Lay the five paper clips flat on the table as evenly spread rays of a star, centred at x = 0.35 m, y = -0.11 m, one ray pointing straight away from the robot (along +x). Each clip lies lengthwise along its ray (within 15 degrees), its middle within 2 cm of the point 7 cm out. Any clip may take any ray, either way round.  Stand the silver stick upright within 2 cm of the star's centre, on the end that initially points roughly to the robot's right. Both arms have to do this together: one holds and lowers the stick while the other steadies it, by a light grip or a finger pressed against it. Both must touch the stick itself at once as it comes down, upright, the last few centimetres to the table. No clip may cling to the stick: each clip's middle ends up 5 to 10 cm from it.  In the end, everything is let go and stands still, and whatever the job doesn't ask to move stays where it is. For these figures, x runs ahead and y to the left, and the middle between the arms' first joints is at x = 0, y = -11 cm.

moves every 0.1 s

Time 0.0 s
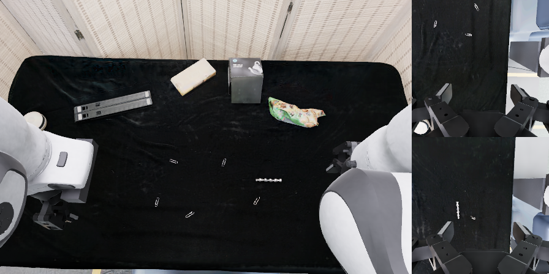C566 R561634277499600499496499400085e559548159 L436633277499600498495498400085e433548161

L505509506500502500460
L510518511500504500460
L516530518500506500460
L521541521499507500464
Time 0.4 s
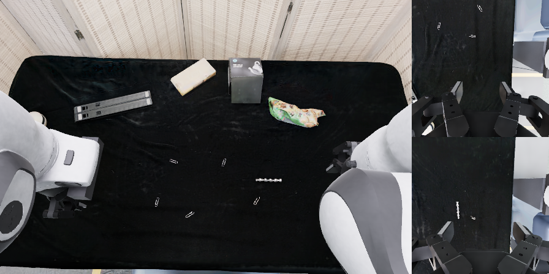C566 R561634277499600499496499400085e559548159 L438636281499600501493500400050e433547163

L522544521498507500479
L522546522497506500489
L523546523497506499500
L523546524498505499500
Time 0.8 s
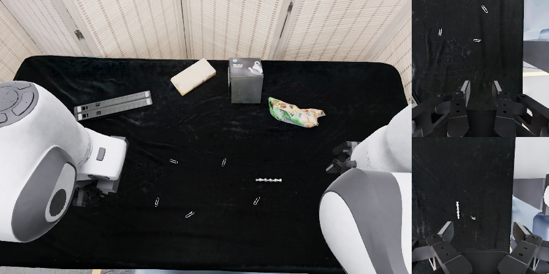C566 R561634277499600499496499400085e559548159 L444648287498600500487500401034e433542175

L518534517498504498500
L519533517498504498500
L521533520498504498500
L524536524499505498500
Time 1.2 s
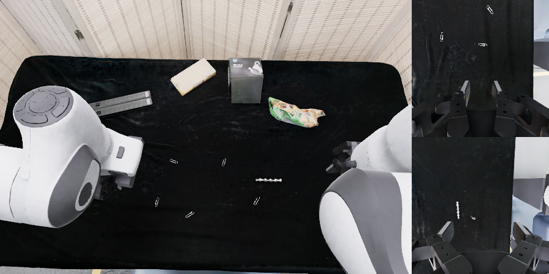C566 R561634277499600499496499400085e559548159 L447656291498600500484500401034e434540185

L520529519498504498500
L521532520498504498500
L522535522498504498500
L525539525498505498500
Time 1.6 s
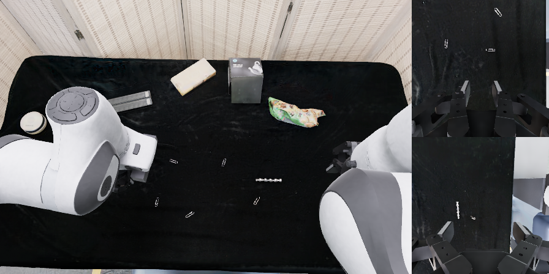C566 R561634277499600499496499400085e559548159 L452665298498600501480501402034e436540198

L520532519498504499500
L520534520498504499500
L521536522498504499500
L522539525499505499500
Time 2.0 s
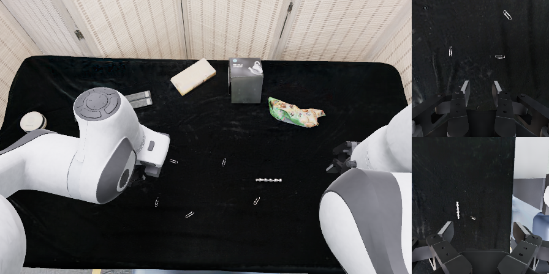C566 R561634277499600499496499400085e559548159 L458674303499600500476500403034e438541210

L518532520499504499500
L518535521499504500500
L518537522499505500500
L520539525499506501500
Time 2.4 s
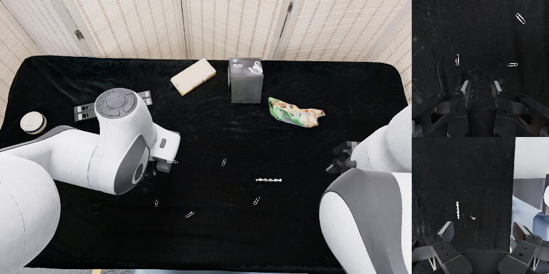C566 R561634277499600499496499400085e559548159 L463682308501600500474500404034e440544222

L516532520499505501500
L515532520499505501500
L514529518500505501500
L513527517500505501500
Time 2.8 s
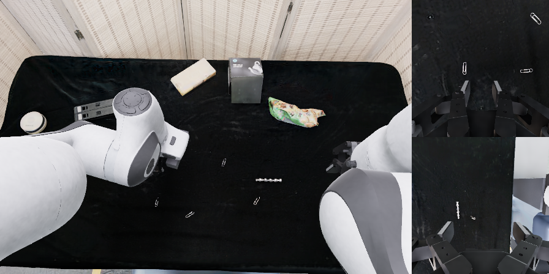C566 R561634277499600499496499400085e559548159 L466689313501600500470500405034e442548231

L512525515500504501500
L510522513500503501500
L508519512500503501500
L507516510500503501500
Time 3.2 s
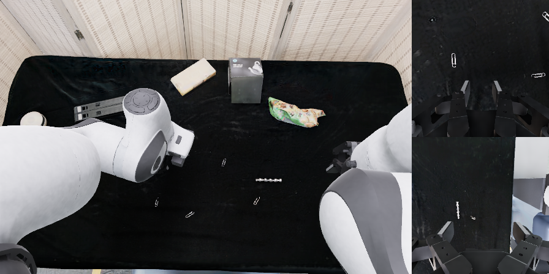C566 R561634277499600499496499400085e559548159 L469695316501600499467500405034e443552237

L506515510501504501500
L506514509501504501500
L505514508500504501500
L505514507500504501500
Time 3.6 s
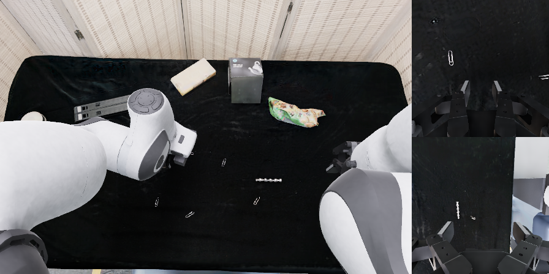C566 R561634277499600499496499400085e559548159 L471697318501600500466500406034e444553240

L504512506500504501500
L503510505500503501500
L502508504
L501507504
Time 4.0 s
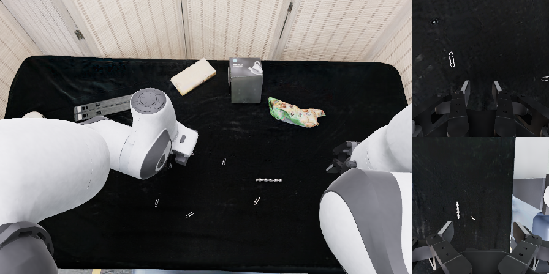C566 R561634277499600499496499400085e559548159 L471698318501600500465500406034e444554241

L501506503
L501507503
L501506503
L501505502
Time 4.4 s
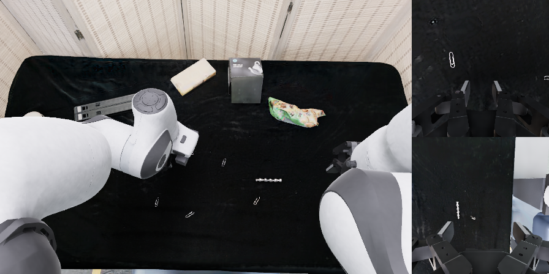C566 R561634277499600499496499400085e559548159 L471699319500600500463500407034e444555242

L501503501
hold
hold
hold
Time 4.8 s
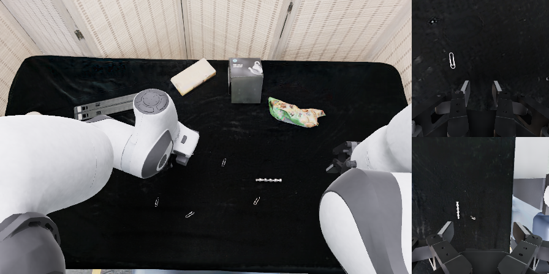C566 R561634277499600499496499400085e559548159 L471700319500600500463500407034e445556243

L500498500
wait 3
L500499499
L500498499
L500499499
L509495505500498500500
L519491512500497500500
L530494519500496500500
L534498521499496500500
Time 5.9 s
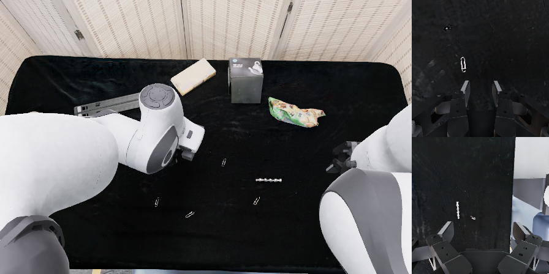C566 R561634277499600499496499400085e559548159 L477697323500600502465502407034e446556243

L533505520498496500500
L524517516498496500500
L514524511498495500500
L507527507497495501500
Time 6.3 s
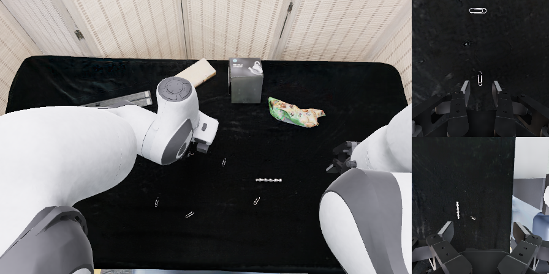C566 R561634277499600499496499400085e559548159 L484699327501600501467502405034e449559247

L502525506498496501500
L500520506
L500514505
L499511505
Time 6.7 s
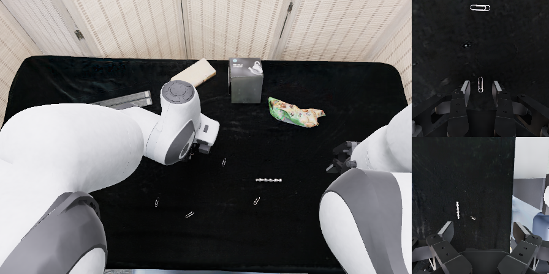C566 R561634277499600499496499400085e559548159 L485704327501600500469500405034e450562250

L499510504
L499510504
L499511504
L499511504
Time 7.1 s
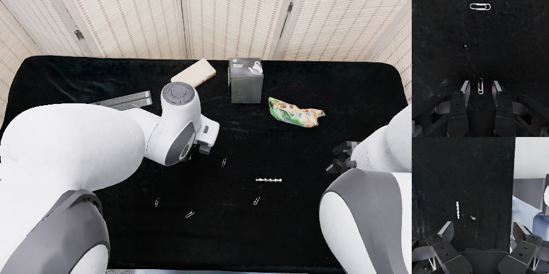C566 R561634277499600499496499400085e559548159 L485705327501600500469500405034e450563251

L499511504
L499510505
L499509505
L499507505
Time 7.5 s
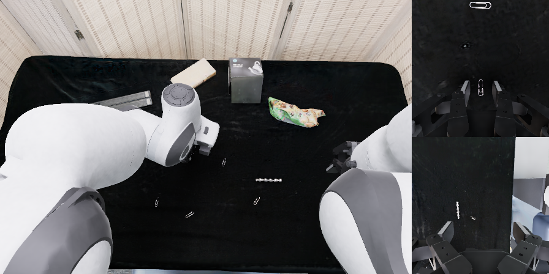C566 R561634277499600499496499400085e559548159 L485707327501600500469500405034e451564252

L499506504
L498505504
L498505504
L499505503
L499505503
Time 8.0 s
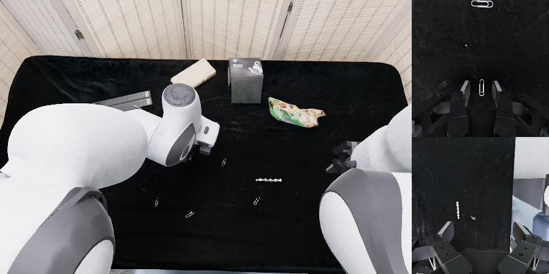C566 R561634277499600499496499400085e559548159 L485707328500600500470500405034e451564252

L499505503
L499505503
L499505503
L499505503
L499505503
L499505503
L499505503
L499505503
L499504503
L499503503
L499503503500500500466
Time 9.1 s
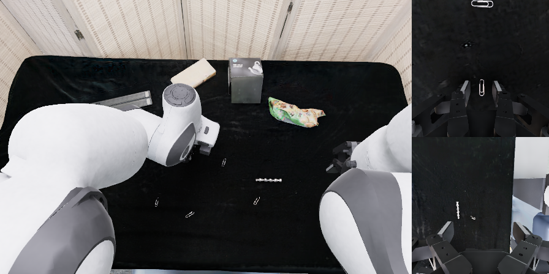C566 R561634277499600499496499400085e559548159 L485707328500600500470500405034e451564252

L499503503500500500466
L499503503500500500466
L498503500500500500480
L498503499499500500493
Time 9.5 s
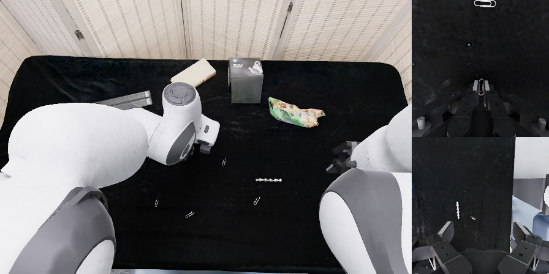C566 R561634277499600499496499400085e559548159 L485707329500600500470500405007e451564252

L498503498499500500493
L499503498499500500493
L499503498
L499503498
L498503498
L499503498
L499495498
L499488498
L497478487
L495469476
L492467462
L490468448
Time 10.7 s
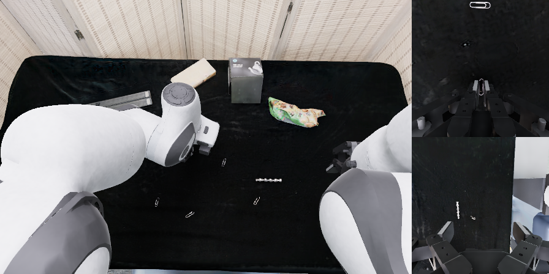C566 R561634277499600499496499400085e559548159 L484705326500600500470500405007e451562249

L490471443
L490476439
L490480439
L490483443
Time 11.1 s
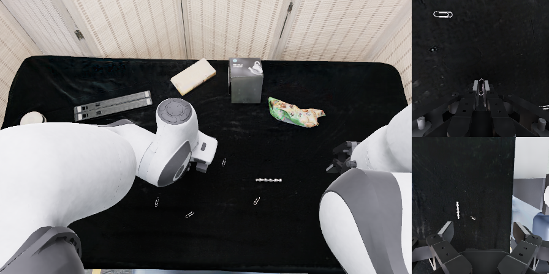C566 R561634277499600499496499400085e559548159 L482702312499600498469498405007e449555242

L490485443
L490486445
L491487449
L493487460
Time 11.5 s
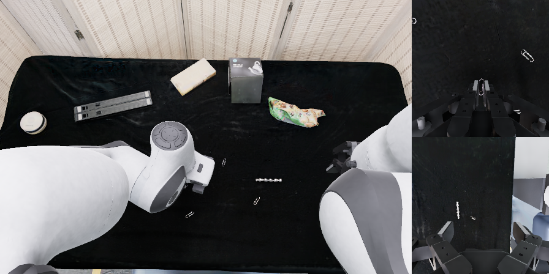C566 R561634277499600499496499400085e559548159 L480702300499600498469498405007e448552236

L494490467
L496493473502498499493
L496496476502498499493
L496497478
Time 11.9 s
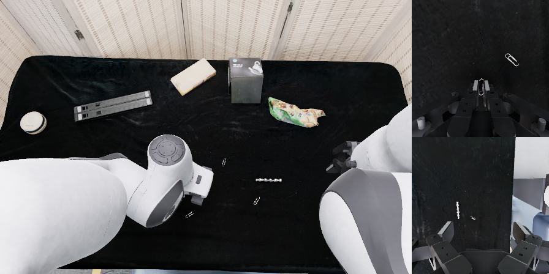C566 R561634277499600499496499400085e559548159 L480704294499600498470498405007e448550234

L496496480
L496494485
L496495489
L496497492
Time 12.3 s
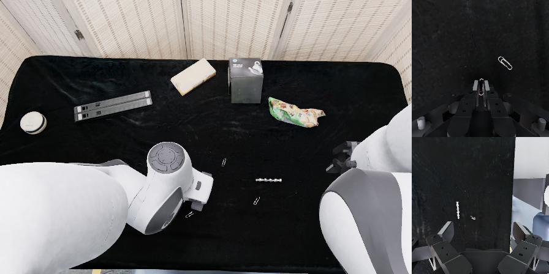C566 R561634277499600499496499400085e559548159 L480705290500600498471499404007e448550234

L496499493
L496502493
L497502493
L497501493
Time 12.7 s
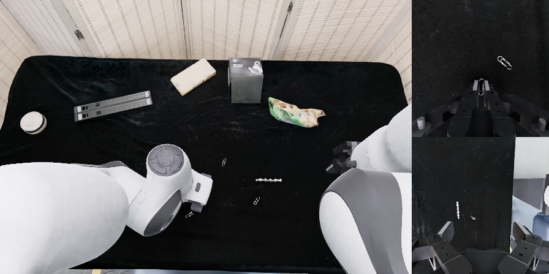C566 R561634277499600499496499400085e559548159 L479706290500600499471499404007e449551234

L497499494
L497497494
L498496495
L498496495
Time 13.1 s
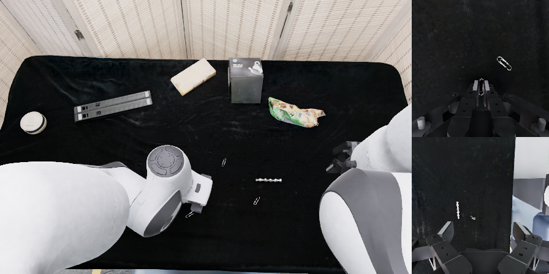C566 R561634277499600499496499400085e559548159 L479707290500600499471499404007e449551235

L498496495
L498496496
L498495497
L498495498
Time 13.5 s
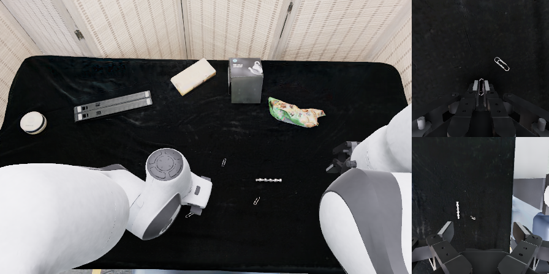C566 R561634277499600499496499400085e559548159 L479707288500600500471500404007e449551234

L498495499
L499495500
L499496500
L500498500
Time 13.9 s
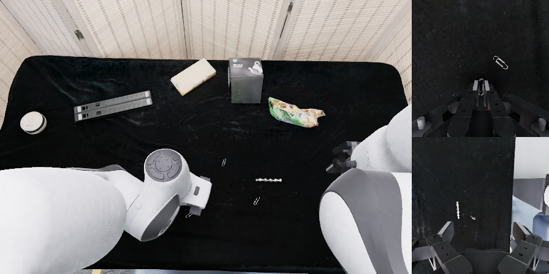C566 R561634277499600499496499400085e559548159 L479706288500600500471500404007e448550233

hold
hold
hold
hold
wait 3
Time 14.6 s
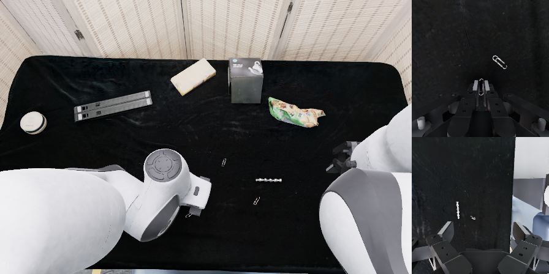C566 R561634277499600499496499400085e559548159 L479705288500600500471500404007e448550233

hold
hold
hold
R498504501500496500460 L501503501
R497509502500493500460 L501506501
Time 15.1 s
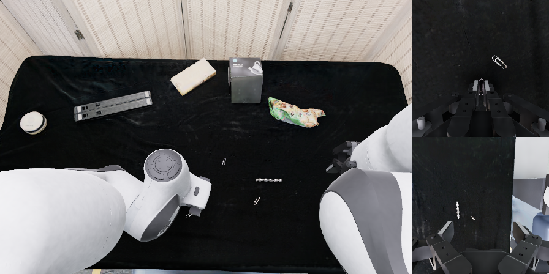C566 R561634277499600499496499400085e559548159 L479705288500600500471500404007e448550233

R494515503500490500460 L501506501
R492521504500488500464 L501506501
R491527505500487500479 L500506502500500500517
R490531505499486500489 L500506502500500500517
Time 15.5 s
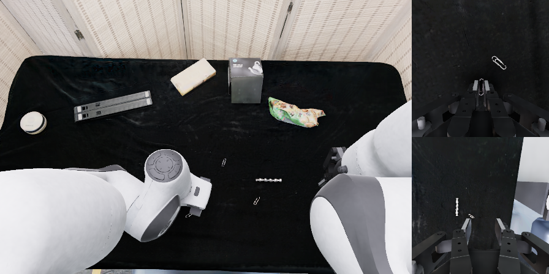C566 R559638277499600500506500400036e559548160 L479705288500600500471500404007e448550233

R490534506499486500500 L501502501500500500527
R489537506499486500500 L502498501500500499518
R489538507499486500500 L504492501500493499510
R488539507499487500500 L505487500500486499500
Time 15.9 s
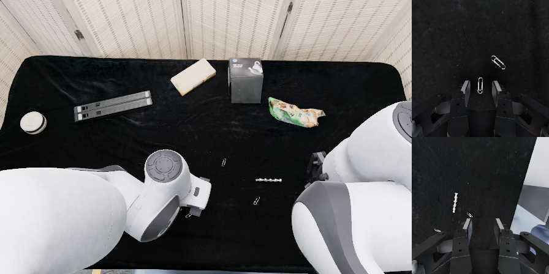C566 R555648279499600500520500402034e561545166 L478706287499600500474500404034e449550233

R488539507499487499500 L506482497500480499500
R488539507499487499500 L508478494500477499500
R488538507499486499500 L510476489500476499500
R489538507499486499500 L511475485500476499500
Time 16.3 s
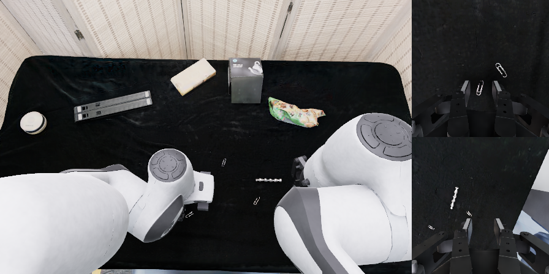C566 R552657281499600500530500405034e561543173 L480704287499600500492500400034e449549231

R489538507499486499500 L510479481500476499500
R489539507500486499500 L509484478500476499500
R489539507500486499500 L507489478500475499500
R489540506499486499500 L506493479500475499500
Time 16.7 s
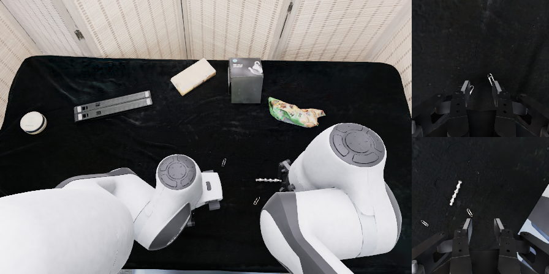C566 R548668283499600500543501410034e561540184 L485701282499600500520500402034e450547226

R489540506499486499500 L504496483500475499500
R489539506499486499500 L503499487500476498500
R489539507499486500500 L501500492501476498500
R489539507499486500500 L500501495501475498500
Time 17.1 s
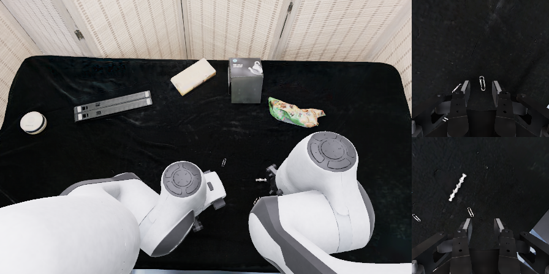C566 R544678284500600500554500416034e559540196 L486702279498600499543500410034e451547226

R488539507499486500500 L499504497501482498500
R488539508499487500500 L500508497501489497500
R487538509499487500500 L501511498500495497500
R488535510499488500500 L501512497500497498500
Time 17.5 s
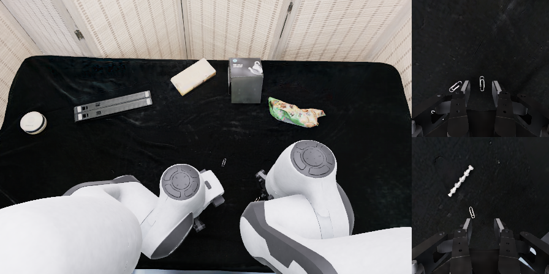C566 R541688285500600500564500424034e556541208 L486704279498600500552501414034e452548226

R491527509499491500500 L501510498500497498500
R491524508499491500500 L501508499500498498500
R492521507500491500500 L502506500
R492518507500491500500 L502505501
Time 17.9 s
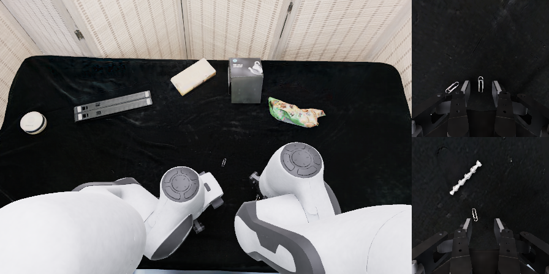C566 R539694286500600500570500428034e554543216 L486706278498600499552500415034e453549228

R492517506500491500500 L503505501
R492515505500491500500 L503504502
R493514505500492500500 L503505502
R493513504500493500500 L503504502
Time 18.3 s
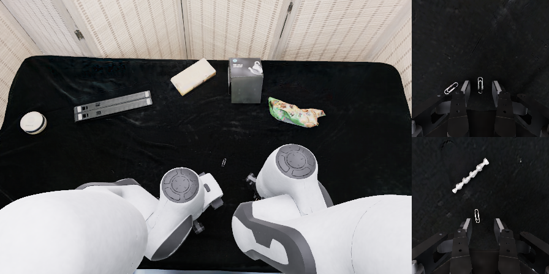C566 R538697287500600500575500434034e553544220 L485707278498600499552500415034e454549229

R493513504500491500500 L503505502
R493513504500490500500 L503505502
R494512504500491500500 L503505503
R495509504499494500500 L503505503
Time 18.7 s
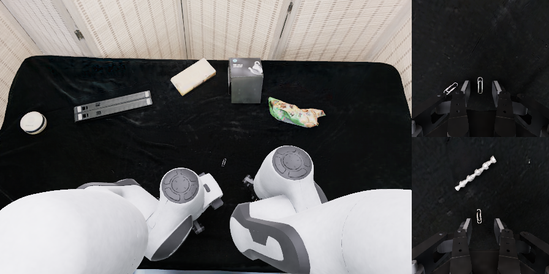C566 R537700287500600500580500439034e552545223 L485707278498600499552500415034e454550229

R497507504499496500500 L503505503
R497506504500497500500 L503505503
R498505503 L503505503
R498505502 L503505503
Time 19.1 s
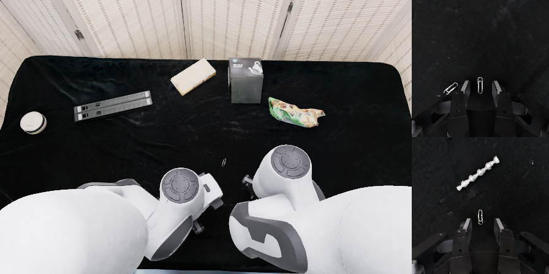C566 R536700288500600500581500441034e552546224 L485707278498600499552500415034e454550229

R498504502 L503505503
R499503501 L503505503
R500502501 L503505503
L503505503
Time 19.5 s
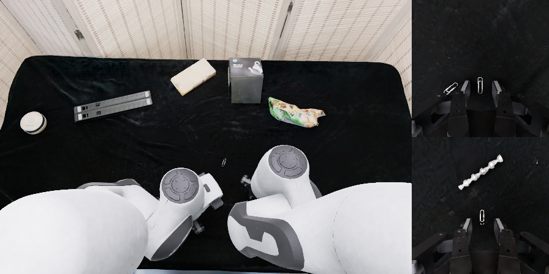C566 R536701288500600500581500442034e551546226 L485707278498600499552500415034e454550229

L503505503
L503505503
L503505503
L503505503
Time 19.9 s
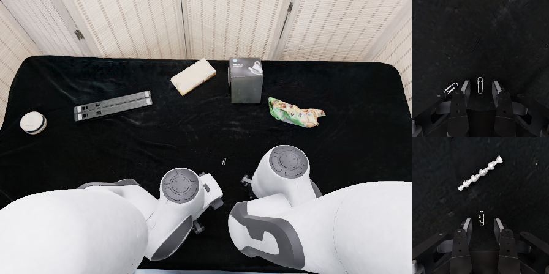C566 R536702288500600500581500442034e551546226 L485707278498600499552500415034e454550229

L503505503
L503505503
L503504503
L503504503
L503504503501498498466
L503504503501498498466
L503504503501498498466
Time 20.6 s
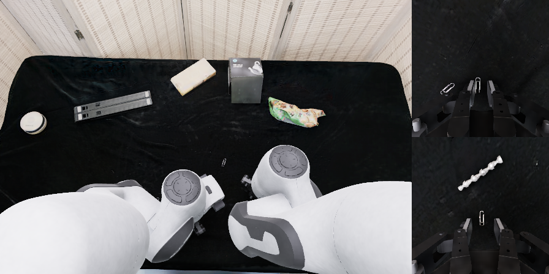C566 R536702288500600500582500442034e551546226 L487707277498600499551500414013e454549229

L500502504501497498480e502502503
L499502505501497498493
L499502503500498498493
L501502502500498498493
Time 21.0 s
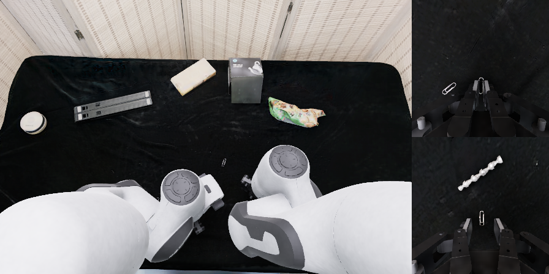C566 R536702288500600500582500442034e551546226 L486707277499600500552501415007e454549229

L501502502
L501502502
L501502502
L502502501
R500504501 L501495500
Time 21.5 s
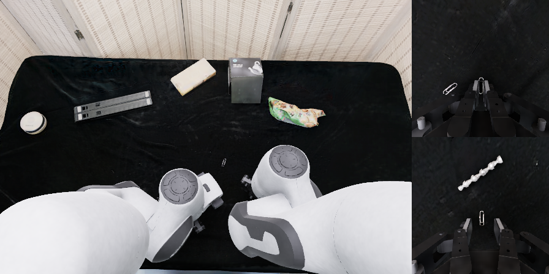C566 R536702288500600500582500442034e551546226 L486707278500600500554500416007e454549229

R499510503 L501487500
R499513502 L500479496500497500493
R500517501 L499471492500492500493
R500519501 L497468482500488500493
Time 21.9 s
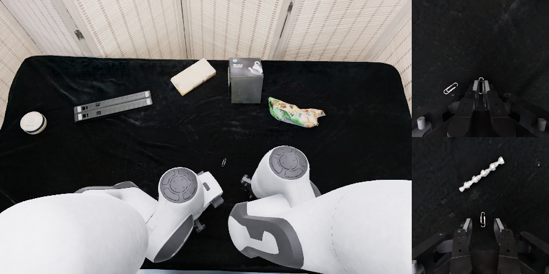C566 R536702289500600501582501442034e551547227 L487705278500600500557500418007e453549227

R500519500 L495468473500486500493
R500516501 L495473472500489500493
R500514502 L494484472500489501493
R499513503 L494493475500489501493
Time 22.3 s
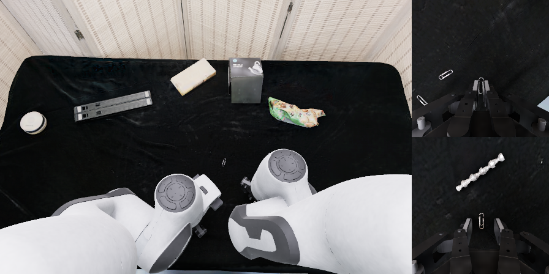C566 R536705288500600501582500442034e550548229 L486701274501600500565500424007e451546222

R499512503 L495499478500489501493
R499512504 L496502484500490501493
R499511503 L498502489501491500493
R499511503 L499504493501491500493
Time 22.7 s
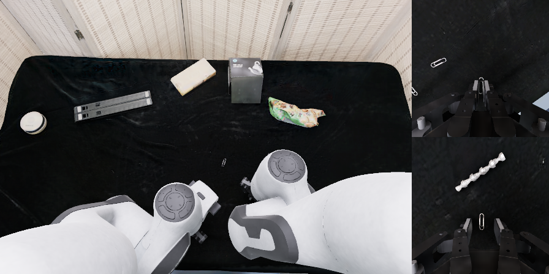C566 R536706288500600501582500442034e550548230 L485703269500600500573500432007e451546221

R500511503 L499505495501492500493
R500511503 L499507496500490500493
R500511503 L499508496500487501493
R499511503 L499506497500489501493
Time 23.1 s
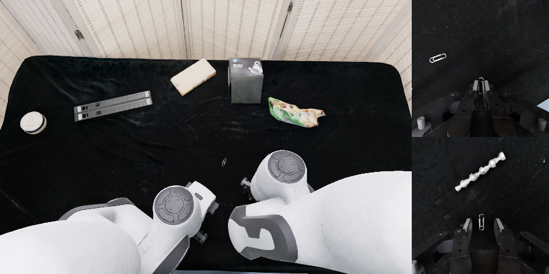C566 R536706288500600501582500442034e550549231 L485705268500600500579500439007e452546223

R499510504 L500503498501493500493
R500510504 L501501499501497500493
R500509504
R500509503 L501498498
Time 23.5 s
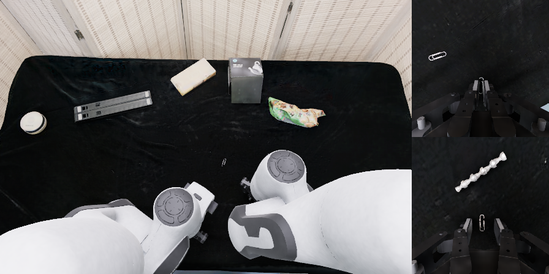C566 R536707288500600501582500442034e550549232 L485706268500600500581500442007e453547224

R500508503 L501498498
R500507502 L501498498
R500505502 L500498499
R500505502 L500498499
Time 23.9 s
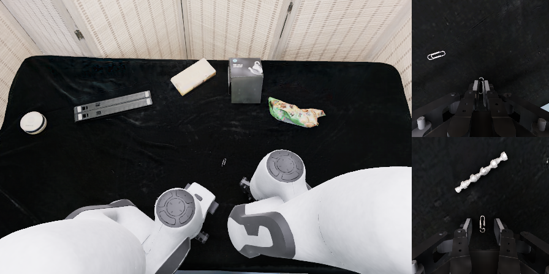C566 R536707288500600500582500442034e550549232 L485706268500600500582500443007e454547224

R500505502 L499498500
R500505502 L499498500
R500505502 L499498500
R500505502 L499498500
R500505502 L499498499
R500505502 L499498499
R500505502 L499498499
R500505502 L499498499
R500504502
R500503502 L499499500
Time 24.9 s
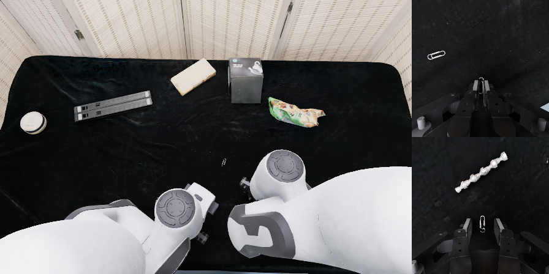C566 R536707288500600500582500442034e550549232 L485706268500600500582500442007e453547223

R500503502499500500466 L499499500500500500517
R500503502499500500466 L499500500500499500517
R500503502499500500466 L500500500500499500517
R498501500500500500481 L500500500500500500508
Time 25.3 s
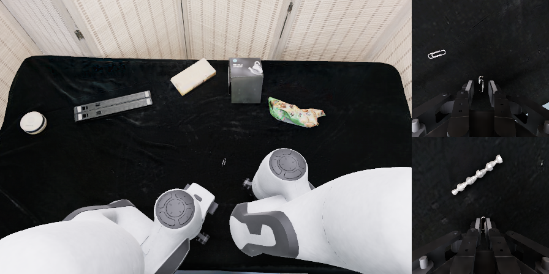C566 R537707288500600499581499442006e550549232 L485706268500600500582500443024e453547223

R500500500500500500494
R500500500500500500493
R501500500500500500493
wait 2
R500495500 L496491503500500500510
R500491500 L493482506500500500510
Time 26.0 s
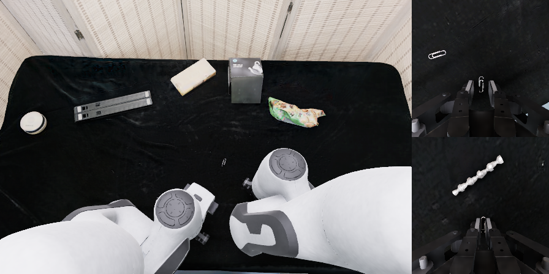C566 R537707289500600500581500442007e550549232 L485705268500600501582500443029e452546222

R498486500500503500493 L482477515500495500510
R496481499500507500493 L472475522499491500500
R495480498500508500493 L470479522499491500500
R491478497499508500493 L467486524499490500500
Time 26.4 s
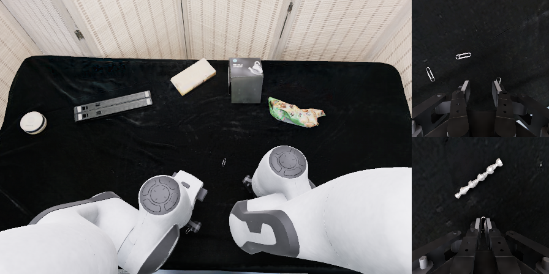C566 R537706290500600500579500438007e551549231 L480700274501600502586500449034e448544219

R486477495499509500493 L466493524498489501500
R483478495499509500493 L468498523498490501500
R476479495500510500493 L467503526497488501500
R472481495499511500493 L467505531497486500500
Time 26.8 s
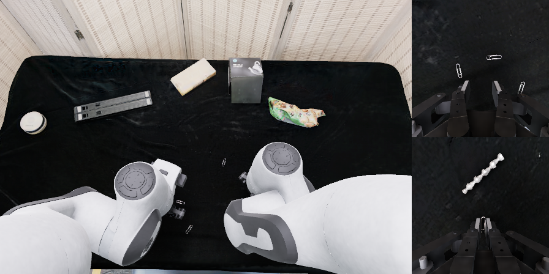C566 R533702290500600500573500432007e550547228 L469697280500600503592501461034e444543218

R477484495499509500493 L477505526497490500500
R475487495499509500493 L484512522497488500500
R473489496499511500493 L491518517497486500500
R470491496499512500493 L497524512497489500500
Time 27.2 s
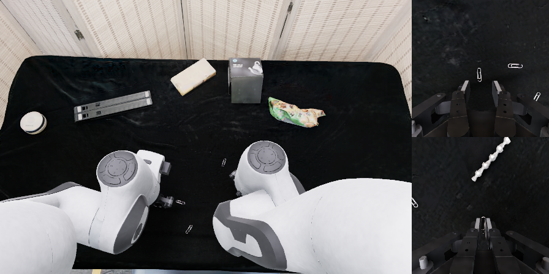C566 R525700290500600501565500424007e548547227 L461697286500600503597500474034e442544220

R468493496499513500493 L500526509497492500500
R470497496499513500493 L502526508498496500500
R474501497499513500493 L504524508498497500500
R482503497498509500493 L505520508
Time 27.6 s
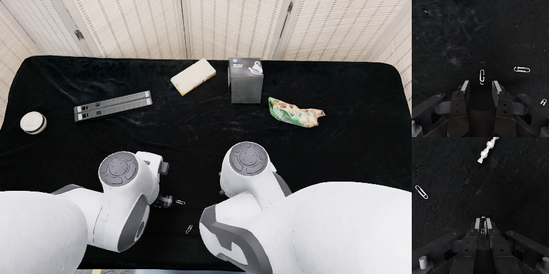C566 R517699290500600501556501417007e546547226 L460701286500600502597501478034e444545224

R486506497498509500493 L505517508
R489508498498509500493 L505516508
R490508498499509500493 L505515508
R491509498499510500493 L504515507
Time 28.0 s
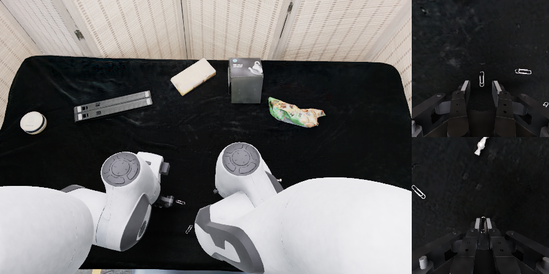C566 R514701290500600500549500413007e544548228 L460703286500600502598501478034e445546226

R492509498499510500493 L504516507
R494508499500510500493 L504516507
R496507500500511500493 L504516507
R497506500500512500493 L504517507
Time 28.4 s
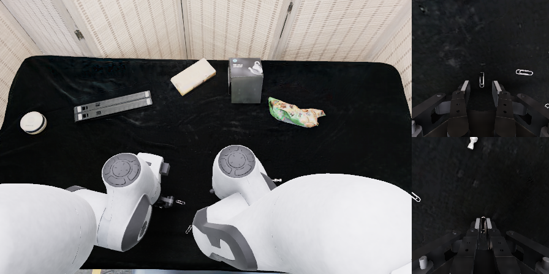C566 R513704289500600500539500408007e542550231 L460704286500600502598501479034e446547228

R498504500500509500493 L504515507
R498502500500506500493 L504514507
R498500500500504500493 L504513507
R498499500500503500493 L504512507
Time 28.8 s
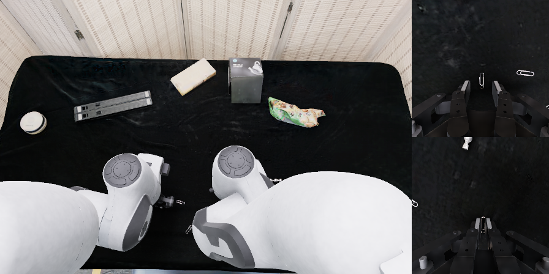C566 R513706289500600500535500406007e541551231 L460705286500600502598501479034e446548229

R497498500 L504512507
R497498499 L503511506
R497498499 L502509504
R498499498 L500506502
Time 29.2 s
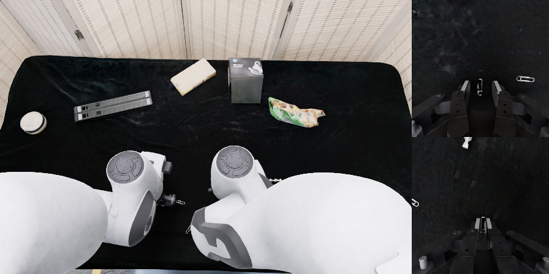C566 R512705290500600500533500406007e540551231 L461707288500600501598500479034e447549232

L500502500
hold
hold
hold
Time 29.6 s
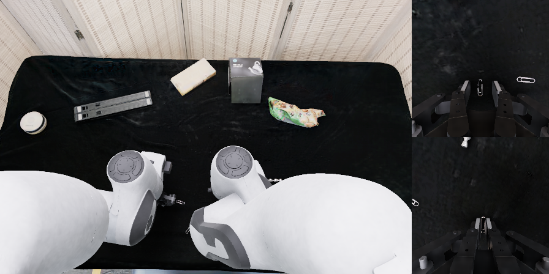C566 R512705289500600500533500405007e540551231 L461707288500600501598500479034e448549232

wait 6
R501501499
R501503499
R501503499
R501503499
R501503499500500500517 L500500500500500500466
R501503499500500500517 L500500500500500500466
R501503499500500500517 L500500500500500500466
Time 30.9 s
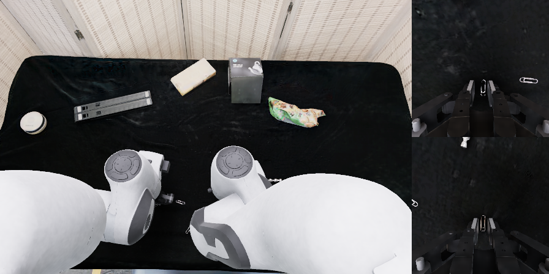C566 R512706289500600500533500405020e540551231 L459707289500600501598500480014e447549232

R500503500500500501509 L501498496500501500479e500498497
R500500500500500500500 L500500500500500500493
R500500500 L500500500500500500493
L499500500500500500493
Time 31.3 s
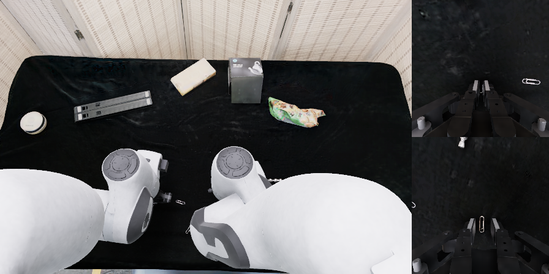C566 R513706289501600499532499405024e540551231 L459707289501600501598500480007e447549232

hold
hold
hold
R501487500500500500521 L499496498
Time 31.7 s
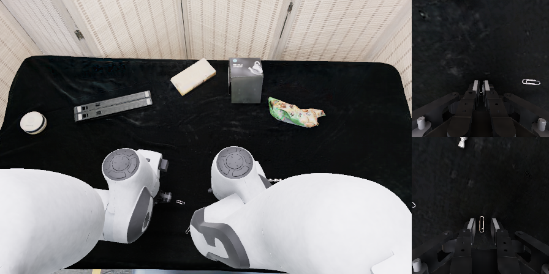C566 R513706289501600499532499405024e540551231 L459707289501600501598500480007e447549232

R501474500500500500521 L499492498
R511456498500500500521 L511480502500497500493
R520438495500500500509 L523469506500495501493
R530435492 L536468508499493501493
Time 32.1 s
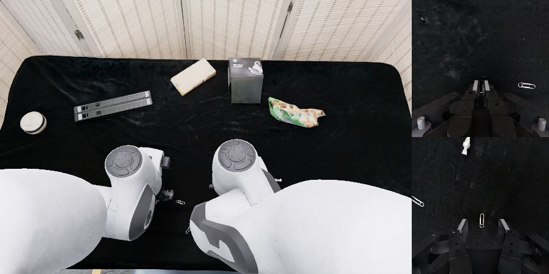C566 R514698290501600498531498405045e544547225 L462705291500600501598500482007e448549232

R537439488 L545470509499493501493
R541447485 L547475509499494501493
R532464485 L532482505500496501493
R530470486 L530487505500496502493
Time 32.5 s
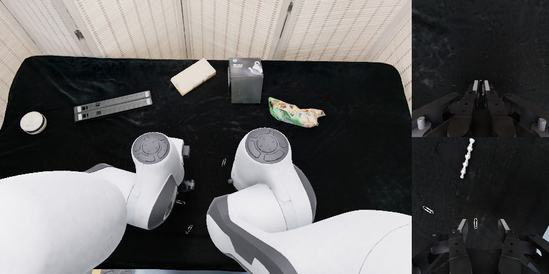C566 R523684288499600499531499405045e553541210 L476700296502600501599498488007e451549229

R529473487 L531492506499495502493
R530473488 L535495508499495502493
R526476490 L530497507499496503493
R522479491 L527501507499496503493
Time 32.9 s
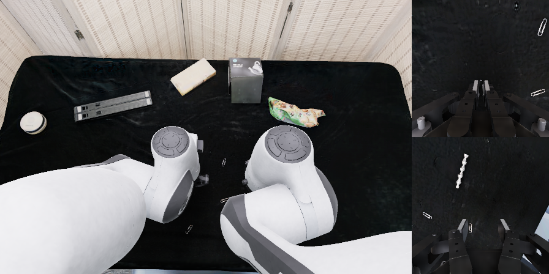C566 R530679286499600498531499405045e558540203 L486699298502600501600498492007e454550230

R518482492 L522504506499495503493
R516484492 L519505505499495503493
R515486493 L516504505499496503493
R514487494 L514502503499496503493
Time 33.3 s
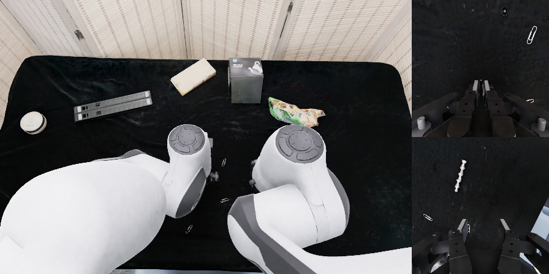C566 R533676285499600499531499405045e560540199 L492702300502600501600498495007e458553233

R512489494 L510499502499497502493
R510491495 L506499501499497502493
R509492495 L503499500499496502493
R508493495 L502500499499496502493
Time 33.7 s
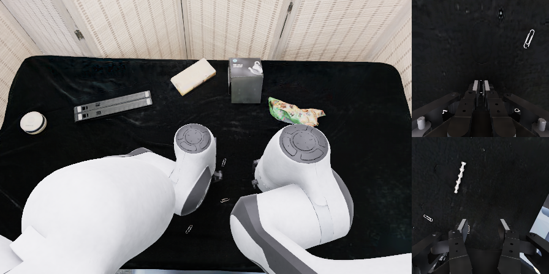C566 R534675285499600499531499405045e560540197 L494704301501600501600499497007e460555235

R508493495 L502501498499495502493
R508493496 L503502499499495502493
R507493496 L503500499500496501493
R504495497 L503497499500497501493
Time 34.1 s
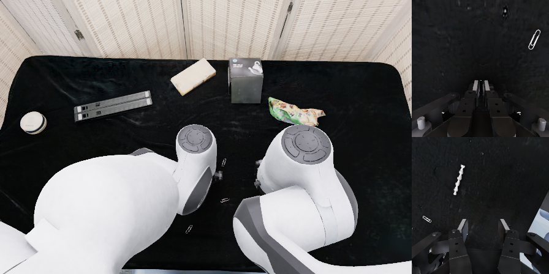C566 R535674284500600499532499405045e561540196 L494707301500600500600500500007e461556236

R502497498 L503495499
L503494499
L502493499
R500502501 L502493499
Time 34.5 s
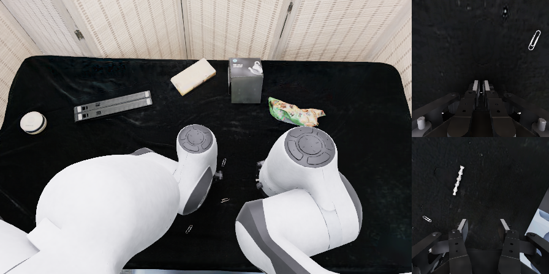C566 R536673284500600500532500405045e562540193 L494707301500600500600500501007e462556237

R499502502 L502494499
R499502502 L501494499
R499502502 L499494499
R499502502 L497495499
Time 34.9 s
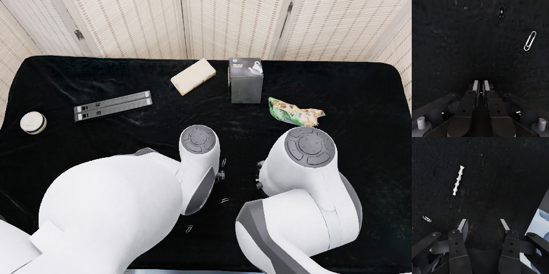C566 R536673284500600500532500405045e562540193 L496707301500600500600500502007e462556236

R499502502 L496495499
R499502502 L496495499
R499502502 L497496499
R499502502 L498497498
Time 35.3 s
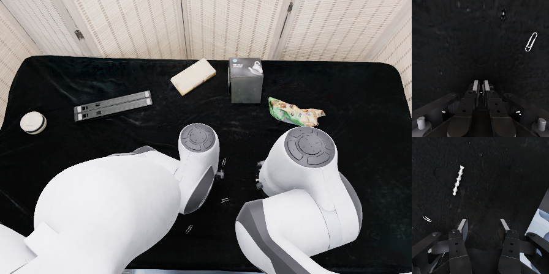C566 R536673284500600500532499405045e562540193 L495705302500600500600500502007e462556236

R499502502 L499499498
R499501502 L499500497
R499501502 L498501497
R499500502 L498501497
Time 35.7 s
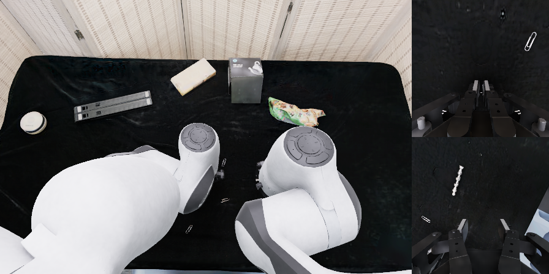C566 R536673284501600499532499405045e562540194 L495705301500600500600500502007e461555236

R499500502 L499501498
hold
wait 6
L500502501
L500505501
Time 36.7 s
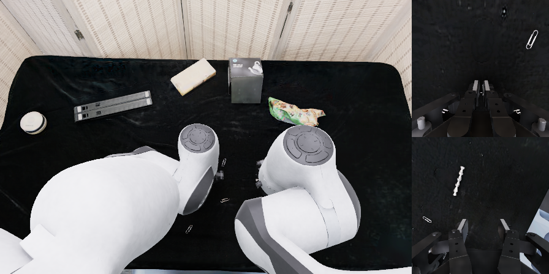C566 R536673284501600499532499405045e562540195 L495705301499600500600501502007e461555235

L500505501
L500504500
L501504501500500500517
L501504501500500500517
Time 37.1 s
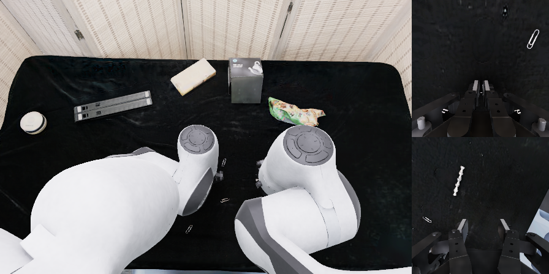C566 R536673284501600499532499405045e562540195 L494706301499600500600501502007e461555235

L501504501500500500517
L501504501500500500508
L501504501
L501504501
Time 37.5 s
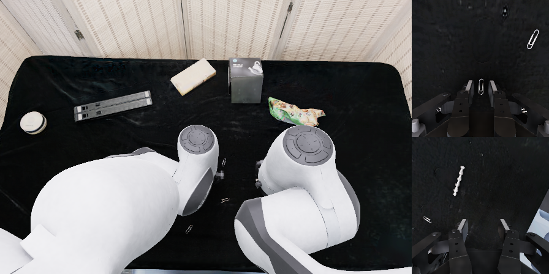C566 R536673284501600499532499405045e562540195 L494706301500600500600500502024e461555235

L501504501
L501504501
L501503501
L501503501
L501501502
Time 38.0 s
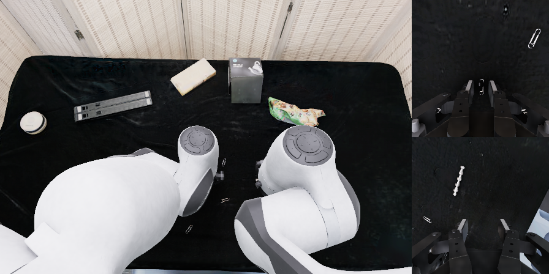C566 R536673284501600499532499405045e562540195 L494706300499600500600501502024e462556236

L501494502500500500521
L501487502500500500521
L499478502500507500521
L497469502500515500509
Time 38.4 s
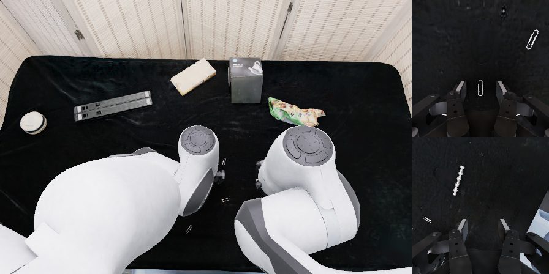C566 R536674284501600499532499405045e562540195 L495706301499600501600501499045e461555235

L488461500499521500500
L480455499498524500500
R500505508500492500489 L468454497498525500500
R499510516500485500489 L460456495499526500500
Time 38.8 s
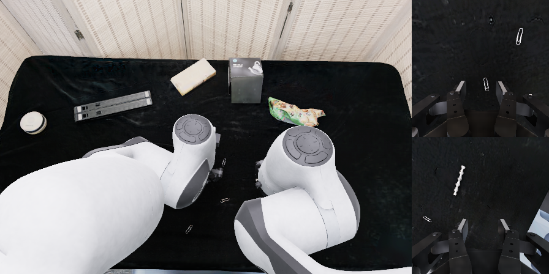C566 R535674284500600500533499405045e562540195 L493698303499600501598501480045e457552232

R499519527500479500489 L456462491499526500500
R499526537499477500500 L455467489498525500500
R500523534498482500500 L465475487498519500500
R497526538498483500500 L467478488498518500500
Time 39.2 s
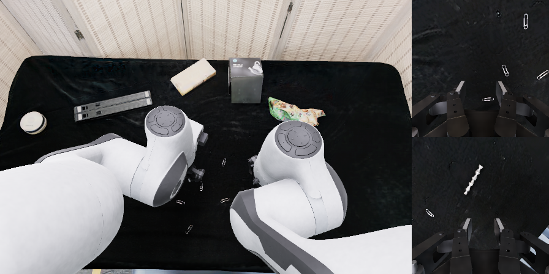C566 R534679291501600501552500415034e558541206 L480689303500600501590500456045e449547226

R492527540498483500500 L468479489499519500500
R490524538498484501500 L469480490499518501500
R485525539498483501500 L466479491499518501500
R481525540498483501500 L464477491498519500500
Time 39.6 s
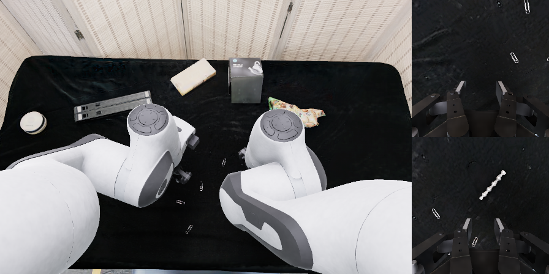C566 R531686301502600501566499425034e552544219 L473686303500600501581501441045e445545222

R480522538499484501500 L466478490498518500500
R475522537499483502500 L465477490499518500500
R471522537499482502500 L465477489499519500500
R473519533499484502500 L468479489499518500500
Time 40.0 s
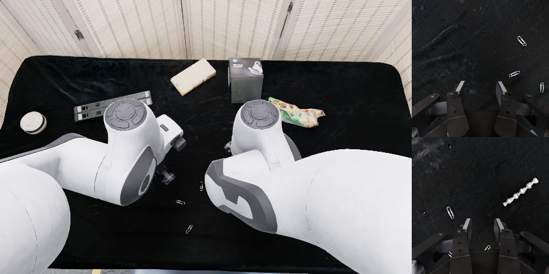C566 R524693309502600501578499437034e546549230 L464682303499600501569501428045e441543218

R472519533499482502500 L467478489498520500500
R473518532498480502500 L467479489498522500500
R481513526499484502500 L475482489499517500500
R485511524498483502500 L476483489499518500500
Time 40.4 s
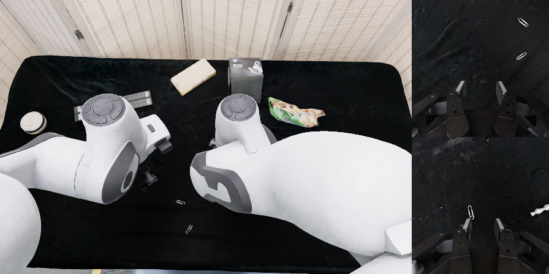C566 R516697315502600501587499450034e542553237 L457679303499600501557501418045e438542215

R488510522498481501500 L478483488499521500500
R494510517498485501500 L479484488498524499500
R498511513498490501500 L480485488498526499500
R503512509499495501500 L485487489498519499500
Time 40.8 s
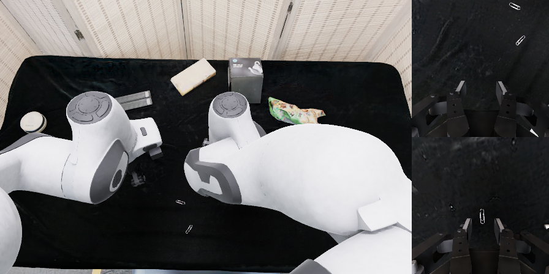C566 R512701318501600500593499463034e540557241 L452677303499600501538501408045e436541213

R505511508499497501500 L490489488499511499500
R505510508 L493491488499506500500
R504509508 L495492488499504500500
R503508509 L495493489499503499500
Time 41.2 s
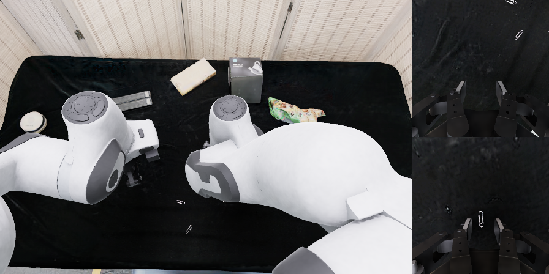C566 R512705318502600500593498464034e539559243 L451676303499600501531501405045e435541211

R503507509 L495492489499503499500
R503506509 L496492491
R504506509 L496493493
R504505509 L497496496
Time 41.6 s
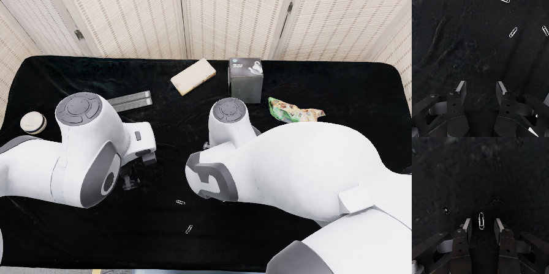C566 R512707318502600500593498464034e538560245 L450674301500600500529500404045e434541209

R504505509 L499499499
R504503509
R504503509 L500503502
R504503509 L500503502
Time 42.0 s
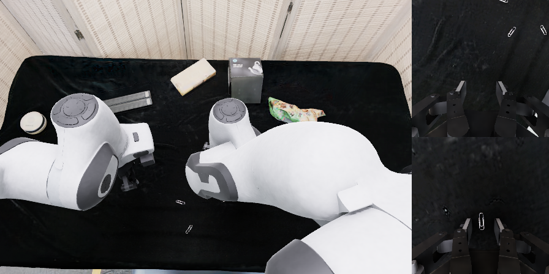C566 R512707318501600500593498464034e538560245 L450673300500600500529500404045e433540207

R504503509 L500503502
R504503509 L501503502
R503503508 L501503502
R503503506 L501503502
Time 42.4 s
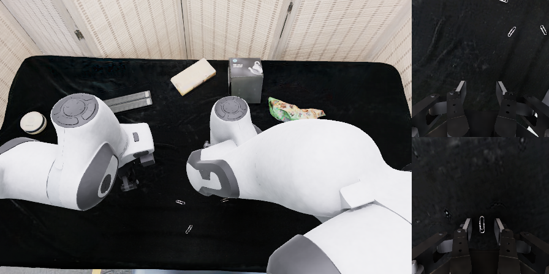C566 R512707319501600500594499466034e539561246 L450673300500600500528500404045e433540207

R500500500 L500500500
hold
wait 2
R500501500
R500503500
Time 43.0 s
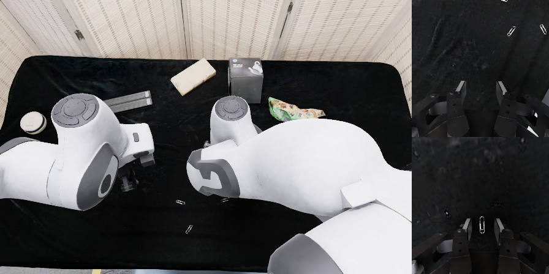C566 R512707319501600500594499466034e539561246 L450673300500600500528500404045e433540207

R500503500500500500466
R500503500500500500466
R500503500500500500466
R503501496499500499481
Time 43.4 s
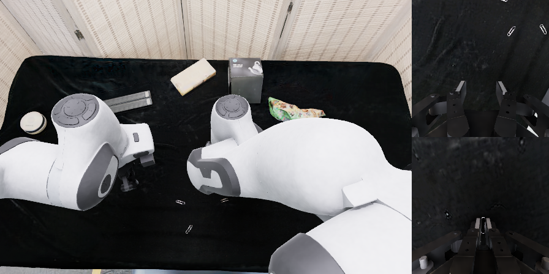C566 R513707320500600500594499465007e539561246 L450674299500600500528500404045e433540207

R500500500500500500494
R500500500500500500493
R500500500500500500493
hold
R500496500
R500492500
R499482492500493500493
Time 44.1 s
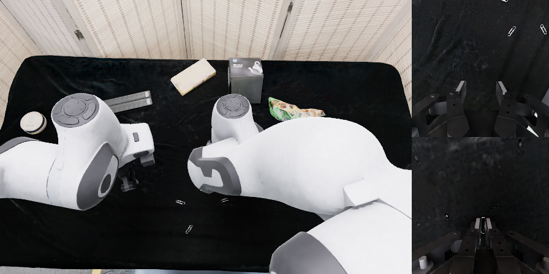C566 R513707321500600500594500466007e540560246 L449673300500600500529500404045e433540207

R497473483500485500493
R494471466500480500493
R493470451499479499493
R497473450499483499493
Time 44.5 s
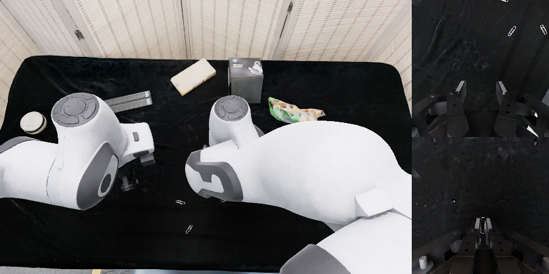C566 R511704318499600500598501480007e541558244 L449673300500600500529500404045e433540207

R499477444500482498493
R500481443501481498493
R501485449501483499493
R501486446501482499493
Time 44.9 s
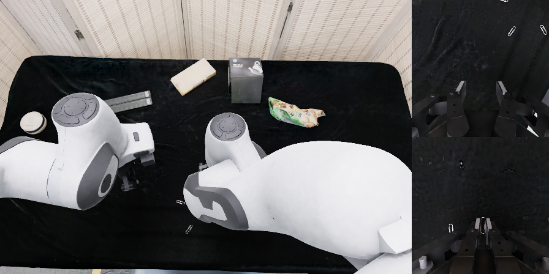C566 R508702304499600499600501498007e542553236 L450673300500600500529500404045e433540207

R501487445501481499493
R502486451502483499493
R501486448502482498493
R501486446502481498493
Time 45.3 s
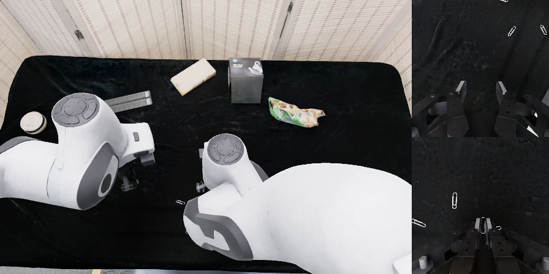C566 R506702292499600498599501515007e543550232 L450673300500600500529500404045e433540207

R502486451502483498493
R502488452502483499493
R503490455502483499493
R504492457502484499493
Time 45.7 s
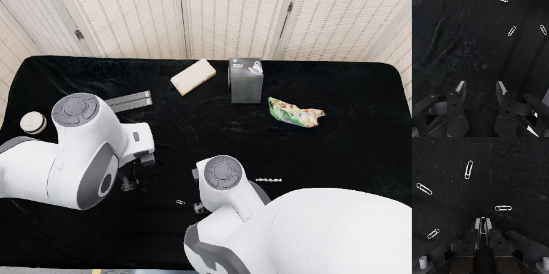C566 R505702281499600498595502531007e543548227 L450673300500600500529500404045e433540207

R505492466502488498493
R505495471502488498493
R505497476502487498493
R505498478502487499493
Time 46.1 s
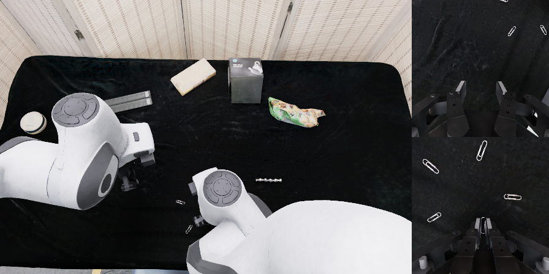C566 R505703275499600499591501541007e543547225 L450673300500600500529500404045e433540207

R504499479501488499493
R504500480501490499493
R504501483501488498493
R504503486501486498493
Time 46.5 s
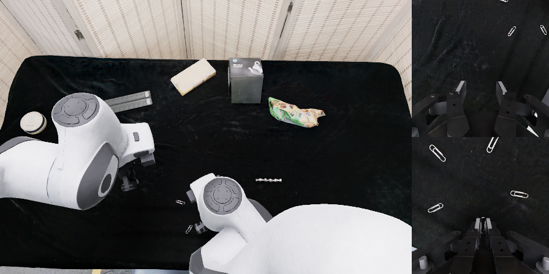C566 R505704273499600499587501550007e543547226 L450673300500600500529500404045e433540207

R504506488501485499493
R504506489501487499493
R506505490500491499493
R507502491500495499493
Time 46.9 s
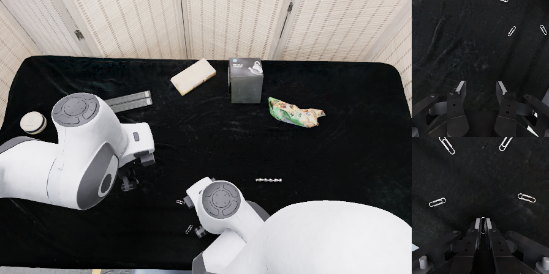C566 R504706272499600499581501558007e542548227 L450673300500600500529500404045e433540207

R507500492500496499493
R506498493501497499493
R506498493
R506498493
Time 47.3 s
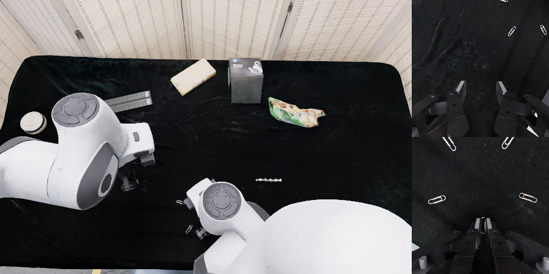C566 R505706271499600499580501560007e542548227 L450673300500600500529500404045e433540207

R505497494
R503496496
R500495498
R499495499
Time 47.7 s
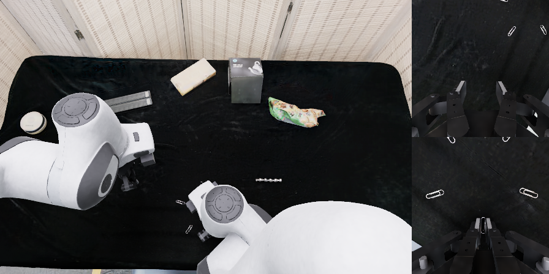C566 R506707270500600500579501561007e543548227 L450673300500600500529500404045e433540207

R499495500
R500497500
hold
hold
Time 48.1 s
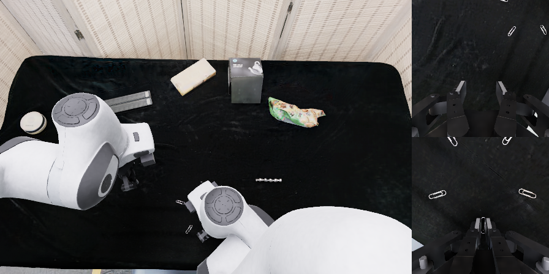C566 R506705270499600501579500561007e543547226 L450673300500600500529500404045e433540207

hold
hold
hold
hold
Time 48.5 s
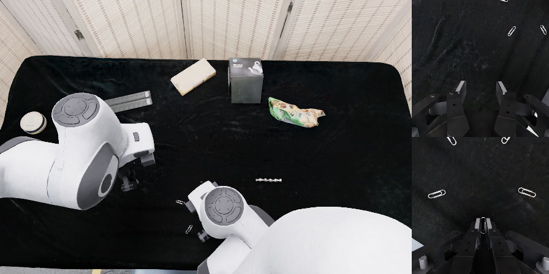C566 R506706270500600501579500561007e543547226 L450673300500600500529500404045e433540207

R500503500
R500505500
R499505500
R499504500
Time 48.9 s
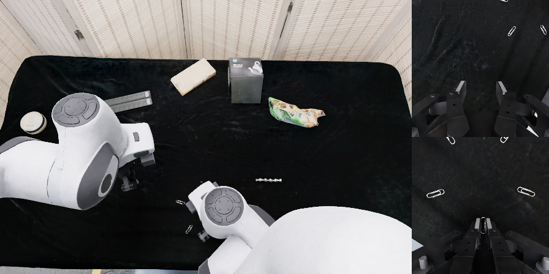C566 R506706270500600501579500561007e543547226 L450673300500600500529500404045e433540207

R498504500499500500517
R498504500499500500517
R498504500499500500517
R498504500499500500508
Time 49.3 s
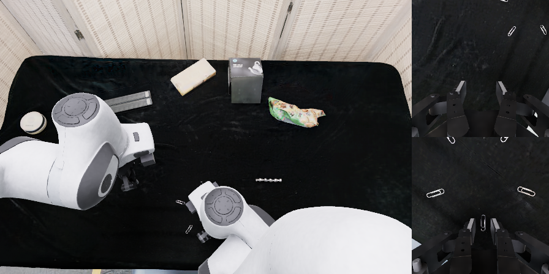C566 R506706270500600501579499561024e543547226 L450673300500600500529500404045e433540207

R498504500
R498504501
R498503501
R498502502
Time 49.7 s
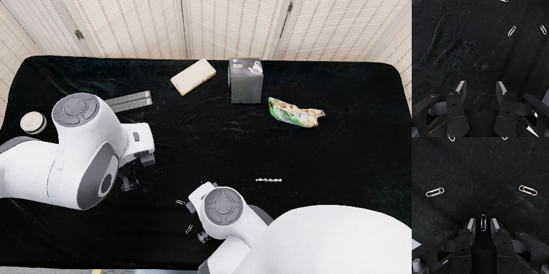C566 R507706269501600500579500561024e543548226 L450673300500600500529500404045e433540207

R498501502
R498501502
hold
hold
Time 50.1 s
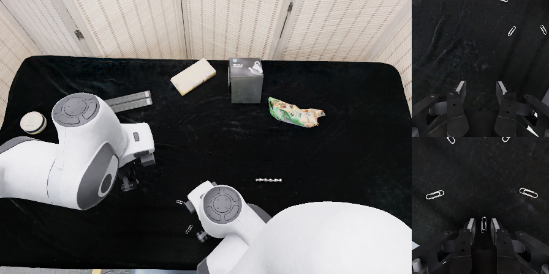C566 R506707270500600500579500561024e542548227 L450673300500600500529500404045e433540207

hold
hold
hold
R501496500500500500512
R501493500500500500512
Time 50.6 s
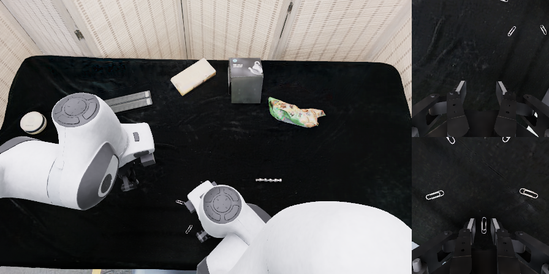C566 R506707270500600500579500561029e542548227 L450673300500600500529500404045e433540207

R502488501502508501512
R504484503503516502500
R507480505504522502500
R509476506506524502500
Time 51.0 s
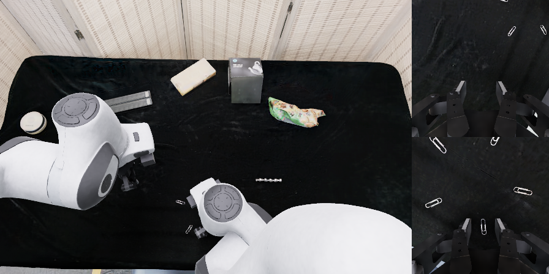C566 R506706271500600500586500551036e542548226 L450673300500600500529500404045e433540207

R514475506506525502500
R518476507507526502500
R521478508507526502500
R523480510507525502500
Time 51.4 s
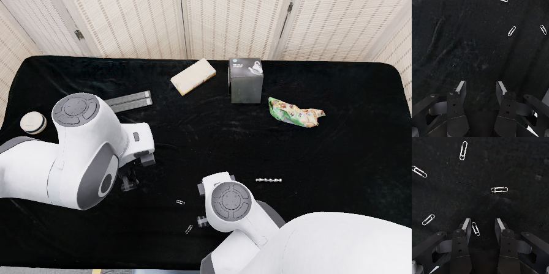C566 R509701275499600506597499524036e545546222 L450673300500600500529500404045e433540207

R524483511507525501500
R524485512507525501500
R523488512507525501500
R522490512507524501500
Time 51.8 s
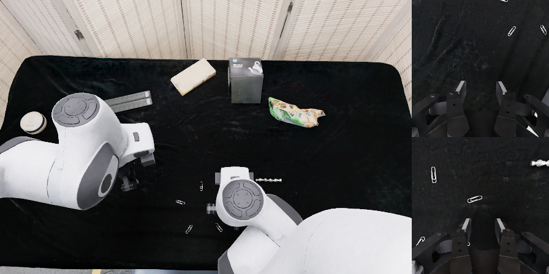C566 R516699280502599511600498497036e547545221 L450673300500600500529500404045e433540207

R521491513507524501500
R520491515507524500500
R519492517507524500500
R519493518506525499500
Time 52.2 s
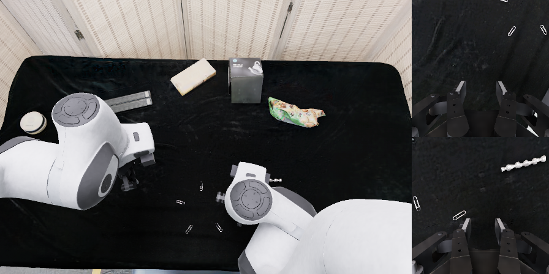C566 R523698285506598516596499471036e549545221 L450673300500600500529500404045e433540207

R520494518506525499500
R521496518505524498500
R521497518505524497500
R521499518504524497500
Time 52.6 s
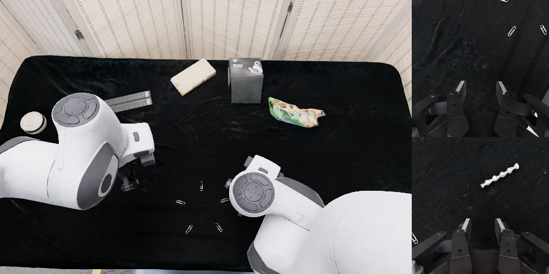C566 R528697290511598519586500450036e550545222 L450673300500600500529500404045e433540207

R520500518504524496500
R520501519504524496500
R521502519504524496500
R521503519504524496500
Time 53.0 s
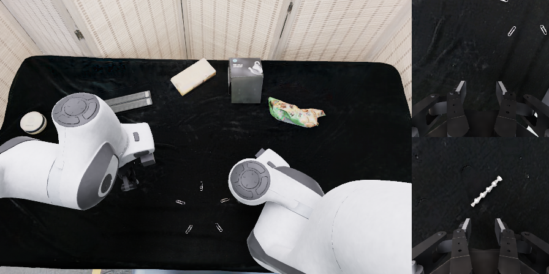C566 R534696295519596519570500429036e549545223 L450673300500600500529500404045e433540207

R521503518503524496500
R520503517503525495500
R517503515502525495500
R515504514502526496500
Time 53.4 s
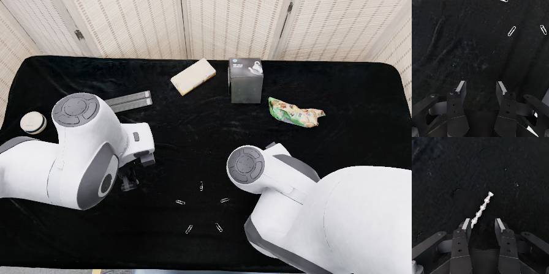C566 R541696301529594516547500412036e547547227 L450673300500600500529500404045e433540207

R512504512502526496500
R512505511501526496500
R510506509501526496500
R509507508501526495500
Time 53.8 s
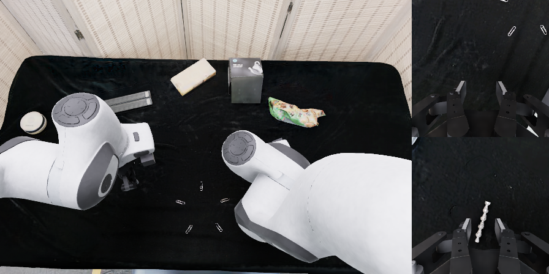C566 R545697304537593509522500403036e545549230 L450673300500600500529500404045e433540207

R506508506500526495500
R503509504500526495500
R500511502500518497500
R498512501500510498500
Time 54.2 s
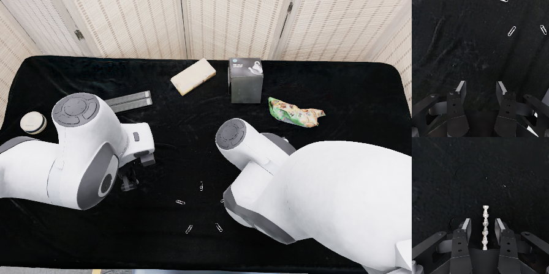C566 R546699305542591501502500400036e541552234 L450673300500600500529500404045e433540207

R498513499499505500500
R499513498499504500500
R498512499
R497512500
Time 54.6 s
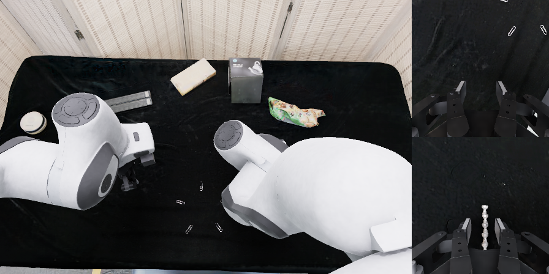C566 R547703305544590499498500400036e539554237 L450673300500600500529500404045e433540207

R497511500
R496511500
R496510500
R496509501
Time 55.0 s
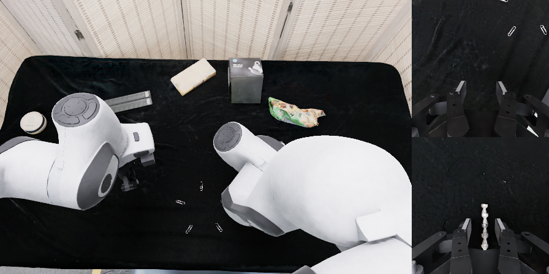C566 R547705305544590499498499400036e538555238 L450673300500600500529500404045e433540207

R496508501
R496508501
R497506501
R497504501
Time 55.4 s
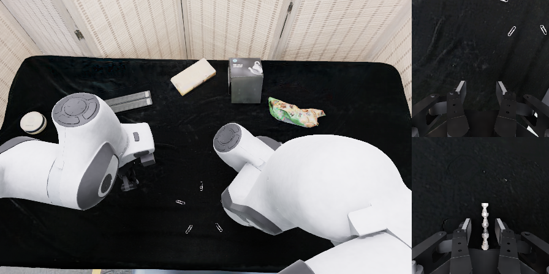C566 R547706305544590499498499400036e538556239 L450673300500600500529500404045e433540207

R497503501
R497503501
R497503501
R497503501
R497503501
R497503501
R497503501
R497503501
R497503501
R497503501
R497503501
R497503501
R497503501
R497503501
R497503501
R497503501
R497503501
R497503501
R497503501
R497503501
R497503501500501502464
R497503501500501502464
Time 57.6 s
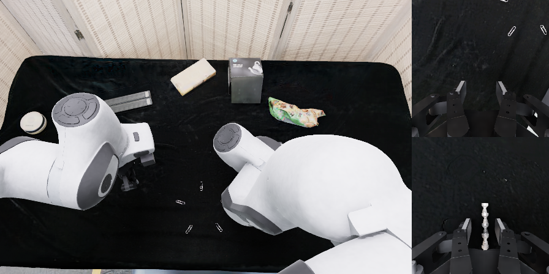C566 R547706305544590498498499400029e538556239 L450673300500600500529500404045e433540207

R497503501500501502464
R498504501501501502479
R499502501501501502491
R499502501501501502490
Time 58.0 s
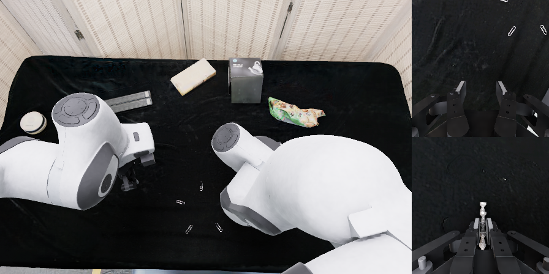C566 R546706305544590498498499400010e537556239 L450673300500600500529500404045e433540207

R499502501501501502490
R499502501
R499502500
R499502500
R499502500
R499495500 L503499498500502500500
R499487500 L507499496500503500500
R498478500501500510490 L512497494500504500500
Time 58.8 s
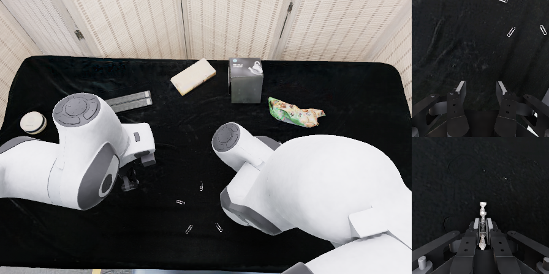C566 R546706305543590499497500400010e538555238 L450673300500600500528500404045e433540207

R498469499501500518490 L515496492500506500500
R493461493501499524490 L518495489500506499500
R490455486501498527490 L519494487500506499500
R480457479501498527490 L521492484500506499500
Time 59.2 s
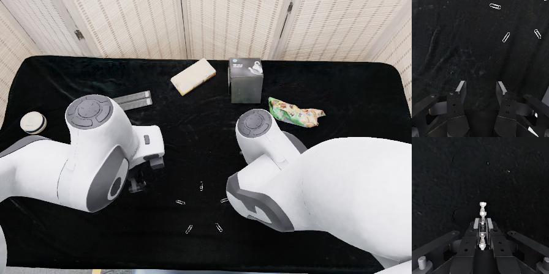C566 R543699307521598499495500400010e545551234 L455673299500600500523500403045e434540207

R471462474502497527490 L523490481500506499500
R463471472502497526490 L525489478500506499500
R460479471502496526490 L526487475500505499500
R461485472502496525490 L526486473500505499500
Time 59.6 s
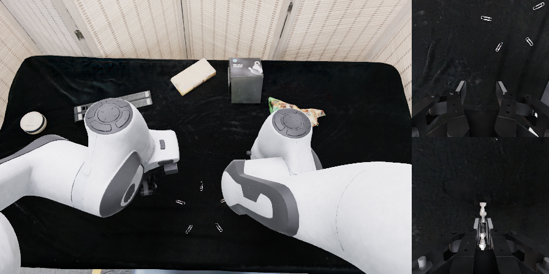C566 R533692302496600499494499400010e551546225 L462672297499600501518501402045e435540206

R462488473503496525490 L525486472499505499500
R463489475503497525490 L524486472499505499500
R464489477504497525490 L524486472499504499500
R463488477503496525490 L523487473499504499500
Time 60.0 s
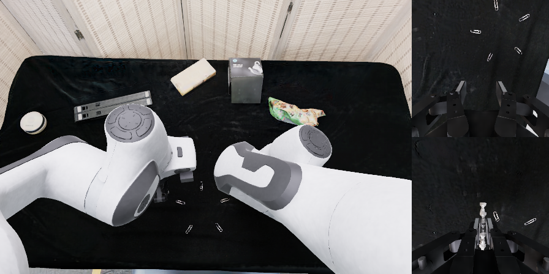C566 R521692296469595501494499400010e550545223 L471670293499600501512501401045e435540203

R461487477503496526490 L522487473499504499500
R460486478503496527490 L520488474499504498500
R460486479504496527490 L519489475499504498500
R464486481504497527490 L516489476499504498500
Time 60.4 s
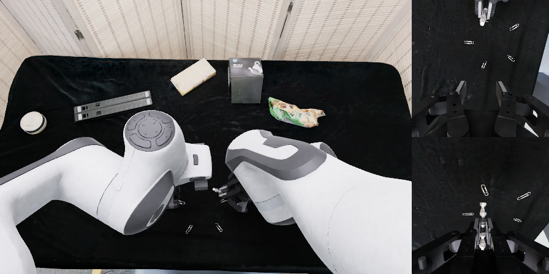C566 R508690290442582501496498400010e550545223 L479668289499600501507502400045e435540201

R466488483504497527490 L515490476499504498500
R471490485504497527490 L512490478499504498500
R475493488504497527490 L511491479498504498500
R480495491504498528490 L518493481498504498500
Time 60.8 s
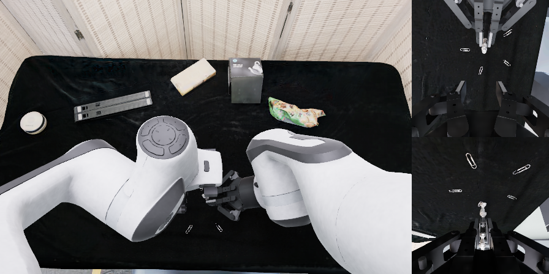C566 R500687286425566501497498400010e552546225 L484667287499600502502502400045e435540200

R484497494504499528490 L525496483498505498500
R490498498503499520490 L522496486498504498500
R494498501503499512490 L520504490498502498500
R495496505504499506490 L516511494
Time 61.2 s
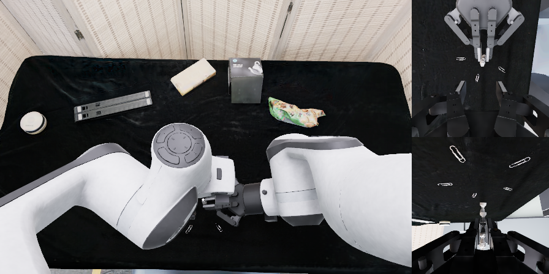C566 R498689283413549500498497400010e554549233 L490667284499600502497502400045e436540200

R493493505504499504490 L514517496
R493491504504499504490 L514519498
R493491503504499504490 L513518498
R495494502503499503490 L511512498
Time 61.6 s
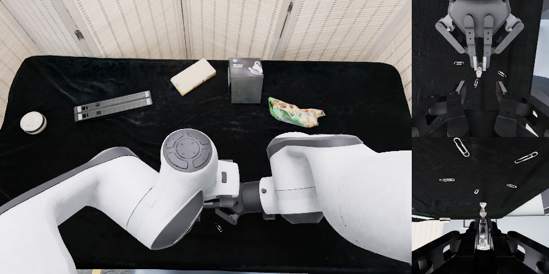C566 R497687284411546501499499400010e554550234 L492672283499600501497501400045e439540204

R498496501 L509509499
R499498500 L507507499
L506508498
L505509498
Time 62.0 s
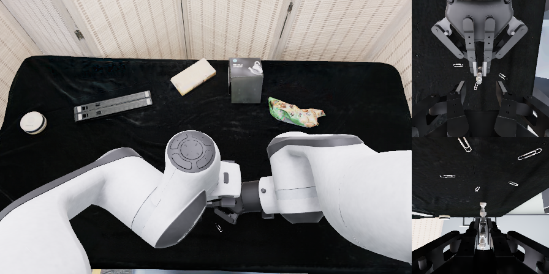C566 R496687284411545501499500400010e554550234 L493674284499600501497501400045e440541206

L505510497
L505508497
L504505497
L504503497
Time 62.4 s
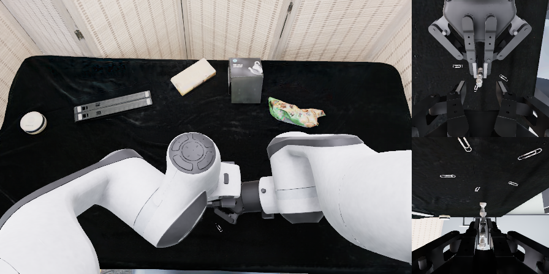C566 R496687284411545501499500400010e554550234 L493677284499600501497501400045e442541208

L504501497
L504500497
L504500497
L504500497
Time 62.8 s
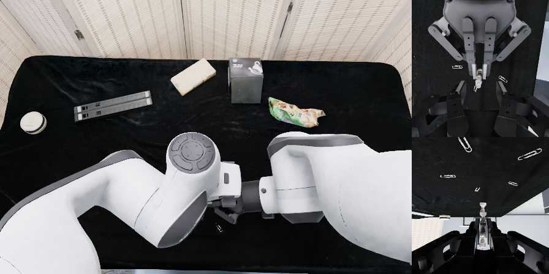C566 R496687284411545501499500400010e554550234 L494677283500600501498501400045e442541208

L502500498
hold
hold
hold
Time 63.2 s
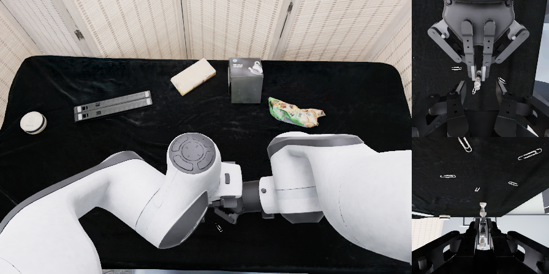C566 R496687284411545501499500400010e554550234 L494677283501600500499500400045e442541208

hold
L499500502500501500482
L499501504500500500482
L499501504500500500482
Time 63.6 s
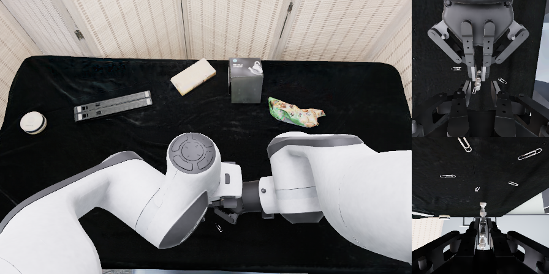C566 R496687284411545501499500400010e554550234 L494677283501600500498500400029e442541208

L499501504
L499501504
L499501504
L499500504500500501473
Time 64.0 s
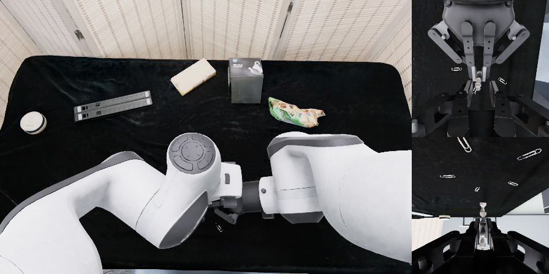C566 R496687284411545501499500400010e554550234 L495677283501600500498500400027e442541208

L499500504500500501473
L499500504500500501473
L498500502500500501488
L498500501500500501491
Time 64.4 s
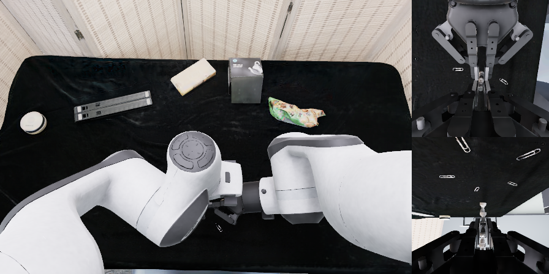C566 R496687284411545501499500400010e554550234 L495677284501600500498500400009e442541209

L498500500500500501491
L498500500500500501491
L498500500
L498500500
L498500500
L498500500
R500503500 L498504500
R500506500 L498507500
R500511500 L498512500
R500515500 L498516500
R500519501 L498520501
R500522501 L498523501
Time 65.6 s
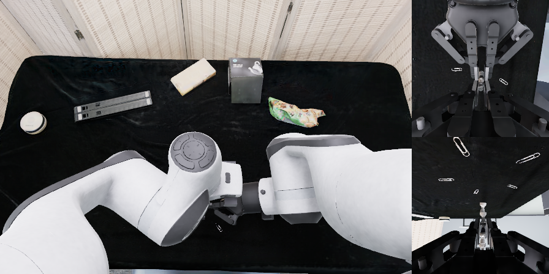C566 R496689284411546501499500400010e553551236 L495679284500600500498500400009e443541210

R500524501 L498525501
R500524501 L498525501
R500523501 L498524501
R500521501 L498522501
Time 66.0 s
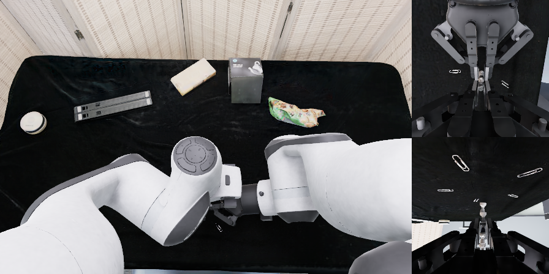C566 R496694284411546501499499400010e553554240 L495684284500600500498500400009e446543214

R500516501 L498517501
R500513501 L498514501
R501512501 L499513501
R501511501 L499512501
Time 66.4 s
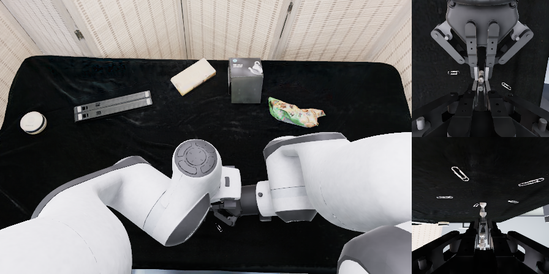C566 R496697284411546500499499400010e553556243 L495687284500600499498499400009e448543216

R501512501 L499513501
R501511501 L499512501
R501511501 L499512501
R501511501 L499512501
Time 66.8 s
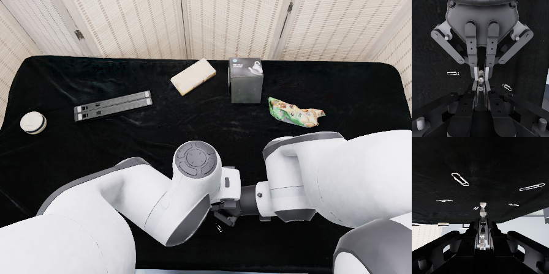C566 R496698284411546500500499400010e552557244 L495688284500600499498499400009e448544217

R501510501 L499511501
R501509501 L499510501
R501507501 L499508501
R501506501 L499507501
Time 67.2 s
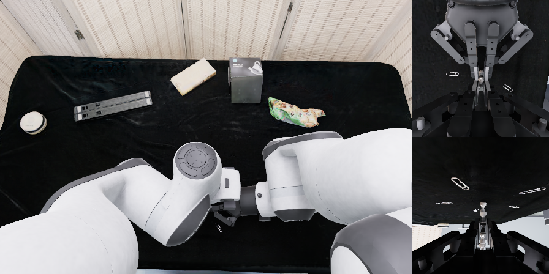C566 R496699284411546500500499400010e552557245 L495689284500600499498499400009e449544218

R501506501 L499507501
R501506501 L499507501
R501505500 L499506500
R500504500 L498505500
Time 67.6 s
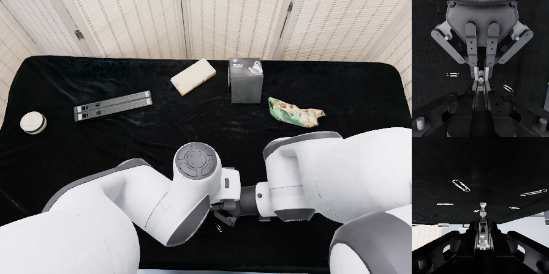C566 R496699284411546501499500400010e552558246 L495690284500600500498500400009e449544218

R500504500 L498505500
R500504500 L498505500
R500504500 L498505500
R500504500 L498505500
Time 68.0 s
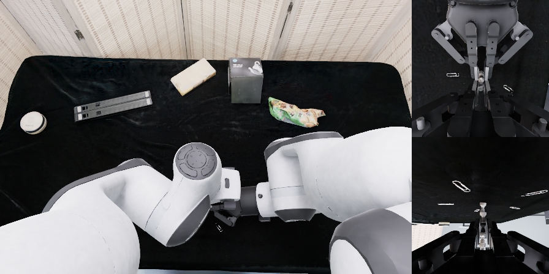C566 R496700284410545501499500400010e553558246 L495690284500600500498500400009e449544218

R500504500 L498505500
R500504500 L498505500
R500504499 L498505500
R500504499 L498505500
R500503499 L498505500
R500503499500500498526 L498505500501500500527
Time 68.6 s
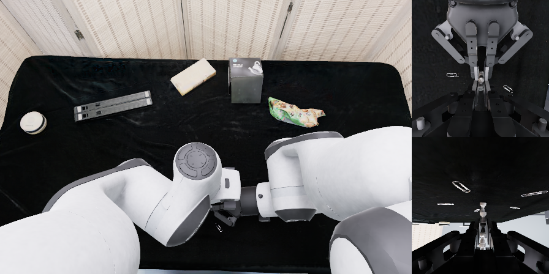C566 R496700284410544501499500400010e553559247 L495690284500600500498500400009e449544218

R500503499500500498526 L498505500501500500527
R500503499500500498526 L498505500501500500527
R499501500500500499517 L498503499501500500518
R498496502500501501505 L500499499501500499505
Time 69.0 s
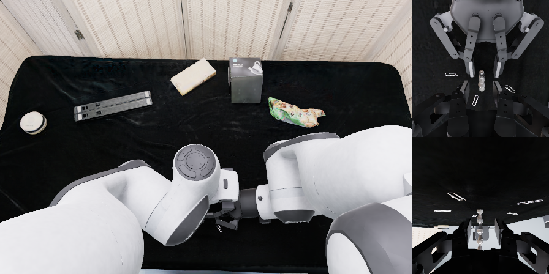C566 R497702283411546501499500400035e553559248 L494693284500600500498500400036e450545220

R498493504 L502494499
R498493504 L502492499
R498493502 L501492498
R499494501 L501493497
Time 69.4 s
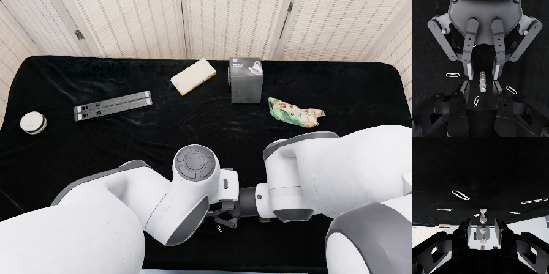C566 R496702284411546501499500400035e552560248 L494693285500600500498500400036e451545220

R500494500 L501493497
R500494499 L500494496
R500495499 L499496495
R506491499500500500519 L497492495499500500519
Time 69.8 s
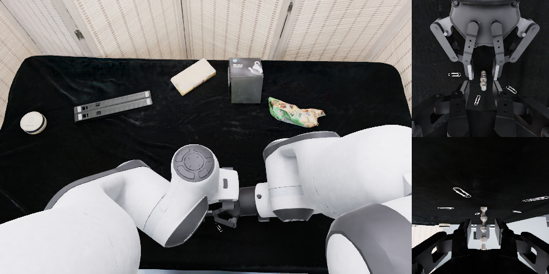C566 R496701284411545501499501400036e553559247 L494691285501600502498502400036e449544218

R512488498499500500519 L496488496499500501519
R522481496499500500519 L493477498499500501519
R532475494499500500507 L491468499499500500507
R539471492 L488462500
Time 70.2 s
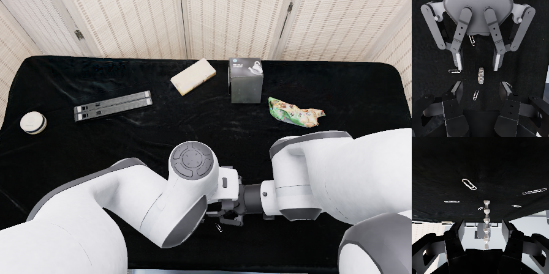C566 R500697286411545503498501400054e554556244 L493685284500600501498501400055e446543214

R542468491 L485458501
R536472491 L484464501
R529476490 L485471501
R518485490498498499500 L489483500
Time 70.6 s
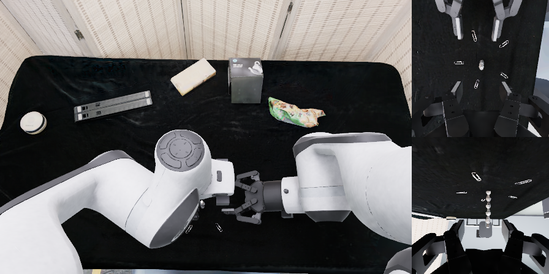C566 R510689286411545505496502400054e559551237 L490674284501600501499501400055e439540205

R510493489498497499500 L492494500
R505498489498497499500 L495500501
R503501490497497500500 L496503502
R503501491497497500500 L496503503
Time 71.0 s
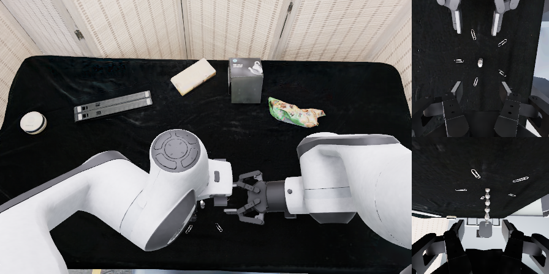C566 R511687286411545505496502400054e559550235 L490672283502600501499501400055e438540203

R504501492497497499500 L497503503
R504501494 L497502503
R503501497 L498502503
R502500499 L499502503
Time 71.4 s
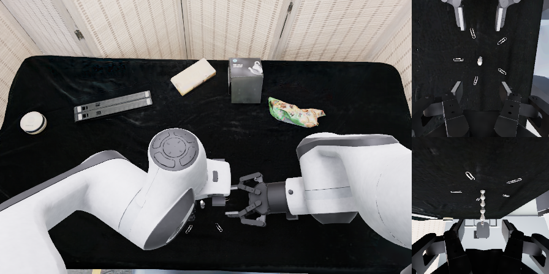C566 R512688284411546501499500400054e559550235 L489672283501600501498501400055e438540203

L500502503
L501502503
L502502503
L502502502
L502501503
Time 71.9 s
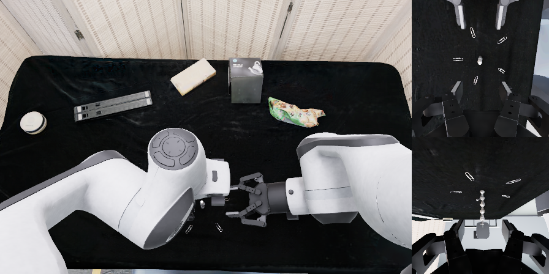C566 R512688284411546501499500400054e559550235 L488673283501600501498501400055e438540203

L502501503
L502500502
hold
hold
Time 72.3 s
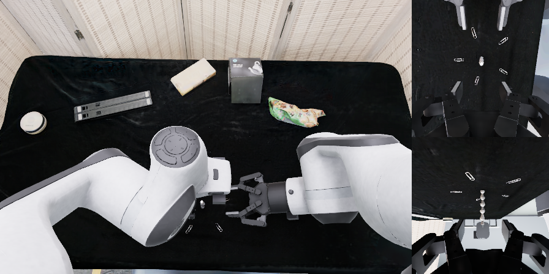C566 R512688284411546501499500400054e559550235 L489673284501600500498500400055e438540204

hold
hold
hold
hold
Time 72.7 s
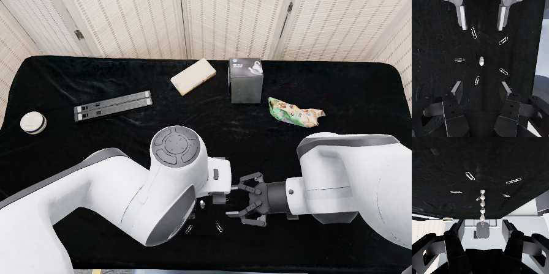C566 R512688284411546501499500400054e559550235 L489673284501600500498500400055e438540204

hold
hold
hold
hold
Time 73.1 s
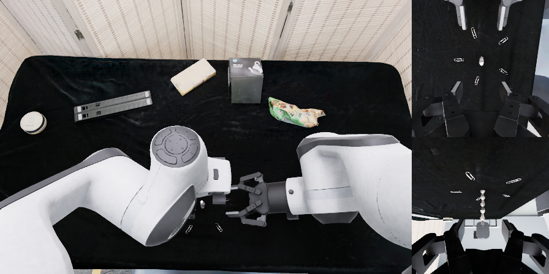C566 R512688284411546501499500400054e559550235 L489673284501600500498500400055e438540204

hold
hold
hold
hold
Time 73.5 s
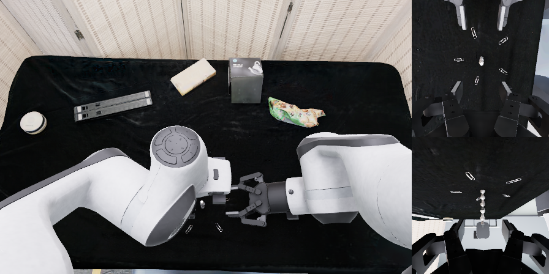C566 R512688284411546501499500400054e559550235 L489673284501600500498500400055e438540204

done
